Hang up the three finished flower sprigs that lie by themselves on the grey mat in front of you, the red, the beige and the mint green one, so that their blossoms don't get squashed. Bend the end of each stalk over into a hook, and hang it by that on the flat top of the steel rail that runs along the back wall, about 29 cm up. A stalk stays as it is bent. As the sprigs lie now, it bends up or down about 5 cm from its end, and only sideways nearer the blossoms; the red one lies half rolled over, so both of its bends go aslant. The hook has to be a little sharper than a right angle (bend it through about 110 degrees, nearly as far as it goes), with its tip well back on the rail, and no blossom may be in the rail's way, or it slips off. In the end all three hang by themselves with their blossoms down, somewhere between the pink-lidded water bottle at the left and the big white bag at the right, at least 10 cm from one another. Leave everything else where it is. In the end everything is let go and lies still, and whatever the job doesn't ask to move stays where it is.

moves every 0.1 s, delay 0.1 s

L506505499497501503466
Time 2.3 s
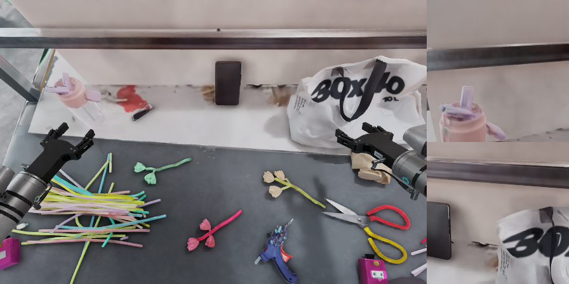C565 R580631319480558579597501525064e578619221 L420632321528528592596499471065e420619199

L512510498495501506466
L522519497488505515476
L529527495481507521493e478494515
L530526496479511527500e468492536
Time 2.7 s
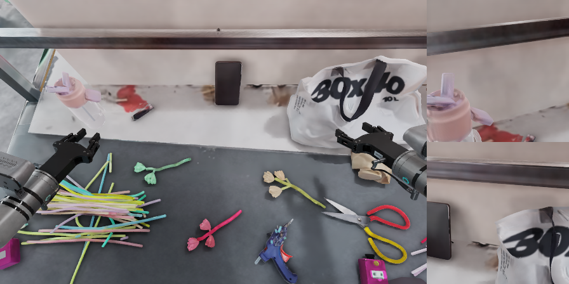C565 R580631319480558579597501525064e578619221 L427638320527543586594507467032e418619202

L526524496477514528500
L525521497476516526500
L526518498476518525500
L525518499476520522500
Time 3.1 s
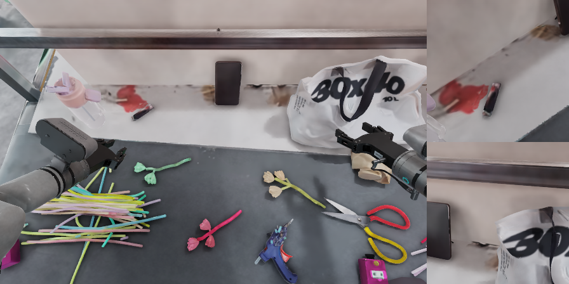C565 R580631319480558579597501525064e578619221 L439650316519578560579524444032e409613225

L527517499476521519500
L530519498475521516500
L533521497474522514500
L531522498478519510500
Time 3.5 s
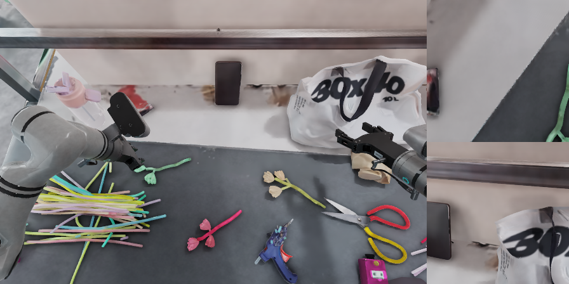C565 R580631319480558579597501525064e578619221 L449660314507597522552515416032e416600255

L532523497481516507500
L524519499490509503500
L518512501498503500500
L506508500
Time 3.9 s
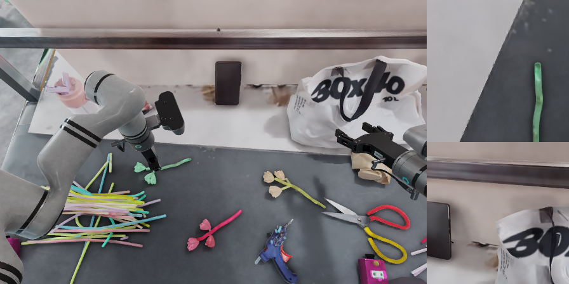C565 R580631319480558579597501525064e578619221 L459668313501600500535500406032e432591267

L502503499
hold
hold
hold
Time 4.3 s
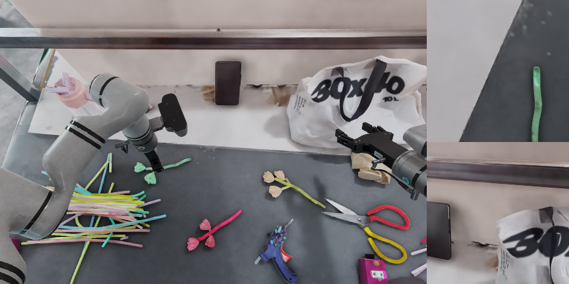C565 R580631319480558579597501525064e578619221 L460670313501600500535500406032e434591267

hold
L502502500500501501500
L504504501500502501500
L506505502500503500500
L506505502500503500500
L506505501500503500500
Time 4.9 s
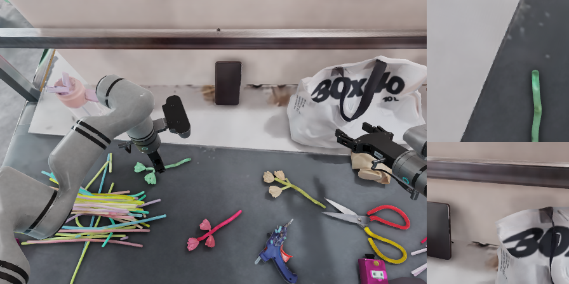C565 R580631319480558579597501525064e578619221 L461671313500600500532500405032e435591268

L505504501
L504504501500503500500
L504505501500504500500
L505505501500503500500
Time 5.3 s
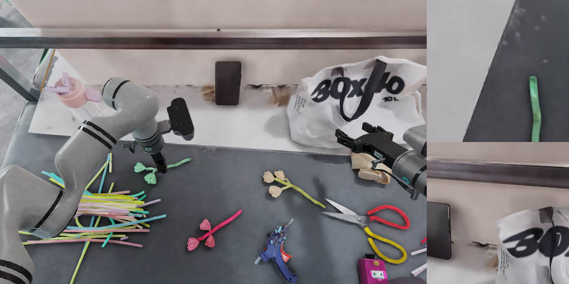C565 R580631319480558579597501525064e578619221 L463673313500600500528500404032e437591268

L506505501500503500500
L506505502500504500500
L504504501
L502504501
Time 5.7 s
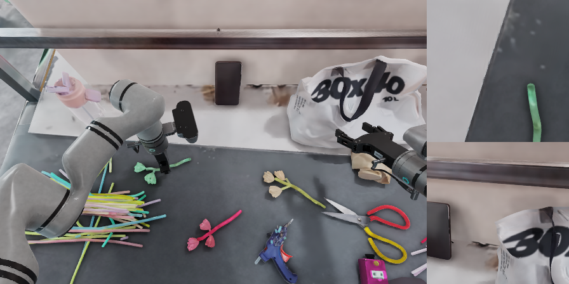C565 R580631319480558579597501525064e578619221 L465675313499600500524500403032e440591268

L501506500
L502507500500501500500
L502508500
L501508501500502500500
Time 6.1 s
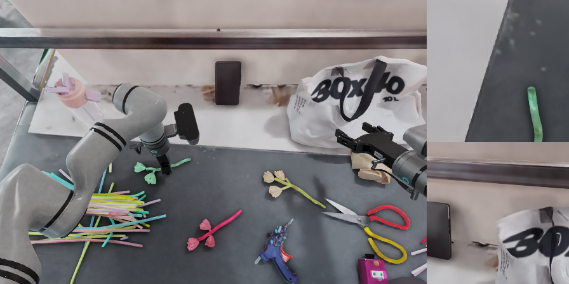C565 R580631319480558579597501525064e578619221 L465678313499600499523499403032e441591268

L501506501
L501504501
L501503500
L500504500
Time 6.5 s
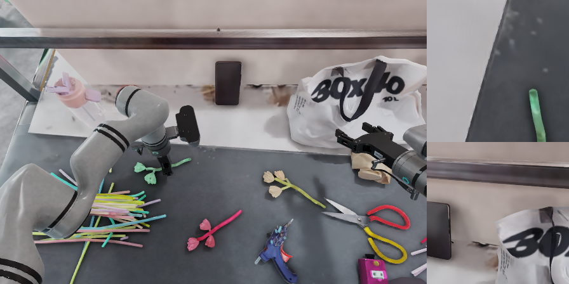C565 R580631319480558579597501525064e578619221 L466680313499600499522499402032e442591268

L500504500
L500505500
L500505500
L500504500
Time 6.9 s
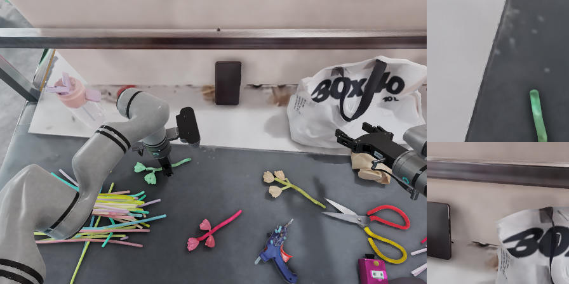C565 R580631319480558579597501525064e578619221 L466682313499600499522499402032e443592268

L501504501
L500500500
L500500500
hold
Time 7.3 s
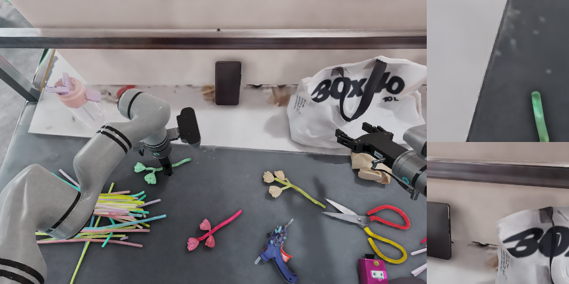C565 R580631319480558579597501525064e578619221 L466682314500600500521500402030e443592268

hold
L499501500500500500485
L499502500500500500485
L499503500500500500490
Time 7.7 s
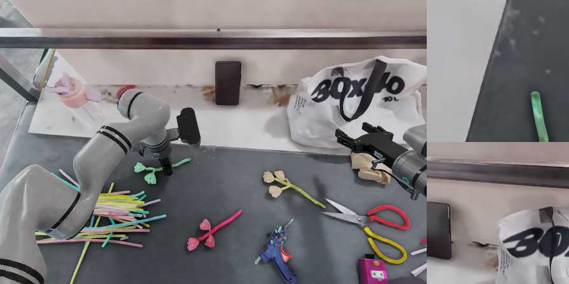C565 R580631319480558579597501525064e578619221 L466682314500600500521500402022e443592268

L500504499
L500503499500500500484
L500504499499500500485
L500503499499500500493
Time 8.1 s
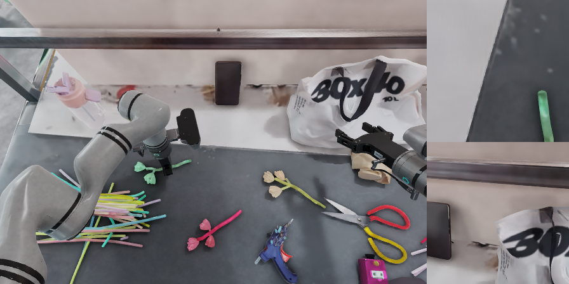C565 R580631319480558579597501525064e578619221 L466683314499600500521500402009e443592268

L500502499500500500493
L500502499500500500493
L500502499
L500502499
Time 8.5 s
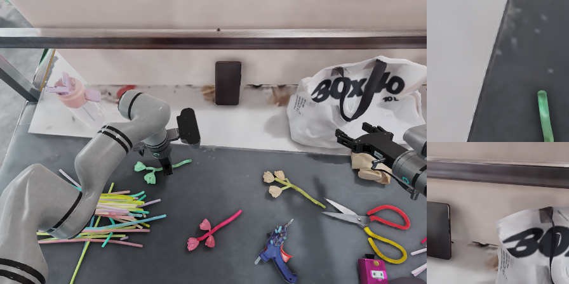C565 R580631319480558579597501525064e578619221 L466683314499600500521500402008e444591268

L500502498
L500502498
L500502498
L500502498
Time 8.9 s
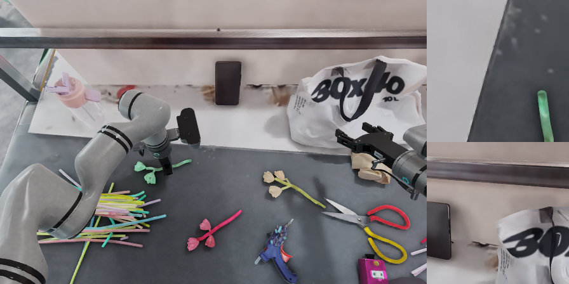C565 R580631319480558579597501525064e578619221 L466683314499600500521500402008e444591268

L500502498
R491497500501499500460 L500496499
R483494501501499501460 L500490499
R463488502503496503460 L499473501502499499493
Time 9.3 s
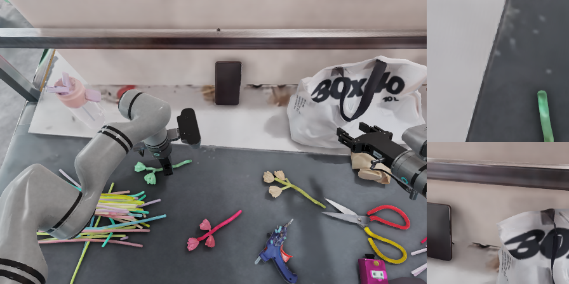C565 R578630319479558579597501525042e577620221 L466682314499600499521500402008e442592268

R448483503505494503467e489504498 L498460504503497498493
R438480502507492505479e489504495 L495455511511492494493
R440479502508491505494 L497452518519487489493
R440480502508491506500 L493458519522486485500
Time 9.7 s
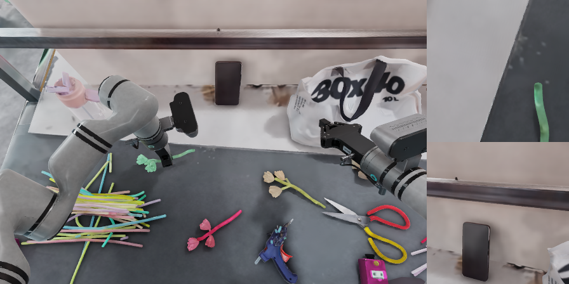C565 R557623320469550581594503534000e572621220 L468665317507599512529510405003e433594265

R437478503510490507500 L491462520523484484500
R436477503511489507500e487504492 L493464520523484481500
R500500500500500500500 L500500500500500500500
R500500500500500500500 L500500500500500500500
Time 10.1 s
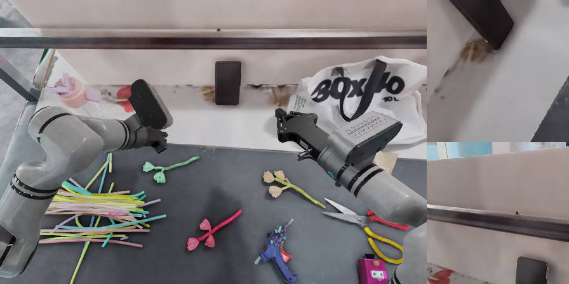C565 R534616322455538581588506547000e564623219 L467651324522589540549526417000e419603255

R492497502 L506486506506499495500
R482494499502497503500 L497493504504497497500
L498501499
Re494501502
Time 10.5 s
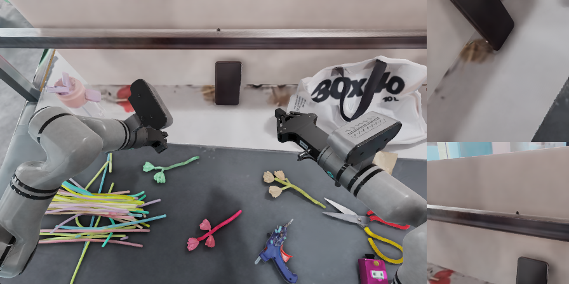C565 R533615322454537581588506547000e566623219 L467650325524587543550527418000e419603255

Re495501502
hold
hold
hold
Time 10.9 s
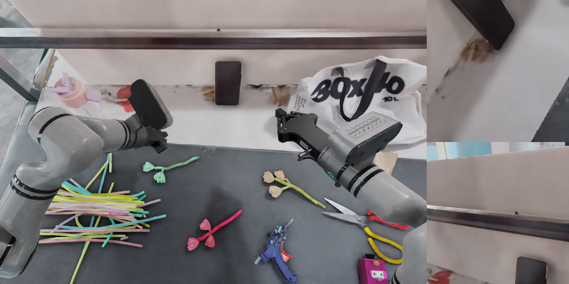C565 R533615322455537581588506547000e565623219 L467650325523587543550527418000e419602255

L500507495497501502530
L501513491494501504530
L502525482486503511524
L503533477479505516507
L505533479478506516500
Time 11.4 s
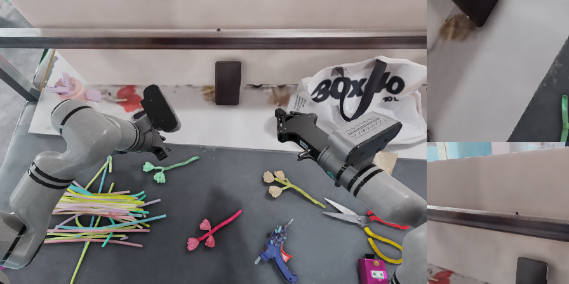C565 R533615322455537581588506547000e564623219 L466658320513595529546520413029e424600259

L506531483480505513500
L506523489488503508500
L507515495496502503500
L504507499
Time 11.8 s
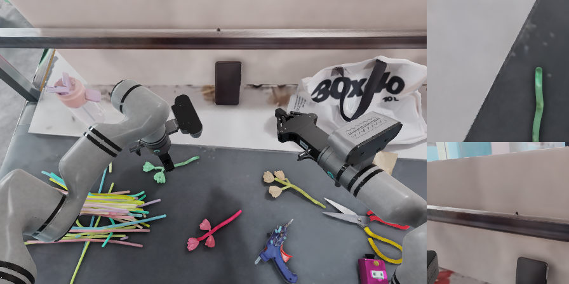C565 R533615322455537581588506547000e564623219 L467670313498600506539506408030e437593267

L501502500
L501500502
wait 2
L502502502500502500500
L504504502500503500500
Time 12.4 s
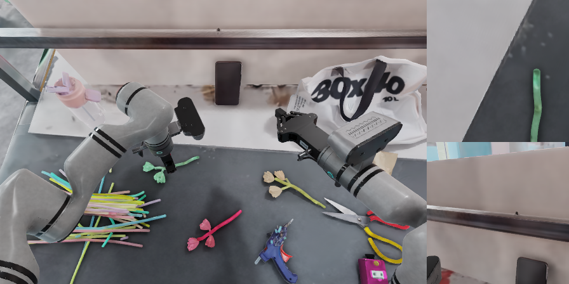C565 R533615322455537581588505547000e564623219 L468671313497600505538506408030e439593267

L505505502500503500500
L505506502500503499500
L505506502500503499500
L504504501
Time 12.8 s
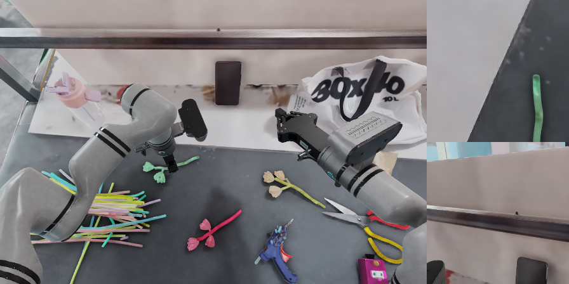C565 R533615322455537581588505547000e564623219 L469673314498600505534506406030e441593267

L504504501500503500500
L504505501500504500500
L505506501500504500500
L505506501500505500500
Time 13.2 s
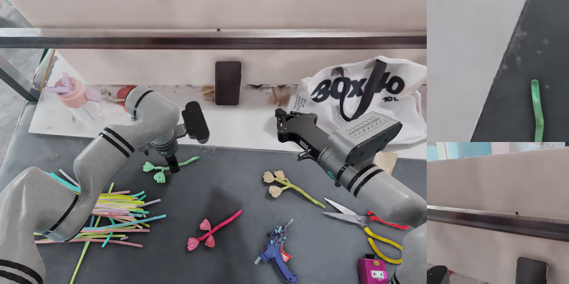C565 R533615322455537581588505547000e564623219 L470675314498600505530506405030e442593267

L505506501500504499500
L503506501
L501507500500501500500
L502507500
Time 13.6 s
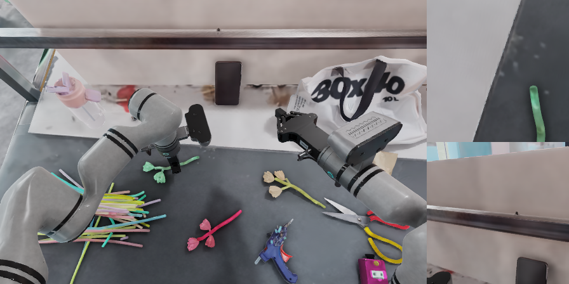C565 R533615322455537581588505547000e564623219 L472678315498600505525506403030e443593267

L502508500500502500500e500497502
L501507501e499497502
L499504502
L499503502
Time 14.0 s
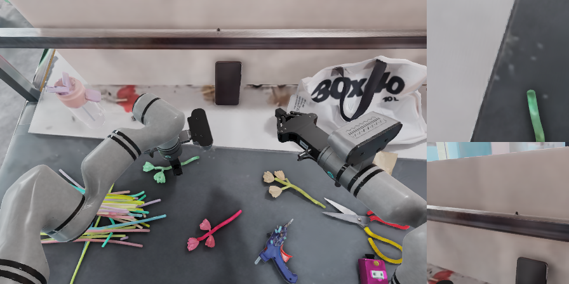C565 R533615322455537581588505547000e564623219 L472681314498600505523505403030e444592267

L500504500
L501505500
L500505500
L500500500
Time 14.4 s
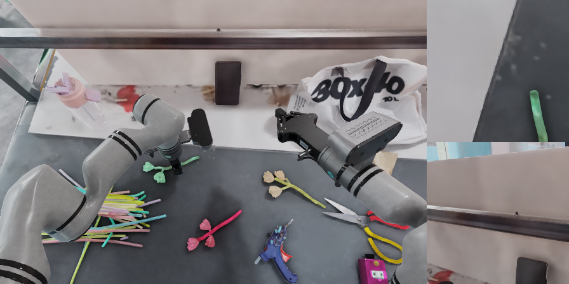C565 R533615322455537581588505547000e564623219 L472682315498600505523506403030e444592267

hold
hold
hold
L499502500500500500486
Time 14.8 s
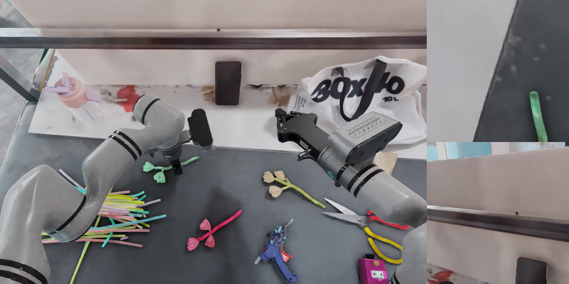C565 R533615322455537581588505547000e564623219 L472682315499600506523506403030e444592267

L499503500500500500486
L499503500500500500490
L501503500
L501504500500500500484
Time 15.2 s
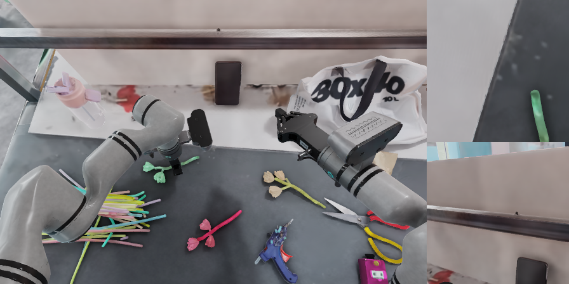C565 R533615322455537581588505547000e564623219 L472682315498600505523506403017e444593267

L500504500500500500485
L500503500500501500493
L499501500500500500493
L500500499500500500493
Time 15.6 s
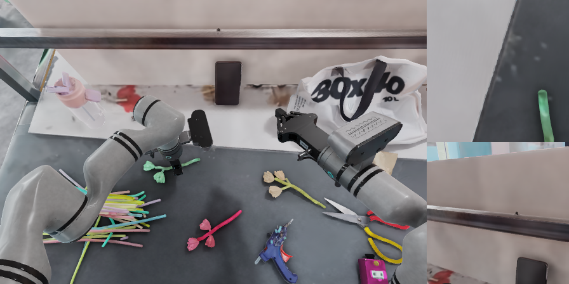C565 R533615322455537581588505547000e564623219 L472683315499600505523506403009e445593267

L499501499
hold
hold
L499494500
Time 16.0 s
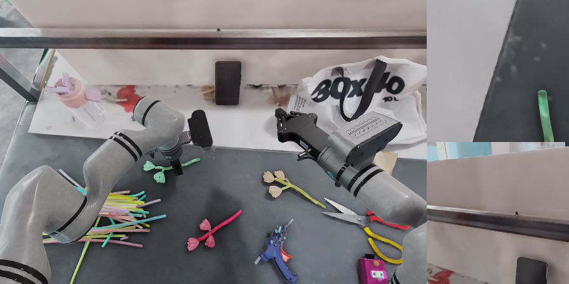C565 R533615322455537581588505547000e564623219 L472683315499600506523506403008e444593267

L499488500
L500481500
L500477500
L499485501
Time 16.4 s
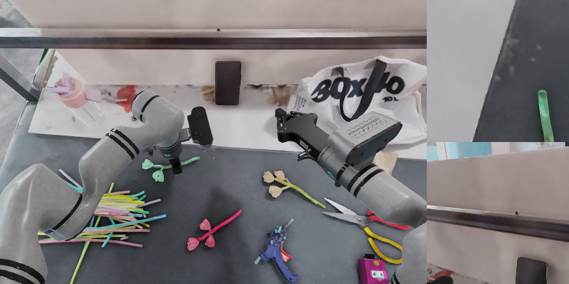C565 R533615322455537581588505547000e564623219 L472676314499600505523506403008e443592268

L498495501
hold
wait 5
L501493500
L501486500
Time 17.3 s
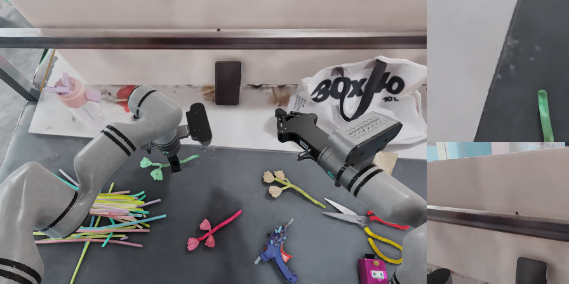C565 R533615322455537581588505547000e565623219 L472675314499600505523506403008e441591268

R493498500e513498499 L500471504503498499493
R485495500501499500500e513498500 L499458506506496497493
R470489501504496500500 L495453514515491490493
R457484503505495503500 L491454521523486485493
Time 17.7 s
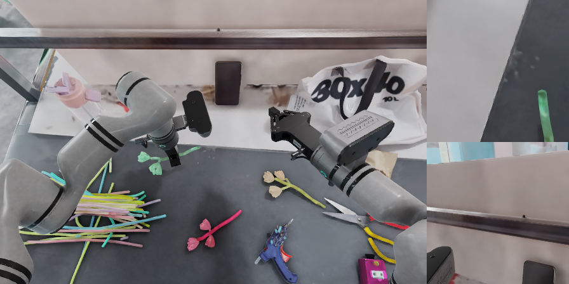C565 R528614322453536581588505548000e566623219 L474661317504599513528512405008e435590268

R444479502507493506500 L486460523525484482493
R443479502508493506500e494500505 L488464523525484480493
R444480503509492506500e501499507 L490466523525484476493
R446480504510492505500 L491467522524485474493
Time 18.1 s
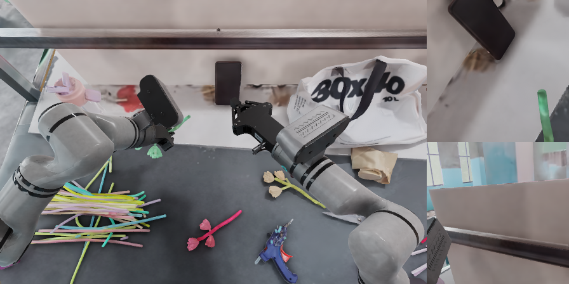C565 R506606323443523579582506557000e561623222 L471643326524583550554531422008e418600256

R446481504509492505500 L492468520522487473493
R443479503509492506500e498496519 L494467519522489471493
R444482509508493506500 L493465520522491470493
R446485515509494504500 L493464521521492468493
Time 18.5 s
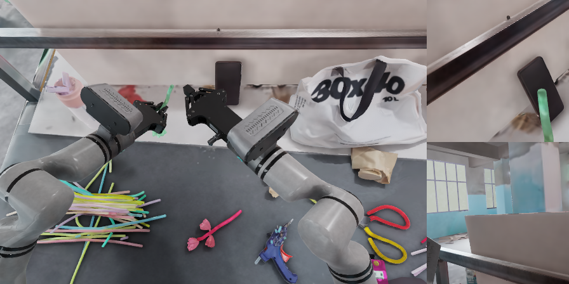C565 R483598326434509574575504566000e560621228 L470628336541548577577526442008e413613234

R451490522506495503500 L492461522518494469493
R456493525504496502500 L492459523517496471493
R467495524 L493467518512498481493
R473496520 L491478513506499489493
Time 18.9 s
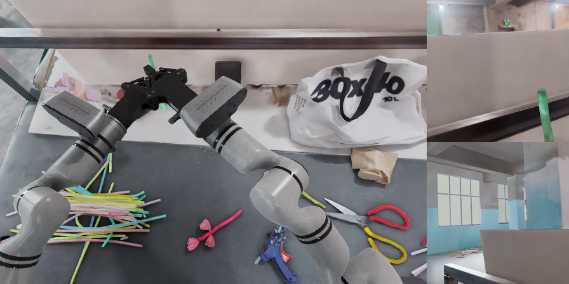C565 R465595336429501571571502571000e555617241 L468612344548509587587505451008e412616224

R483497514 L498486507503500495493e484488509
R489498508e500490515 L498496503
R495499504e503494509
R500500503
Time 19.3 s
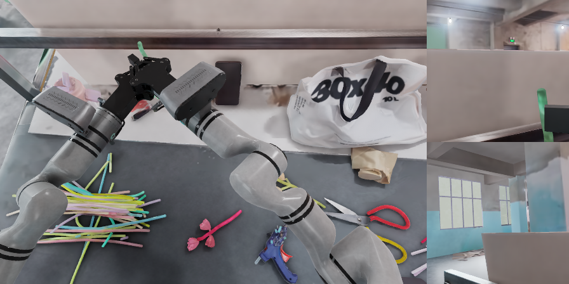C565 R459594341429500570570502571000e552612248 L466608347548503588588499452008e406612226

hold
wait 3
R501498506
R502495512
R506492515
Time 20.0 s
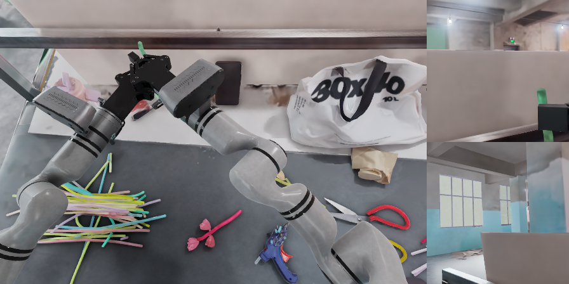C565 R459594343429501570570501571000e553611250 L466608347548502588588500452008e406612226

R508491516
R510495518
R511499519
R512505521
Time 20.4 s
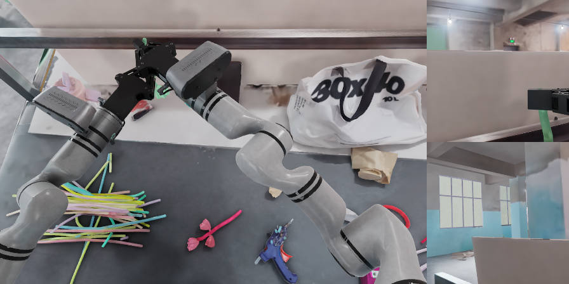C565 R462592349429500570570501571000e557606256 L466608347548502588588500452008e406612226

R512509521
R511514517
R509517513
R506516508
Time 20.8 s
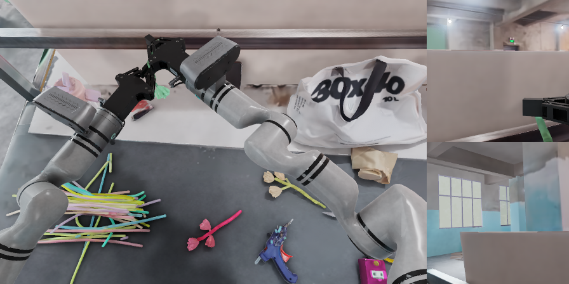C565 R466597356429500570570501571000e562599261 L466608347548502588588500452008e406612226

R505513505
R502510502
R502511501
R501508500
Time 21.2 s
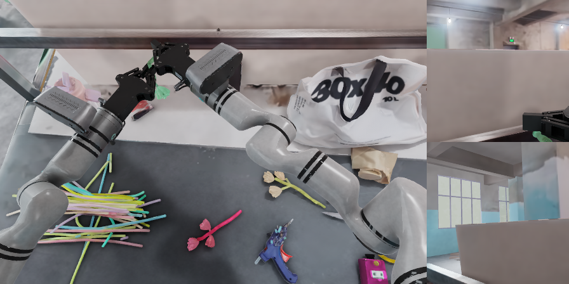C565 R467601358429499570570501571000e563597262 L467608347548503588588500452008e406612226

R501507500
R500505500
R500505500
R500505500
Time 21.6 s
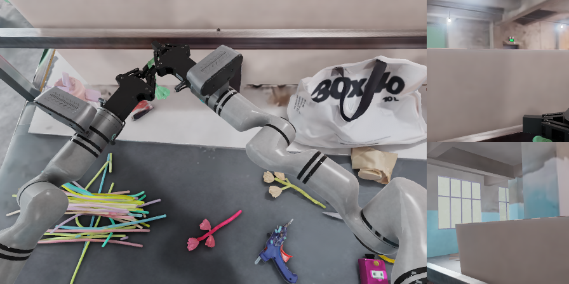C565 R467602358429499570570501571000e563597262 L467608347548503588588500452008e406612226

R500504500
R500503500
R500503500
R500502500
R500502500
hold
R506494494
R512487489
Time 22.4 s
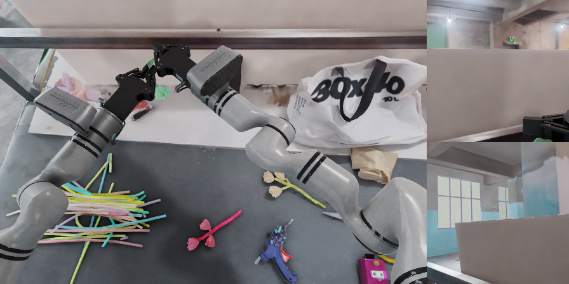C565 R467603357429500570570501571000e564598261 L466608347548503588588500452008e406612226

R524488480 L494500503501499500493
R533492474 L488503504
R537498474 L471503510505494500493e469471511
R536497475 L458501515509488500493
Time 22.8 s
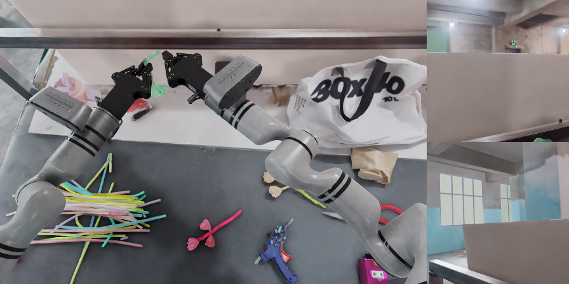C565 R475600347428501570570502572000e572605253 L463607348546499589589499454008e402609228

R527497482 L453500516512485502493
R518497489 L455500516513484499493e511507506
R509496495 L465505523511485499493
R505495499 L474506531509487499493
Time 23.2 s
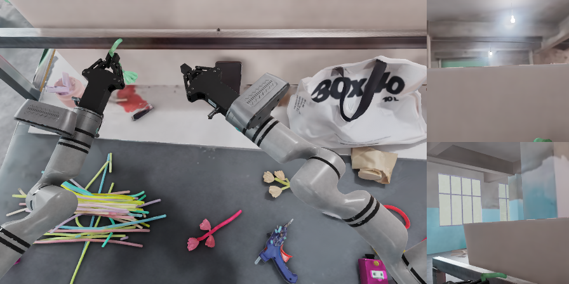C565 R484601340429501570570502571000e580608246 L441608358522482596598506479008e402606234

R502495500 L490506533505494499493
R501495500 L503506531
R501495501 L507503522
R501495501 L506503514
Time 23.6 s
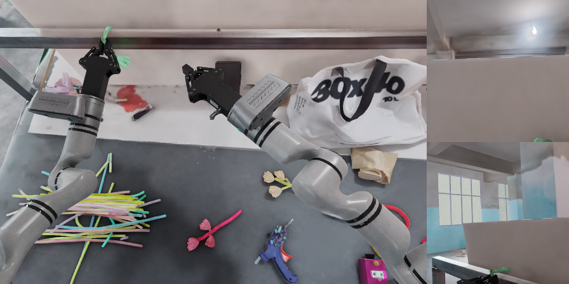C565 R485601340429501570570502571000e580608245 L437609369516477596599505485008e409606243

R501495500 L504503506
R501497500 L503503502
R501498501 L502503500
L502503500
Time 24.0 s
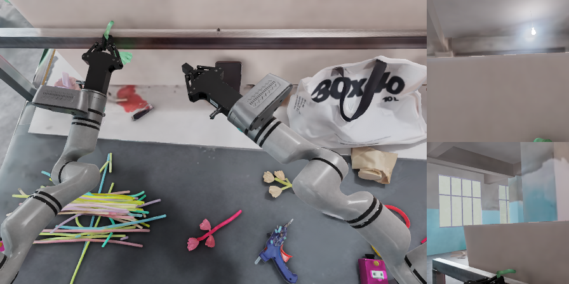C565 R485600340429500570570501571000e580608245 L438609371516477596599505485008e411605247

L502503500
L501503500
L501503500
L501503500
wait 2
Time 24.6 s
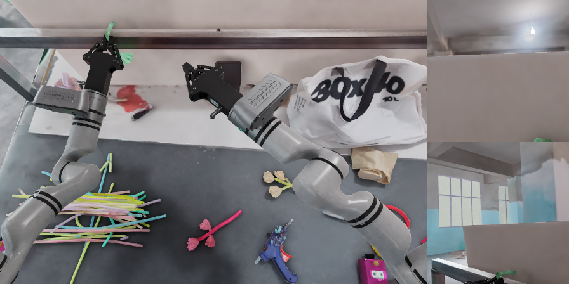C565 R485600340429500570570501571000e580608245 L438610371517477596599506484008e411605247

L500500502
L500500503
L501499504
L501499504
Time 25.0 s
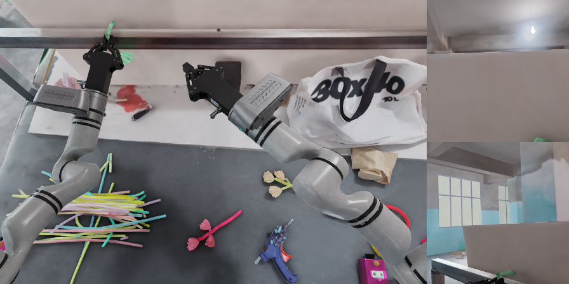C565 R485600340429500570570501571000e580608245 L438610372516477596599505484008e412605248

L501499504
L500499504
L501498505
L501498505
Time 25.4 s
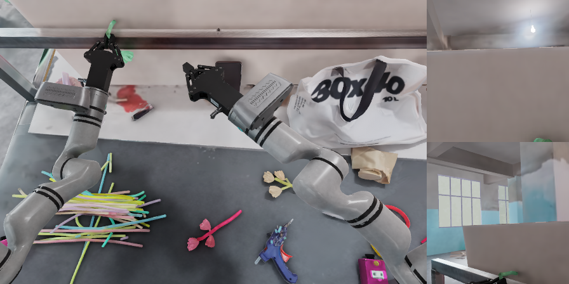C565 R485600340429500570570501571000e580608245 L438610374517477596599506484008e413604249

L500500500
hold
hold
hold
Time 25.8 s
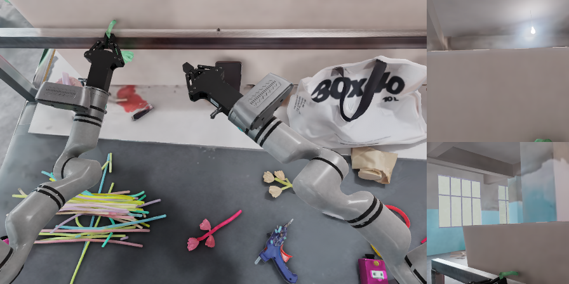C565 R485600340429500570570501571000e580608245 L438610374517477596599505484008e413604250

L499503499
L499506498
L500505499
L501501499501500500517
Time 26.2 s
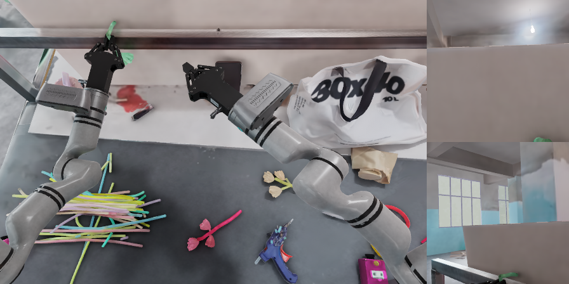C565 R485600340429500570570501571000e580608245 L438612374517477596599506484008e414604250

L501499500501500500517
L501499500500500500514
hold
hold
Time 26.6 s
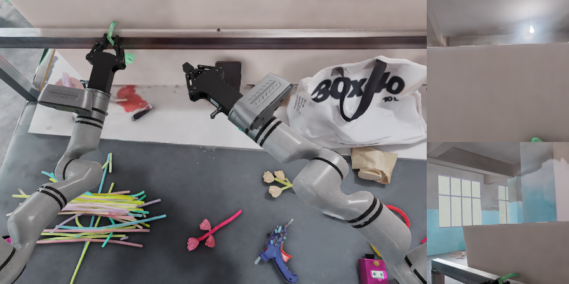C565 R485600340429500570570501571000e580608245 L439612374517477596598506484023e414604250

L497500500
L498500500
hold
hold
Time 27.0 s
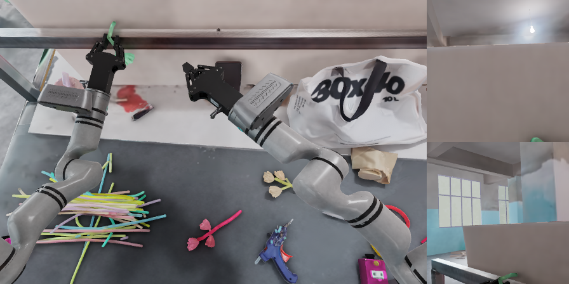C565 R485600340429500570570501571000e580608245 L439612374517477596599506484024e414605250

hold
hold
R505505497501500495530 L499501495500500500517
R511510494502500491530 L499502490500500500517
R523521489506499479523 L496505479499501500512
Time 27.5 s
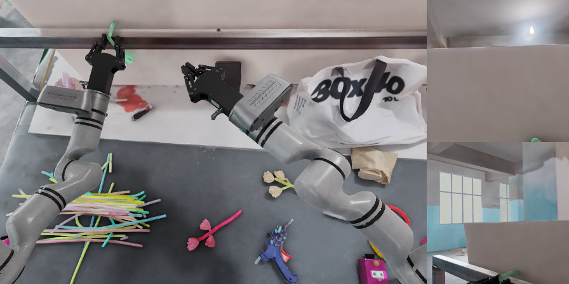C565 R486600339429502570570498571015e582607245 L439612372517477596599506484033e412605248

R531530484509498469505 L494508469498502500500
R535532484510495462500 L491510465490509501500
R534532484510492459500 L493509464483517503500
R533527486511488459500 L487504465482518505500
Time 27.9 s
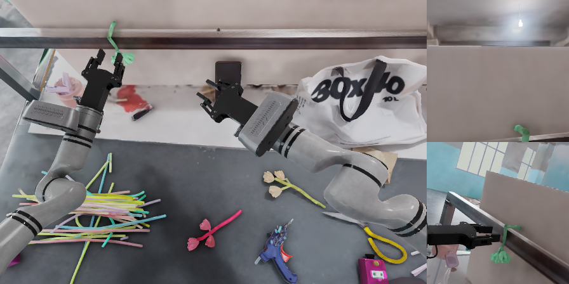C565 R497612332431527567556461573029e594596245 L439614360527485595596502473040e401602238

R530525486510486459500 L488504467482517506500
R530522488509483460500 L491501476488511506500
R528520488509480461500 L493498484495507506500
R529517491508478464500e492437514 L500500492498504502500
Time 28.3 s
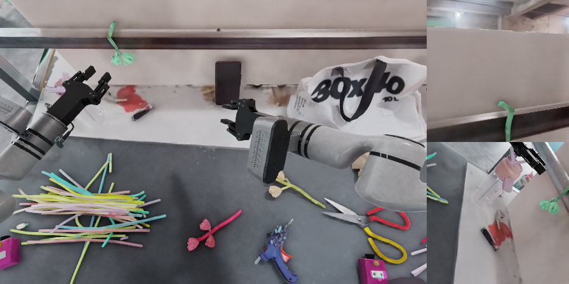C565 R508624325441557557504432573029e602569253 L434615348546507589589499454040e384580234

R527518489506475465500e485451512 L500499498
R526519489503474468500 L502499500
R524519488501472469500
R523519486500470471500
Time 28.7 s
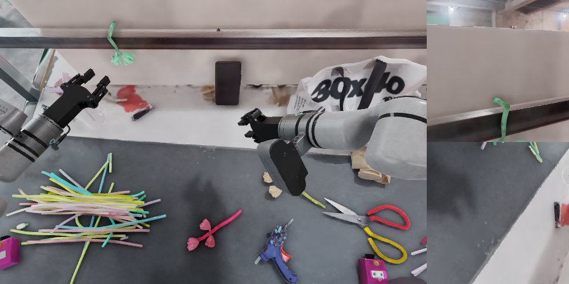C565 R519632320457580542443440557029e597550258 L434616347548508587588500452040e383577234

R522521484498468472500
R524524483496467474500
R523524483495465477500e481513514
R525526481493464479500e483518513
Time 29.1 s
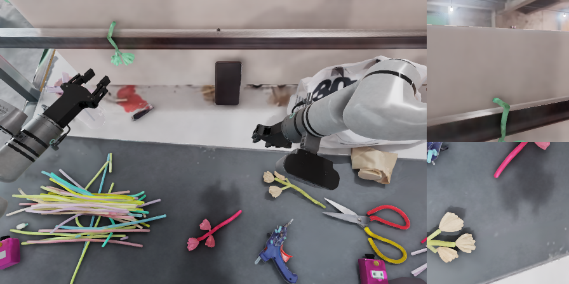C565 R530640315477594524405473518029e589548264 L434616347548508587588500452040e383577234

R525526481492464481500
R526527480491463484500
R527528480491462486500
R531532479494463491500
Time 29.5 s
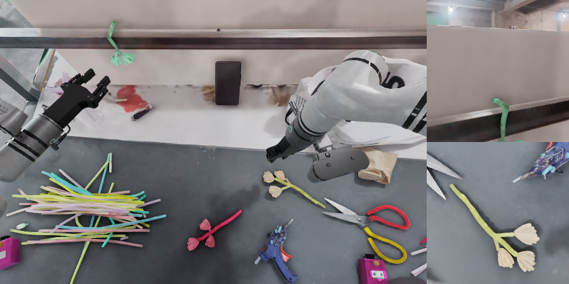C565 R541650307495600505407497464029e583555268 L434615347548508587588500452040e383577234

R533535479497464496500
R534537480498473498500e524524488
R529536484499481499500e522525488
R518529488499491500500
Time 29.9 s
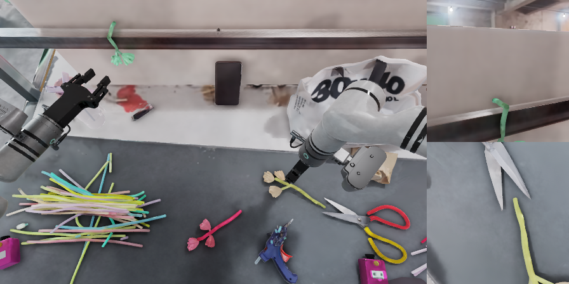C565 R553664300500600500433500425029e587562266 L434615347548508587588500452040e383577234

R510520492
R503510496
R502505497
R501502498
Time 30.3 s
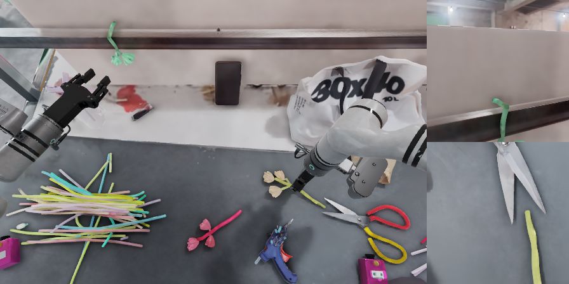C565 R556670298500600500437500423029e590566264 L434615347548508587588500452040e383577234

R501502498
R501502498
R501502498
R501501499
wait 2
R502502498
R503504497500499500500
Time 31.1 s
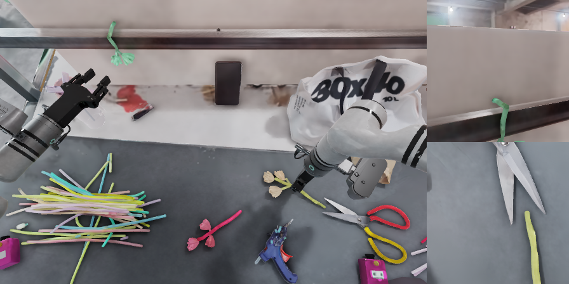C565 R556671297500600500437499423029e590567264 L434615347548508587588500452040e383577234

R504505497
R505505497
R505504497
R505504497
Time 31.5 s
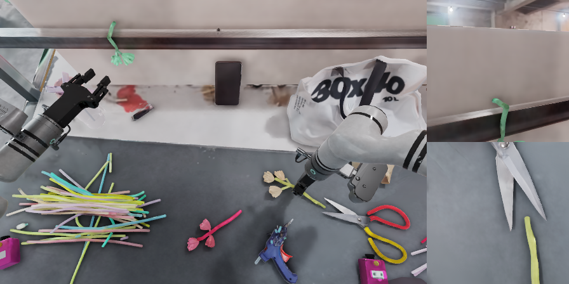C565 R557673296500600499437499422029e591568263 L434615347548508587588500452040e383577234

R503502499501499499500
R504503499
R504504499
R505505498
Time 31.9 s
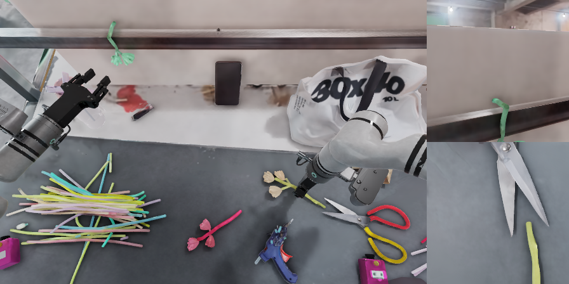C565 R559674295500600500438500421029e592568262 L434615347548508587588500452040e383577234

R504504497
R504504497500499500500
R504505498
R504503499
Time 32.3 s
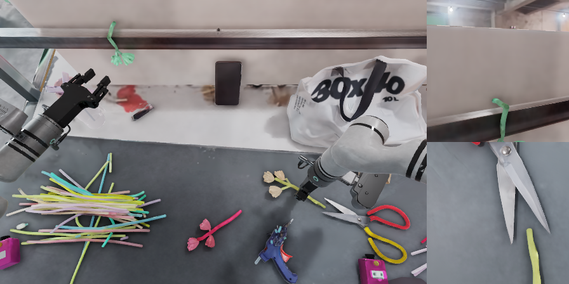C565 R560676293500600500439500421029e593569262 L434615347548508587588500452040e383577234

R502504500
R501505500
R501507500
R501507500
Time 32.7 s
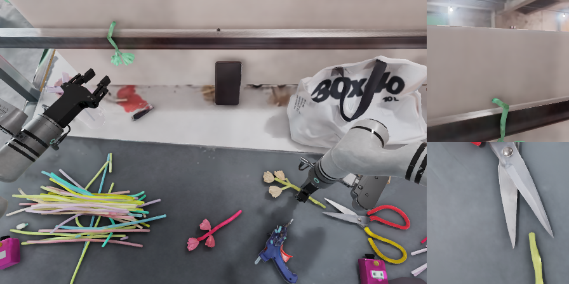C565 R561678293500600500439500421029e593570261 L434615347548508587588500452040e383577234

R500507500
R500507500
R500505500
R501503500
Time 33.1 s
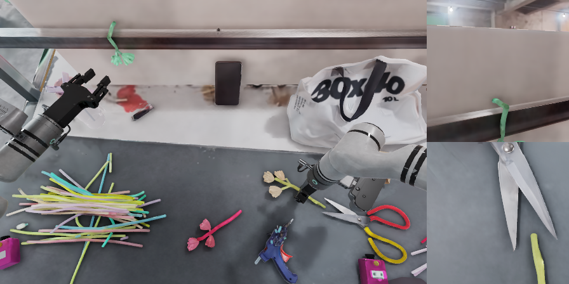C565 R561681293500600500439500421029e593572261 L434615347548508587588500452040e383577234

R501503501
R501504501
R500504500
R500500500
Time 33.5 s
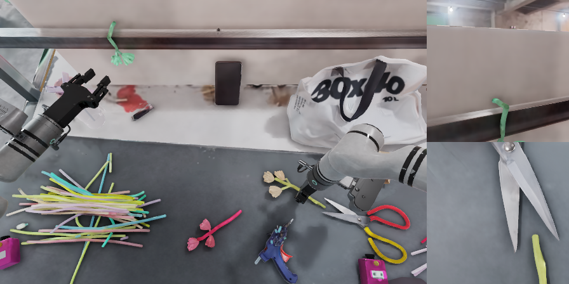C565 R561682293500600500439500421029e593572261 L434615347548508587588500452040e383577234

hold
R500499500
R500499500
hold
R501500500500500500486
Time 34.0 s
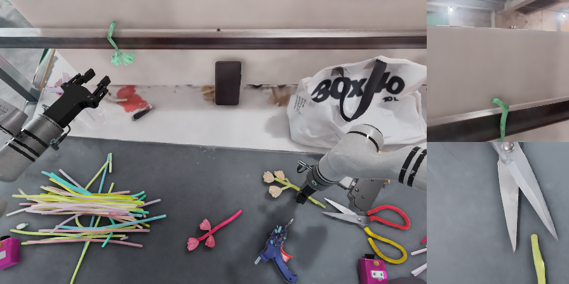C565 R561682293500600500439500421029e593573261 L434615347548508587588500452040e383577234

R501501500500500500486
R501502501500500500490
R501502501
R500503500500500500484
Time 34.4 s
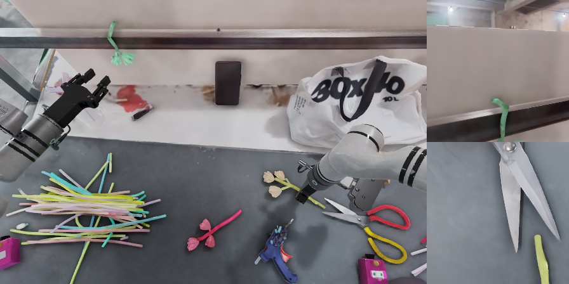C565 R561682293501600500439500421015e593573261 L434615347548508587588500452040e383577234

R499503499500500500485
R499502499500500500492
R499501499500500500492
R499501500500500500492
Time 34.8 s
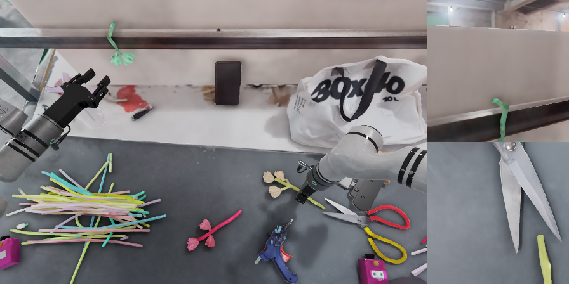C565 R561683293501600500439501421009e593573261 L434615347548508587588500452040e383577234

R500501500
R499494499 L500500500500500500460
R499488499 L500500500500500500460
R498471504 L500500500500500500473
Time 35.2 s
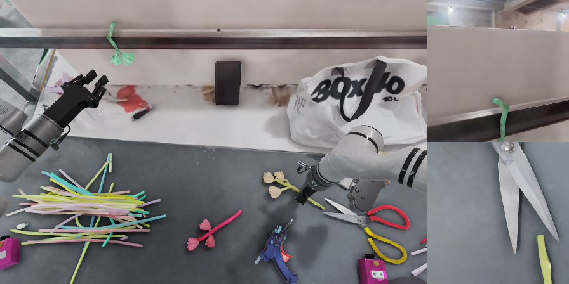C565 R561682292501600500439500421008e593572261 L434615347548508587588500452019e383577234

R495458509501499501492 L500500500500500500492
R489456518507486505492
R485460523511474508492
R484465525515470508492
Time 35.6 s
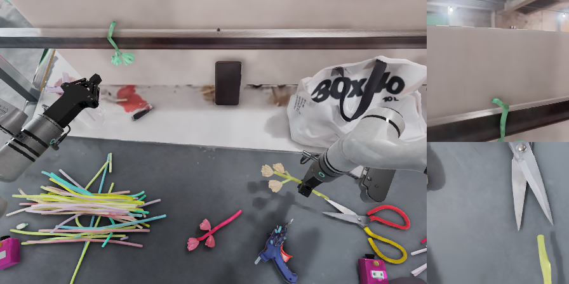C565 R557667297496600505452502412008e596564259 L434615347548508587588500452000e383577234

R485470523516470508492e521494481
R486474521518470506492e521500480
R488477520519471505492
R488479519520471503492
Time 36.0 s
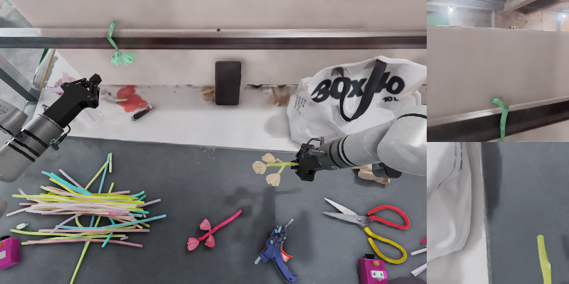C565 R550655306479595523495523403008e604560252 L434615347548508587588500452000e383577234

R488478520521472503492
R488479518523472501492 L508497498
R488479518524474500492 L517495496
R488480517526475498492 L534492491500502499500
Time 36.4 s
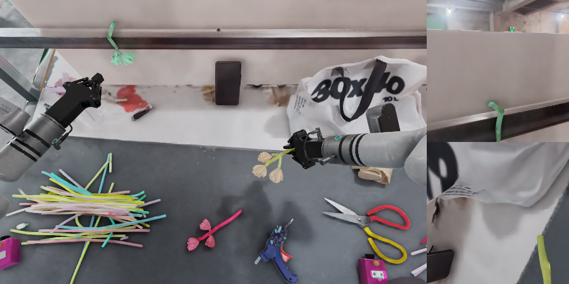C565 R545646314463584540535552422008e609561245 L437614346549508587587501451000e383579233

R488480518526476498492e510514482 L548490487499503498500
R488481516527477496492e508517483 L557486484500504497500
R487481516528479497492 L558488483499504497500
R487481515529480495492 L560489483499504496500
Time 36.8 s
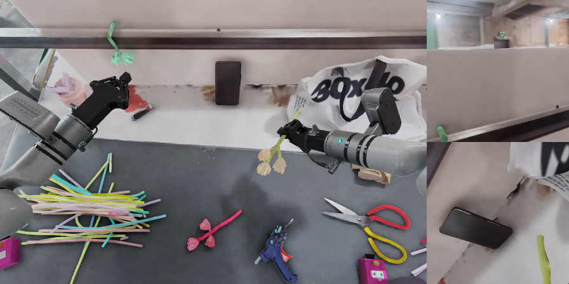C565 R540637321451567555561572467008e613566238 L458607341553506585585503447000e387589229

R487479518529483495492 L562489483499505495500
R486478518531484493492 L563489483499506496500
R486478518531486494492 L563486484500506497500
R485479517531488493492 L563483484500505497500
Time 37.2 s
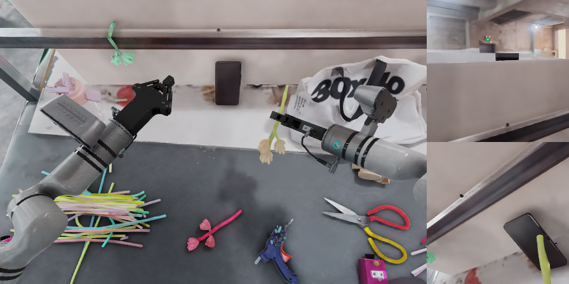C565 R534628329441546566573565520008e612576234 L482602333559503580580500441000e408613223

R483480517531489493492 L564482484501505498500
R481479517530491493492 L564483491501505498500
R480477518530493494492 L565485497501505498500
R478474520530494494492e452547502 L558490513500503498500e534496531
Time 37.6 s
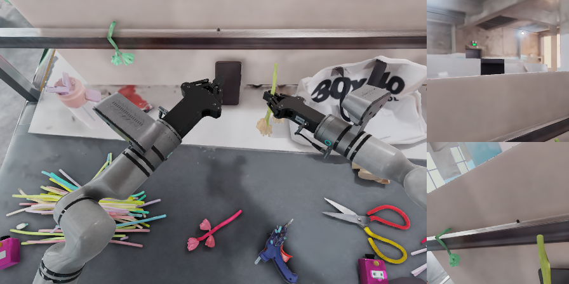C565 R529618337436523573576532557008e603599229 L507595328565501576576499435000e430621227

R477473521528496494492 L551494525e520488541
R479477515519497496492 L536495528502501502500
R484483510511498499492 L527495525503501502500
R493491506505499500492e487506505 L517496518
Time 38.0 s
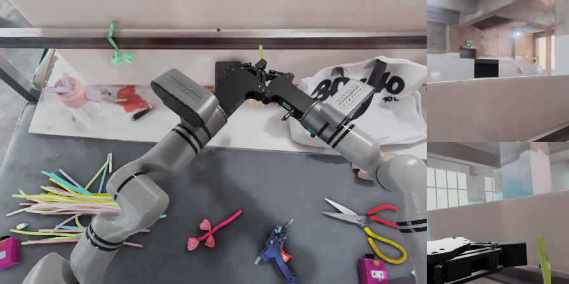C565 R522609345433504574574502567008e588611232 L525594337566501575575498434000e440618240

R496496502 L512497510
R498499500 L505498504
hold
hold
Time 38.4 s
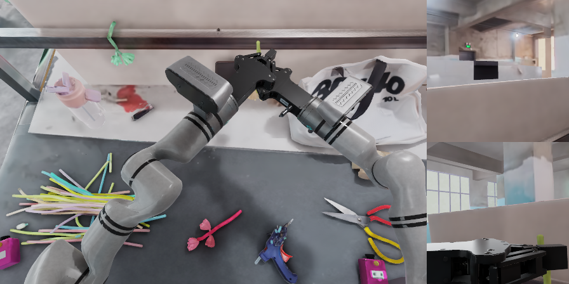C565 R521608346433502574574500567009e585612233 L529593341566500575575499434000e443616244

hold
L495502505
L491503509
L487500512
L487495512
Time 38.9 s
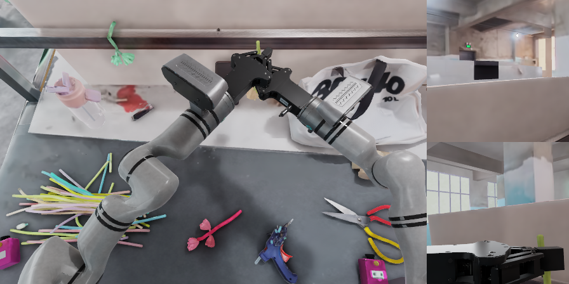C565 R521608346433502574574500567009e585612233 L527594343566500575575499434000e440614246

L486495514e479487516
L484498516e477486516
L482505518
L482510518
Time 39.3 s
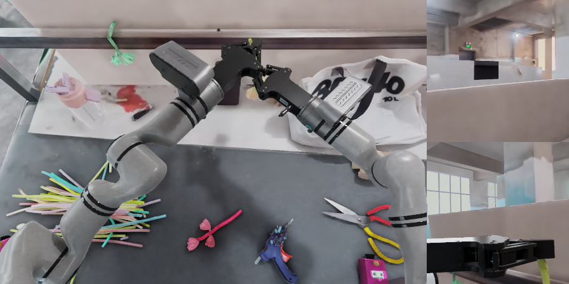C565 R521608346432502574574500568009e585612233 L523593349567500575575498433000e433610251

L486517514
L489519511
L494517507
L495514505
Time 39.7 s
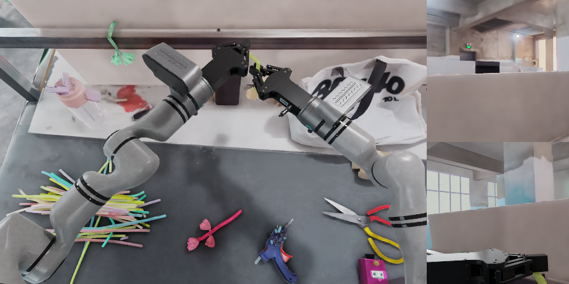C565 R521608346433502574574500567009e585612233 L518599354566500575575498434000e428607254

L498511502
L498512502
L499508501
L499506501
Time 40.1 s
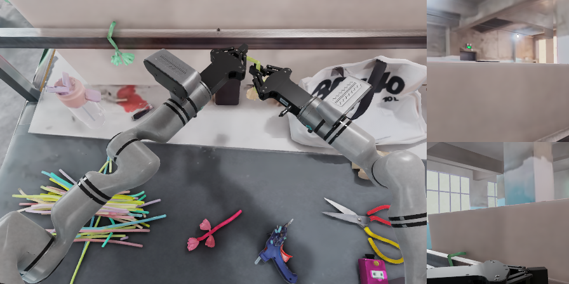C565 R521608346433502574574500567009e585612233 L518603355566499575575499434000e428607254

L499503500
L499503500
L499503500
L499502500
L499502500
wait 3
L494493494
L489485487
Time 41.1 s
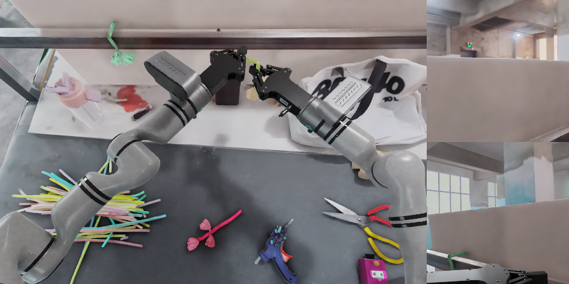C565 R521608346432502574574500568009e585612233 L518603354566500575575499434000e427607253

R507500504502502500492 L478488478
R514500508503504500492 L470497471
R524502514508512501492 L468503470
R532502518514518501492 L469502471
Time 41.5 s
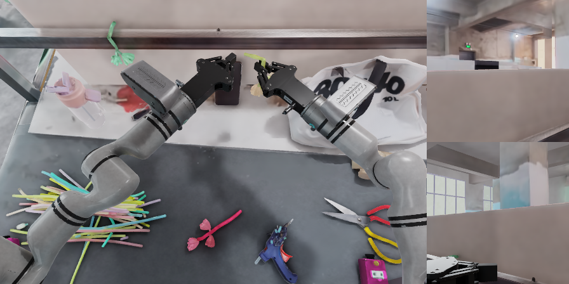C565 R525607348437498577577496563009e581614233 L509600344567500574574498433000e419610245

R527507525514522503492 L477502479
R519507531514523503492 L484502487
R501506530510516504492 L493500494
R490504528506509504492 L497499499
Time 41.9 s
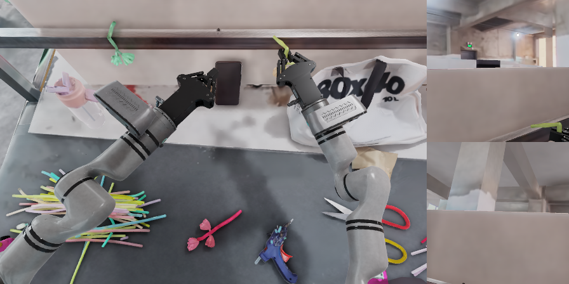C565 R539609360464480591593483533009e562620233 L501600336566500575575499434000e412612237

R492502525503504503492
R496505521 L500498500
R497503515 L500498500
R497502510 L500498500
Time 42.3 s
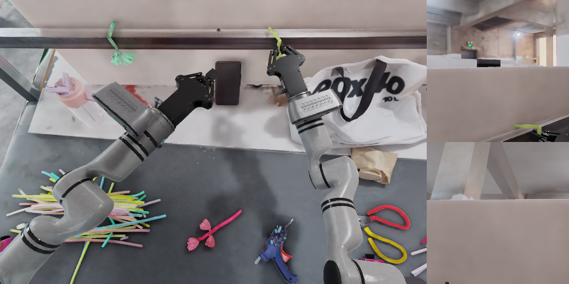C565 R537612369470476593595485527009e556616242 L501601336566500575575499434000e411611237

R498501505 L500498500
R499501503
R499501502500500499516e506498502
R499500501500500499516e506499501
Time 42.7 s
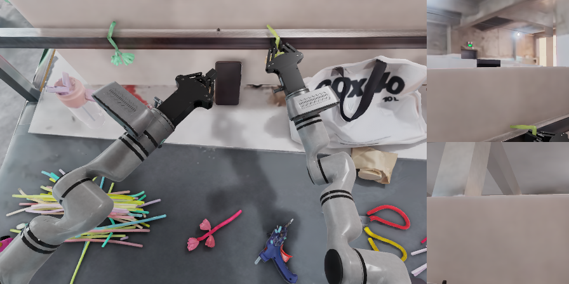C565 R536612371470476592595485527009e556614246 L501600336566500575575499434000e411611237

R502501500500500500513
R502501500
hold
hold
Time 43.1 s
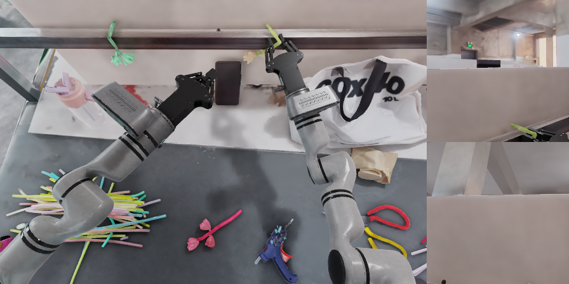C565 R537612371470476592595485527023e558614246 L501600336566500575575499434000e411611237

hold
hold
hold
hold
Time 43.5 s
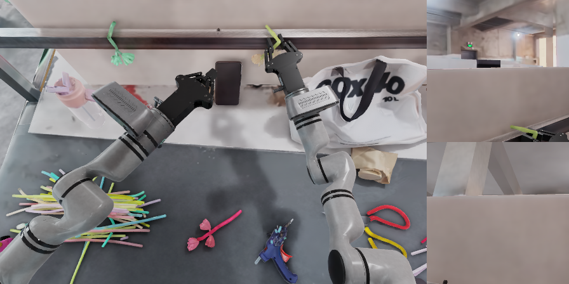C565 R537612371470476592595484527023e558614246 L501600336566500575575499434000e411611237

hold
hold
hold
hold
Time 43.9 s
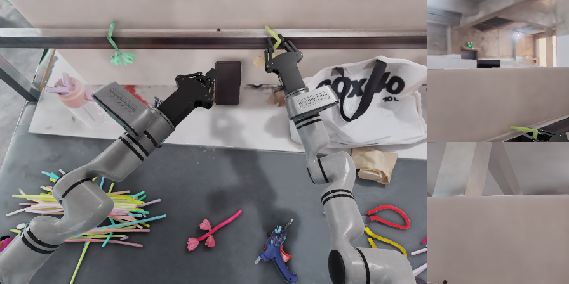C565 R537612371470476592595484527023e558614246 L501600336566500575575499434000e411611237

hold
hold
hold
hold
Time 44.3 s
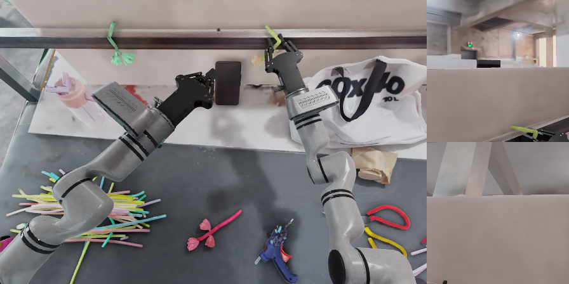C565 R537612371470476592595484527023e558614245 L501600336566500575575499434000e411611237

R502502495500500500510
R504503490500500500510
R509508477499500500507
R512512466
R516517459496500501500
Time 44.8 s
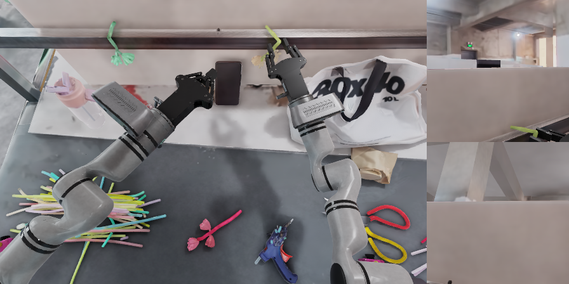C565 R538612365469475592595484528033e559617238 L501600336566500575575499434000e411611237

R517518456493500503500
R508525454485499507500
R497535452476498510500e533503440
R489537456472499510500e553492454
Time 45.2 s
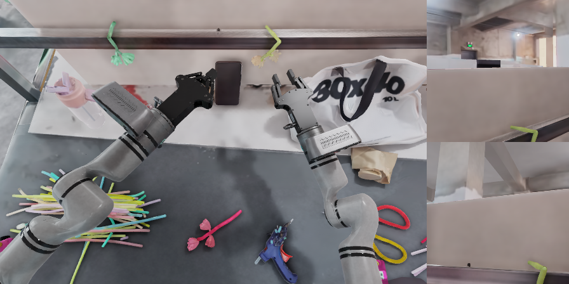C565 R537622344466490594594503534033e568621218 L501600336566500575575499434000e411611237

R489539461470500511500
R487535467470502511500
R485534469468504511500
R482528469468506511500
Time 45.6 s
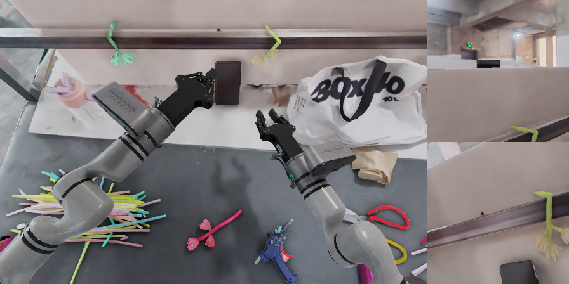C565 R530636331466522592591533526033e588615213 L501600336566500575575499434000e411611237

R480526467468507512500e516477547
R479523464468509512500e501485546
R482519463469511510500
R479515458469513510500
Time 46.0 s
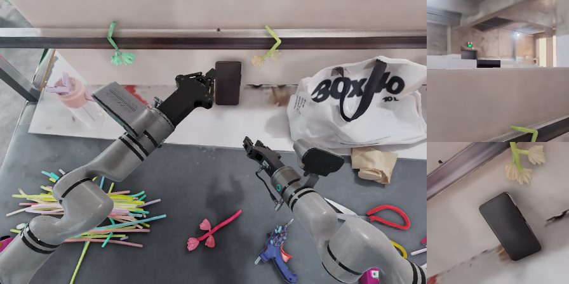C565 R523647316470556577584554493033e594607230 L501600336566500575575499434000e411611237

R479513455469515510500e467503536
R479510451470516508500e462501536
R482508449471516505500
R480508445473516504500
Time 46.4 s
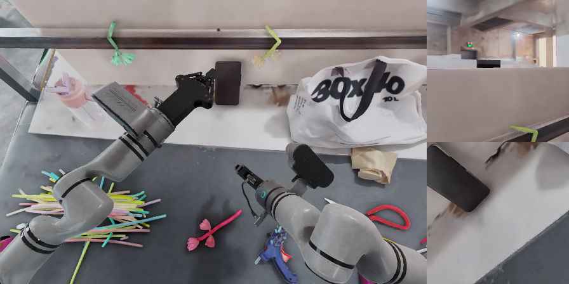C565 R517653298477582553569552449033e582608244 L501600336566500575575499434000e411611237

R480510442475516502500
R481513447481512501500e471498514
R482515453487509501500e484494512
R491514473495503499500
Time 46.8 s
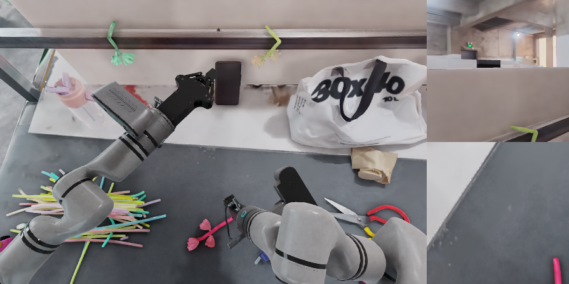C565 R509658276483594529552533421033e567610249 L501600336566500575575499434000e411611237

R493513487
R496507496e503497504
R498502499e503495506
R500499502
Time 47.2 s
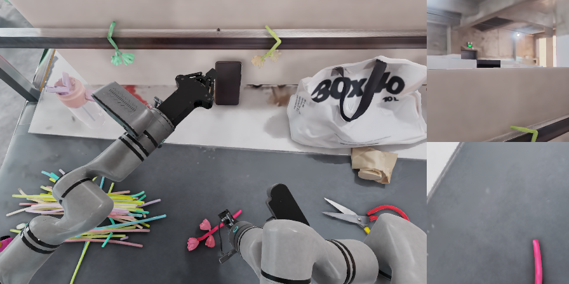C565 R507663270484595526551531420033e566609250 L501600336566500575575499434000e411611237

hold
hold
R504505504500499500492
R509510508500497500492
R519520513499496500495
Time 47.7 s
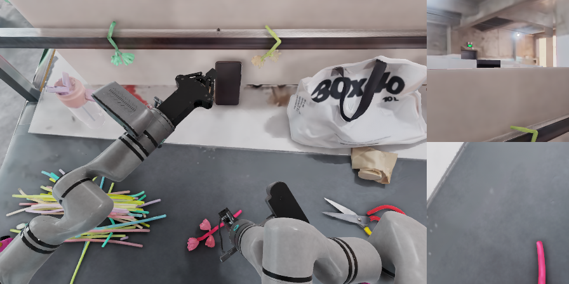C565 R507664271483595526553531421029e569608251 L501600336566500575575499434000e411611237

R523526517499495500500e541489494
R518529516e529492495
R508528513
R500520506
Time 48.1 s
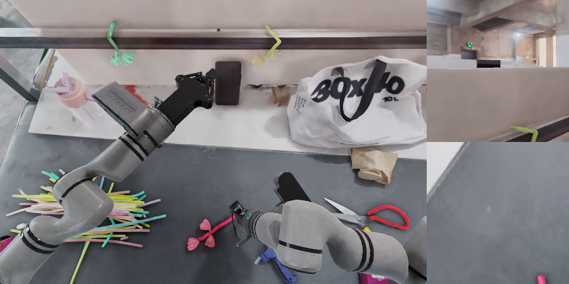C565 R514674277482595524557530424026e579606249 L501600336566500575575499434000e411611237

R499513503
R497506501500500501473
R499502500500500501474
R500500500500500500485
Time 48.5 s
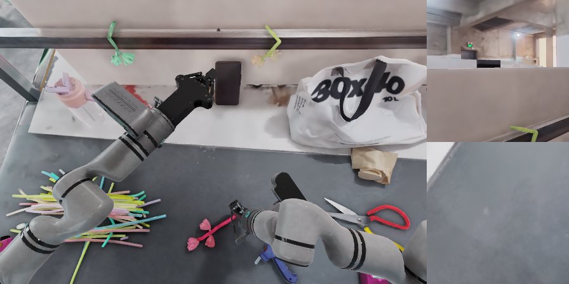C565 R514678278481595524557531424007e580607247 L501600336566500575575499434000e411611237

hold
hold
hold
hold
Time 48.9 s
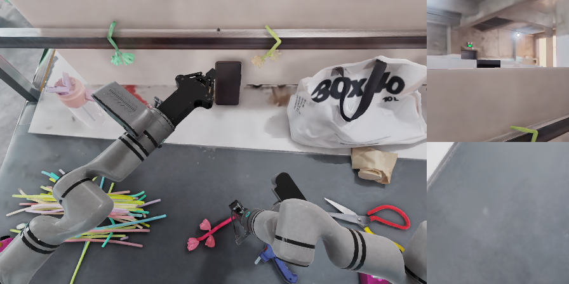C565 R514679278481595524557531424000e579607248 L501600336566500575575499434000e411611237

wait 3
R499499499495500496528
R499498499489501491528
R496497498486500490521
R495498497486500490505
R496501498492500494500
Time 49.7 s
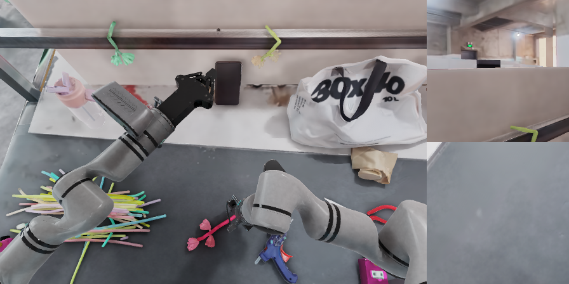C565 R514678278493599509558511419027e570604255 L501600336566500575575499434000e411611237

R496504498497499498500e493493507
R499506498e501495504
R500506500
R501505500
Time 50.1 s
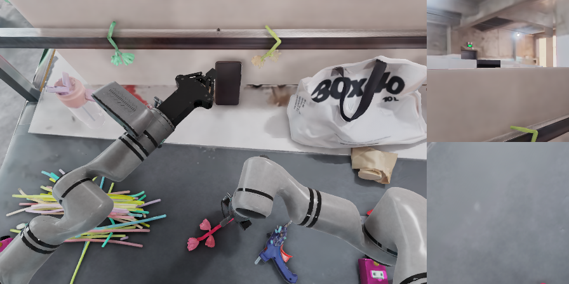C565 R513680278497600504559505419027e565601259 L501600336566500575575499434000e411611237

R501505500
R501505500
R500504499
R500504499
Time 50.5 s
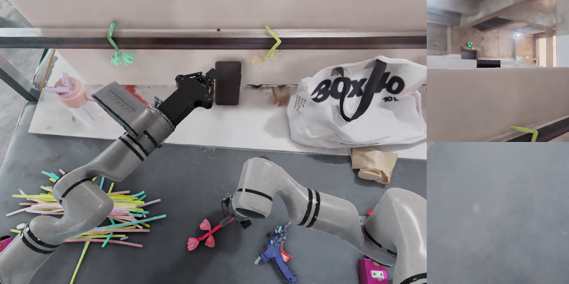C565 R513681278497600504559505419027e566601259 L501600336566500575575499434000e411611237

R500500500
hold
R500499500
R500499500
R500499499
R500500499500500500487
R500502499500500500487
R500503500500500500492
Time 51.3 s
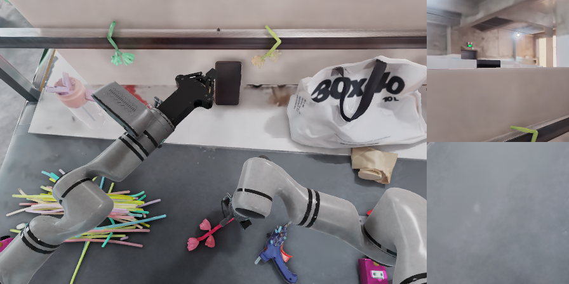C565 R513681278497600504559505419020e565601259 L501600336566500575575499434000e411611237

R500503500
R501504499500500500484
R501504499500500500484
R500502499500500500491e502496503
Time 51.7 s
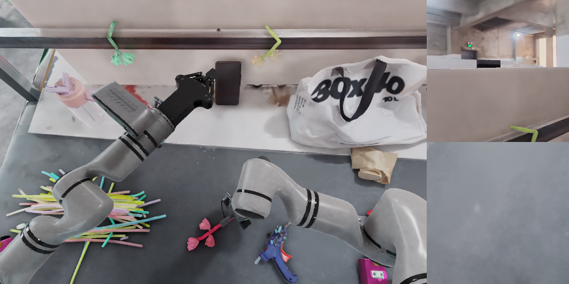C565 R513682278497600505559506419009e565601259 L501600336566500575575499434000e411611237

R500502499499500500492e502496503
R501502499499500500492
R501501499
hold
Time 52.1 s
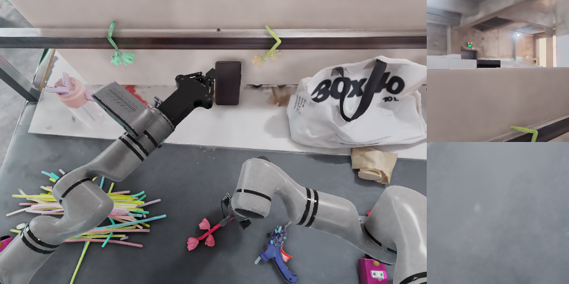C565 R513682278497600505559505419008e565600259 L501600336566500575575499434000e411611236

R501501499
R501502499
R501502499
R501495499 L497502498500500500528
R501488499 L494504497500500500528
R501474507 L488509493499499501522
R502463516 L483512490499499503506
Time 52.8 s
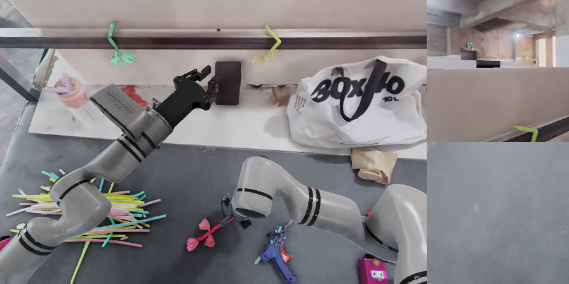C565 R513679278497600504559505419008e566599260 L499601335566500575575499434025e409611235

R505462534507494502492 L480516489500498504500
R507466546514489503492 L478517490500498504500
R509470551521485503492 L481520490500498504500
R507472550525481503492e531481501 L483521491500498505500
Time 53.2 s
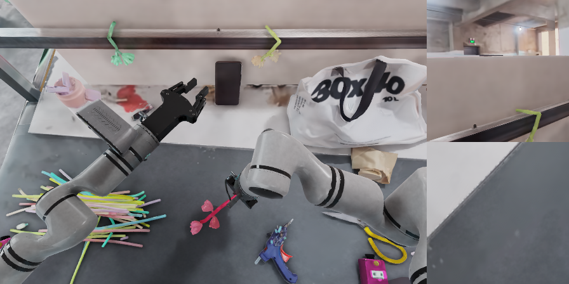C565 R515664292493598517568517428008e570591264 L492607331565503576576503435028e405610229

R506473543527481500492e531483498 L493524494500498504500
R505470540529481499492 L500524497500498504500
R500466532530481497492 L504519498
R501464528530483495492 L503512499
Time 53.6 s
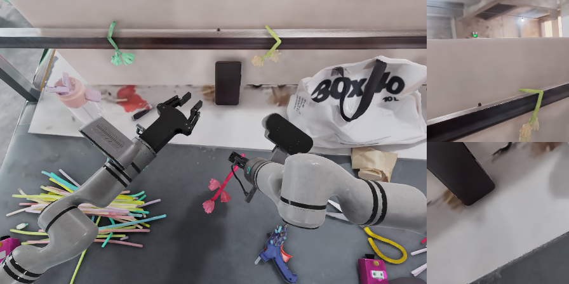C565 R516652310484585551584539463008e581586263 L490615329562506578577507437028e404611224

R496462522531483494492 L501506500
R496461519532485493492 L501503500
R493459514532487491492e499498501
R492457513533489490492e494500503
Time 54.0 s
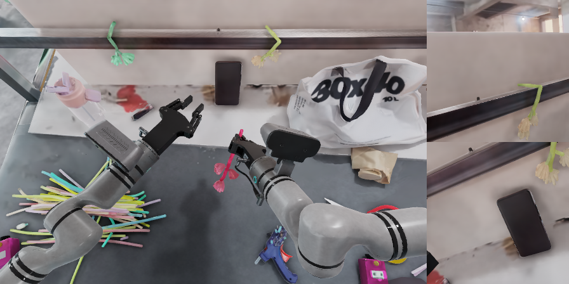C565 R514637318476557579593537501008e585586261 L490618329562507578578507437028e405612224

R488453516534491489492
R487454516533493489492
R482456521531495490492
R478458526530497491492e483515499
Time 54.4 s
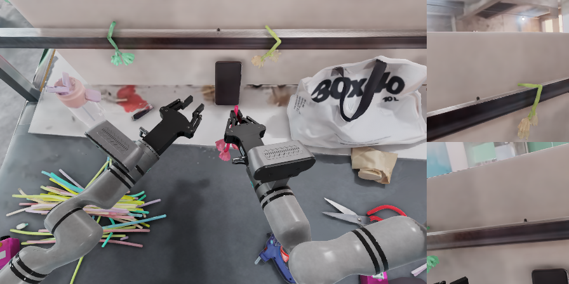C565 R510618326473520594596514525008e581588262 L490618329562507578578507437028e405612224

R473470530522499495492e481519497
R472486531514500500492
R479495523506500501492
R484496514
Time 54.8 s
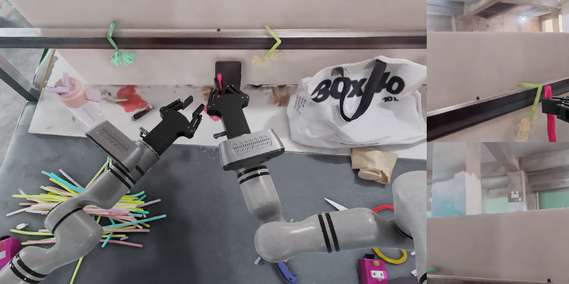C565 R501607339473494596596500527008e573593263 L490618329562507578578507437028e405612224

R493498506e498505497
R498500502e502507495
R501503500
hold
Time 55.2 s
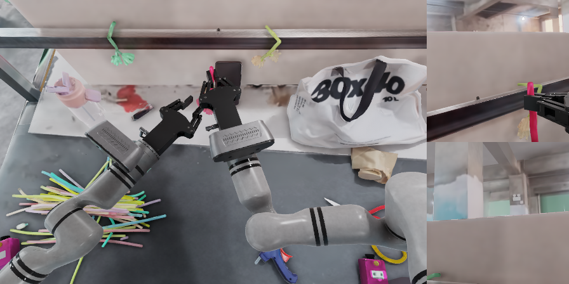C565 R498606341472493596596500528008e571594263 L490618329562507578578507437028e406612224

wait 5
L504499504
L509499508499500499500
L516498514499500498500
L520498519498500498500
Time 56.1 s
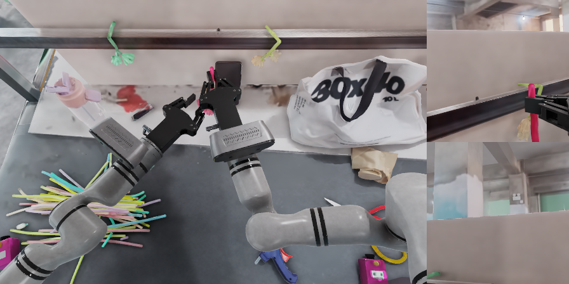C565 R499607341472494596596500528008e571594263 L492618331562507578578506438028e408613226

L519498519
L517498517
L511500512
L508499508
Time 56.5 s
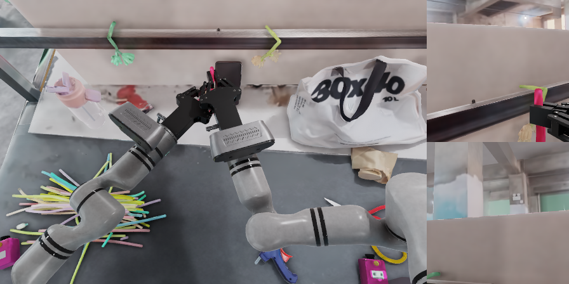C565 R499607341472494596596500528008e571594263 L499618338562508578578504437028e414615232

L503499504500500499473
L502498501500500499473
L501498500500500500483
L502498499500501500492
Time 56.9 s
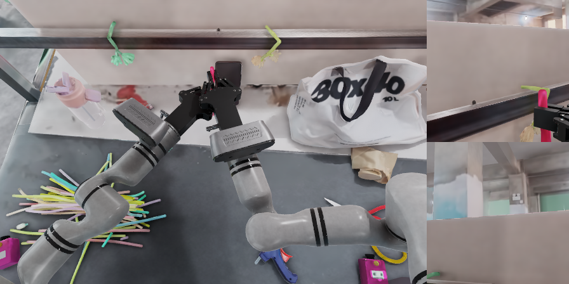C565 R499607341472494596596500528008e571595262 L500618340562507578578504438009e416615234

L502498499500501500492
L502499499501501500492
L502499499
L502499499
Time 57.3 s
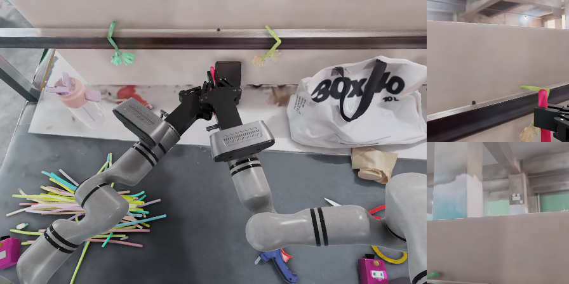C565 R499607341472493596596500528008e571594262 L500618340562507578578504438009e415614234

L502499499
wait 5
R502501497500494500524
R504502494500488500524
R504497501500475499519
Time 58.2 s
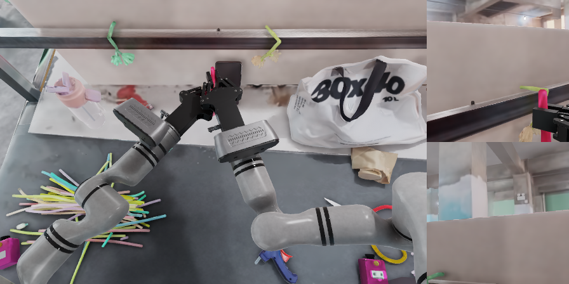C565 R498607340467493594594501533020e575592262 L500618339563507578578504437009e415614234

R505490512501466499500e558458491 L498500502
R510490518503467496500e538461495
R511500517503470494500 L498501501
R507503516503477495500 L498500501
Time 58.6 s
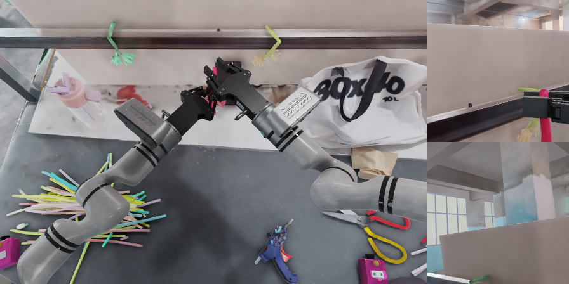C565 R500604344432492572572505569031e590580261 L501618339563507577577505437009e415614235

R508503519503483495500e481495513
R508509517503492496500e485513504
R505518510502498498500
R502520504
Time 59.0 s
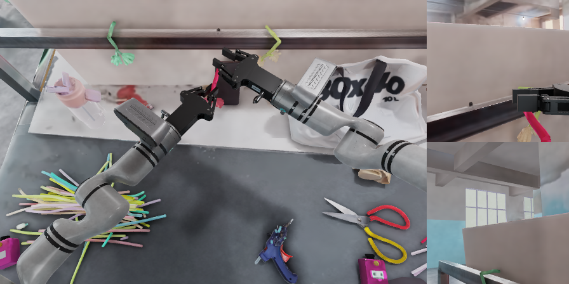C565 R503606351419493559559500581032e585578265 L501618340563507578577505437009e415614235

R501520502
R499517499
R498516497e496519493
R498510497e500515493
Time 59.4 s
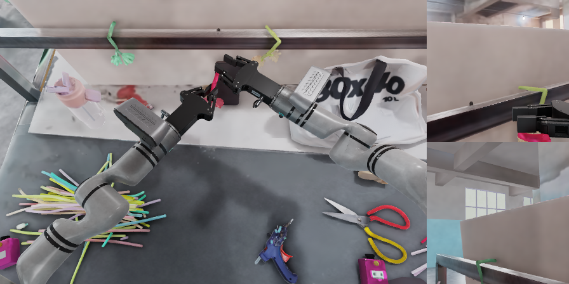C565 R504612353419493559559500581032e580584265 L500618340563507578578505437009e415614235

R499509497
R499504498
R500501499
hold
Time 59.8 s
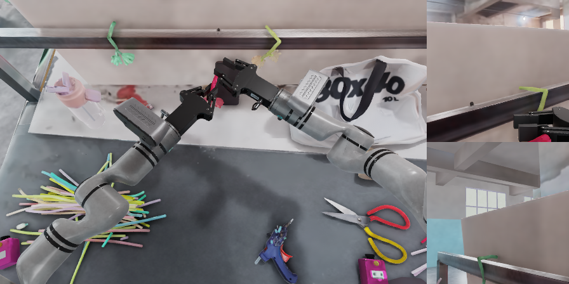C565 R504614352419493559559500581032e581587263 L500618340563507578578505437009e415614235

R499501499
R500501499
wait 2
R505493495500500500508
R512485491500500500508
R524488485499500499506
R535494482499502497500
R541501482496505494500e545484472 L494498505500499499493
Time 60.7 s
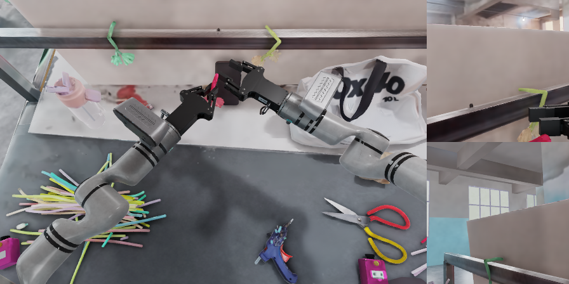C565 R509611346418495558558500582039e590582259 L500618340563507578577505437009e415614235

R541504483494506492500e543480469 L489494510502498499493
R540508483494506490500 L477485521507496498493
R538508483494506491500 L469479529510494496493
R529503489496504494500 L467481538512493495493
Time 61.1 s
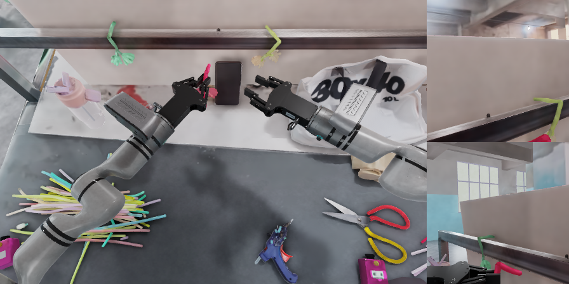C565 R523614337422509562563500578039e605574249 L494613346560500580580506441009e414612238

R521502494498503497500 L474486543512494495493
R510500498 L485493540508496497493
R504500501 L496496535504499498493
R501498502 L501499523
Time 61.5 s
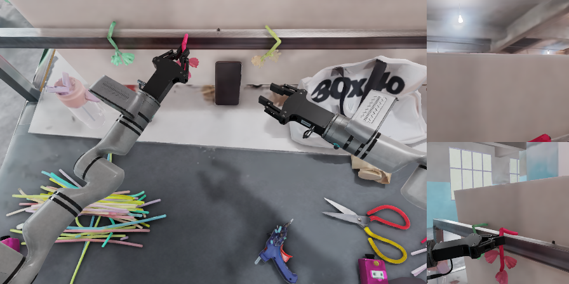C565 R529615334425514564565500576039e609570244 L484610363552486584585507448009e417608247

R501498502 L502499514
R501498502 L501499507
R501497502 L500501502
R501498502
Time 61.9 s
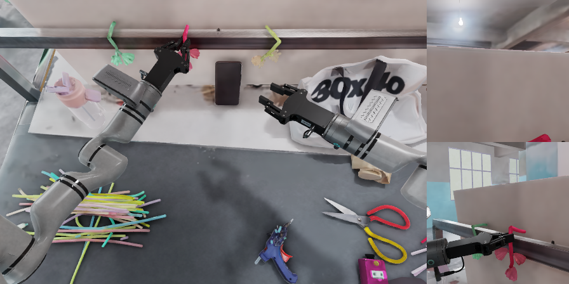C565 R529615334425514564565500576039e609570244 L484609368553485584585507448009e421605253

hold
hold
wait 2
L499503503502499502493
L499504506504499503493
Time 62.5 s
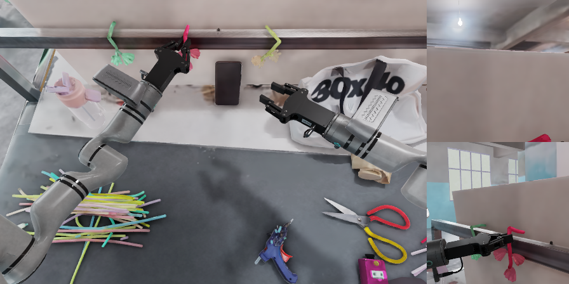C565 R530615334425514565565500576039e609570244 L484610368552485584585508448009e421605254

L503503507504500503493
L504501508505501503493
L504500506503501502493
L506499504
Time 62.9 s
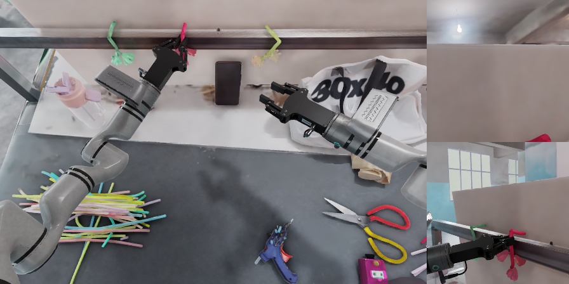C565 R530615334425514565565500576039e609570244 L483611372552482583585515450009e426603257

L505500501
L504499500
L503499499
L503499499
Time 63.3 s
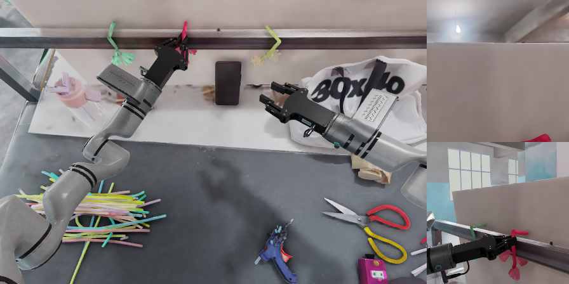C565 R530615334425514565565500576039e609570244 L483611373552482583585515450009e428602259

L503499499
L503500499
hold
hold
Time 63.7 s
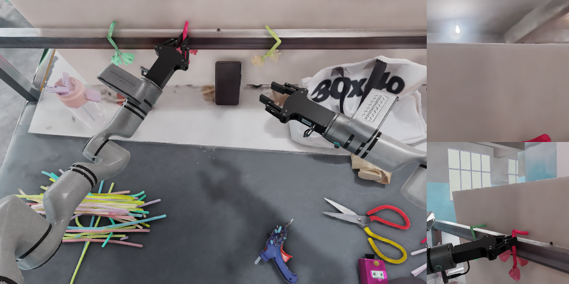C565 R530615334425514565565500576039e609570244 L484611372553482583585515449009e428602259

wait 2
L500500500500500500514
L500500500500500500512
L500500500500500500509
hold
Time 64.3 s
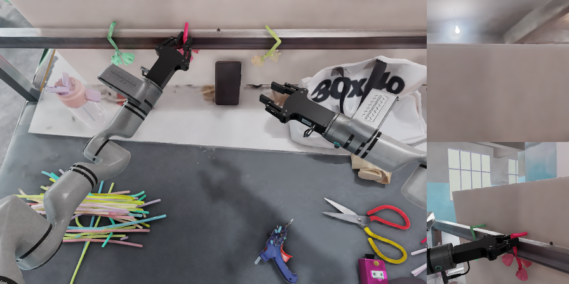C565 R530615334425514565565500576039e609570244 L484611372553482583585515449018e428602259

hold
hold
hold
hold
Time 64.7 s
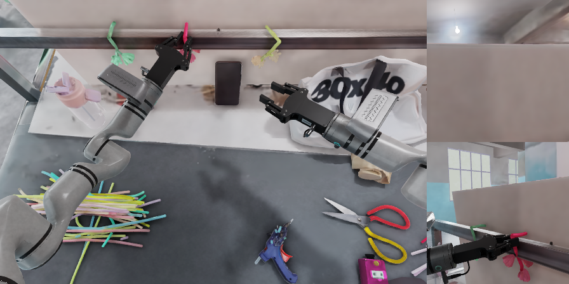C565 R530615334425514565565500576039e609570244 L484611372553482583585515449019e428602258

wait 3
L497501496
L495502492
L485506482499499500514
L478508473499499500514
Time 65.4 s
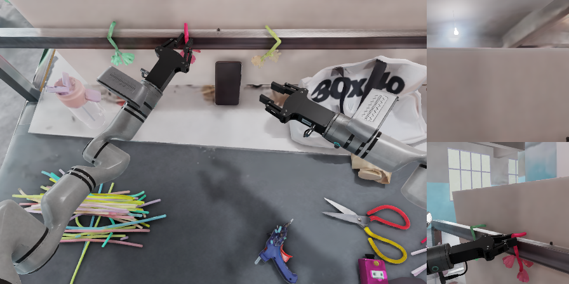C565 R530615334425514565565500576039e609570244 L484611369554481582584515449021e424604255

L471511466493499500517
L469514463487499500510
L468513463484498500506
L468514464481498500500
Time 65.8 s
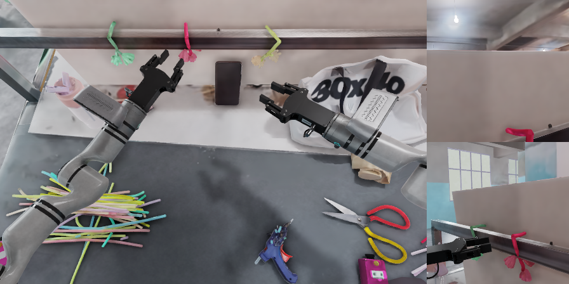C565 R530615334425514565565500576039e609570244 L476613355554490584584509447039e409607241

L475510473487498500500
L480508484493498501500
L491506492496499500500
L496502498
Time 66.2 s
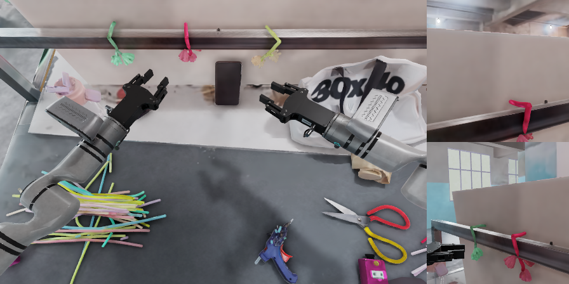C565 R530615334425514565565500576039e609570244 L468616346553503585585501447039e399605230

L498502500
L498501500
L498501500
L498501500
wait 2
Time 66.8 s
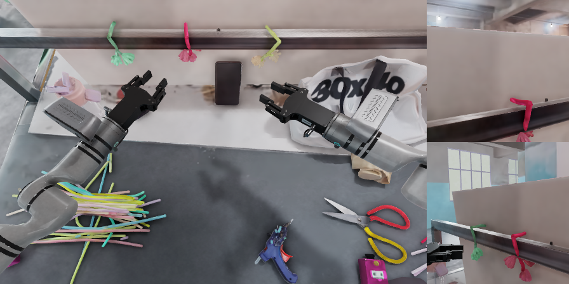C565 R530615334425514565565500576039e609570244 L467616345552503585585500448039e398605230

hold
hold
hold
hold
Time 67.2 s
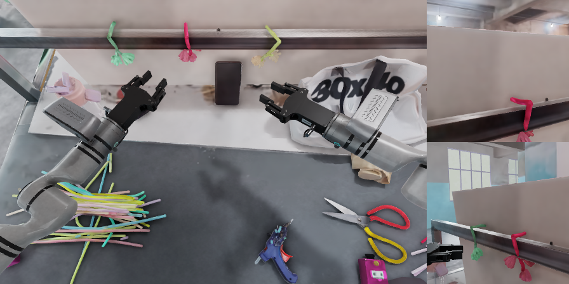C565 R530615334425514565565500576039e609570244 L467616345552503585585500448039e398605230

hold
hold
hold
hold
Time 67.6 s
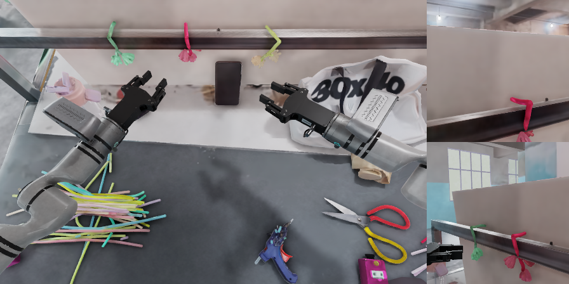C565 R530615334425514565565500576039e609570244 L467616345552503585585500448039e398605230

hold
hold
hold
hold
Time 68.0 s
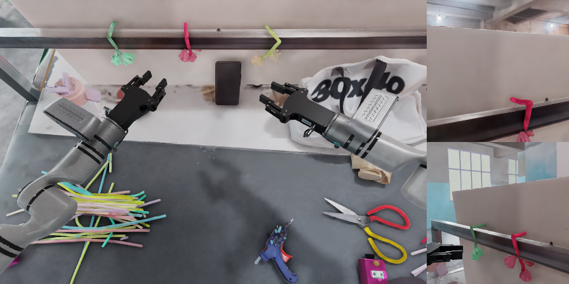C565 R530615334425514565565500576039e609570244 L467616345552503585585500448039e398605230

done
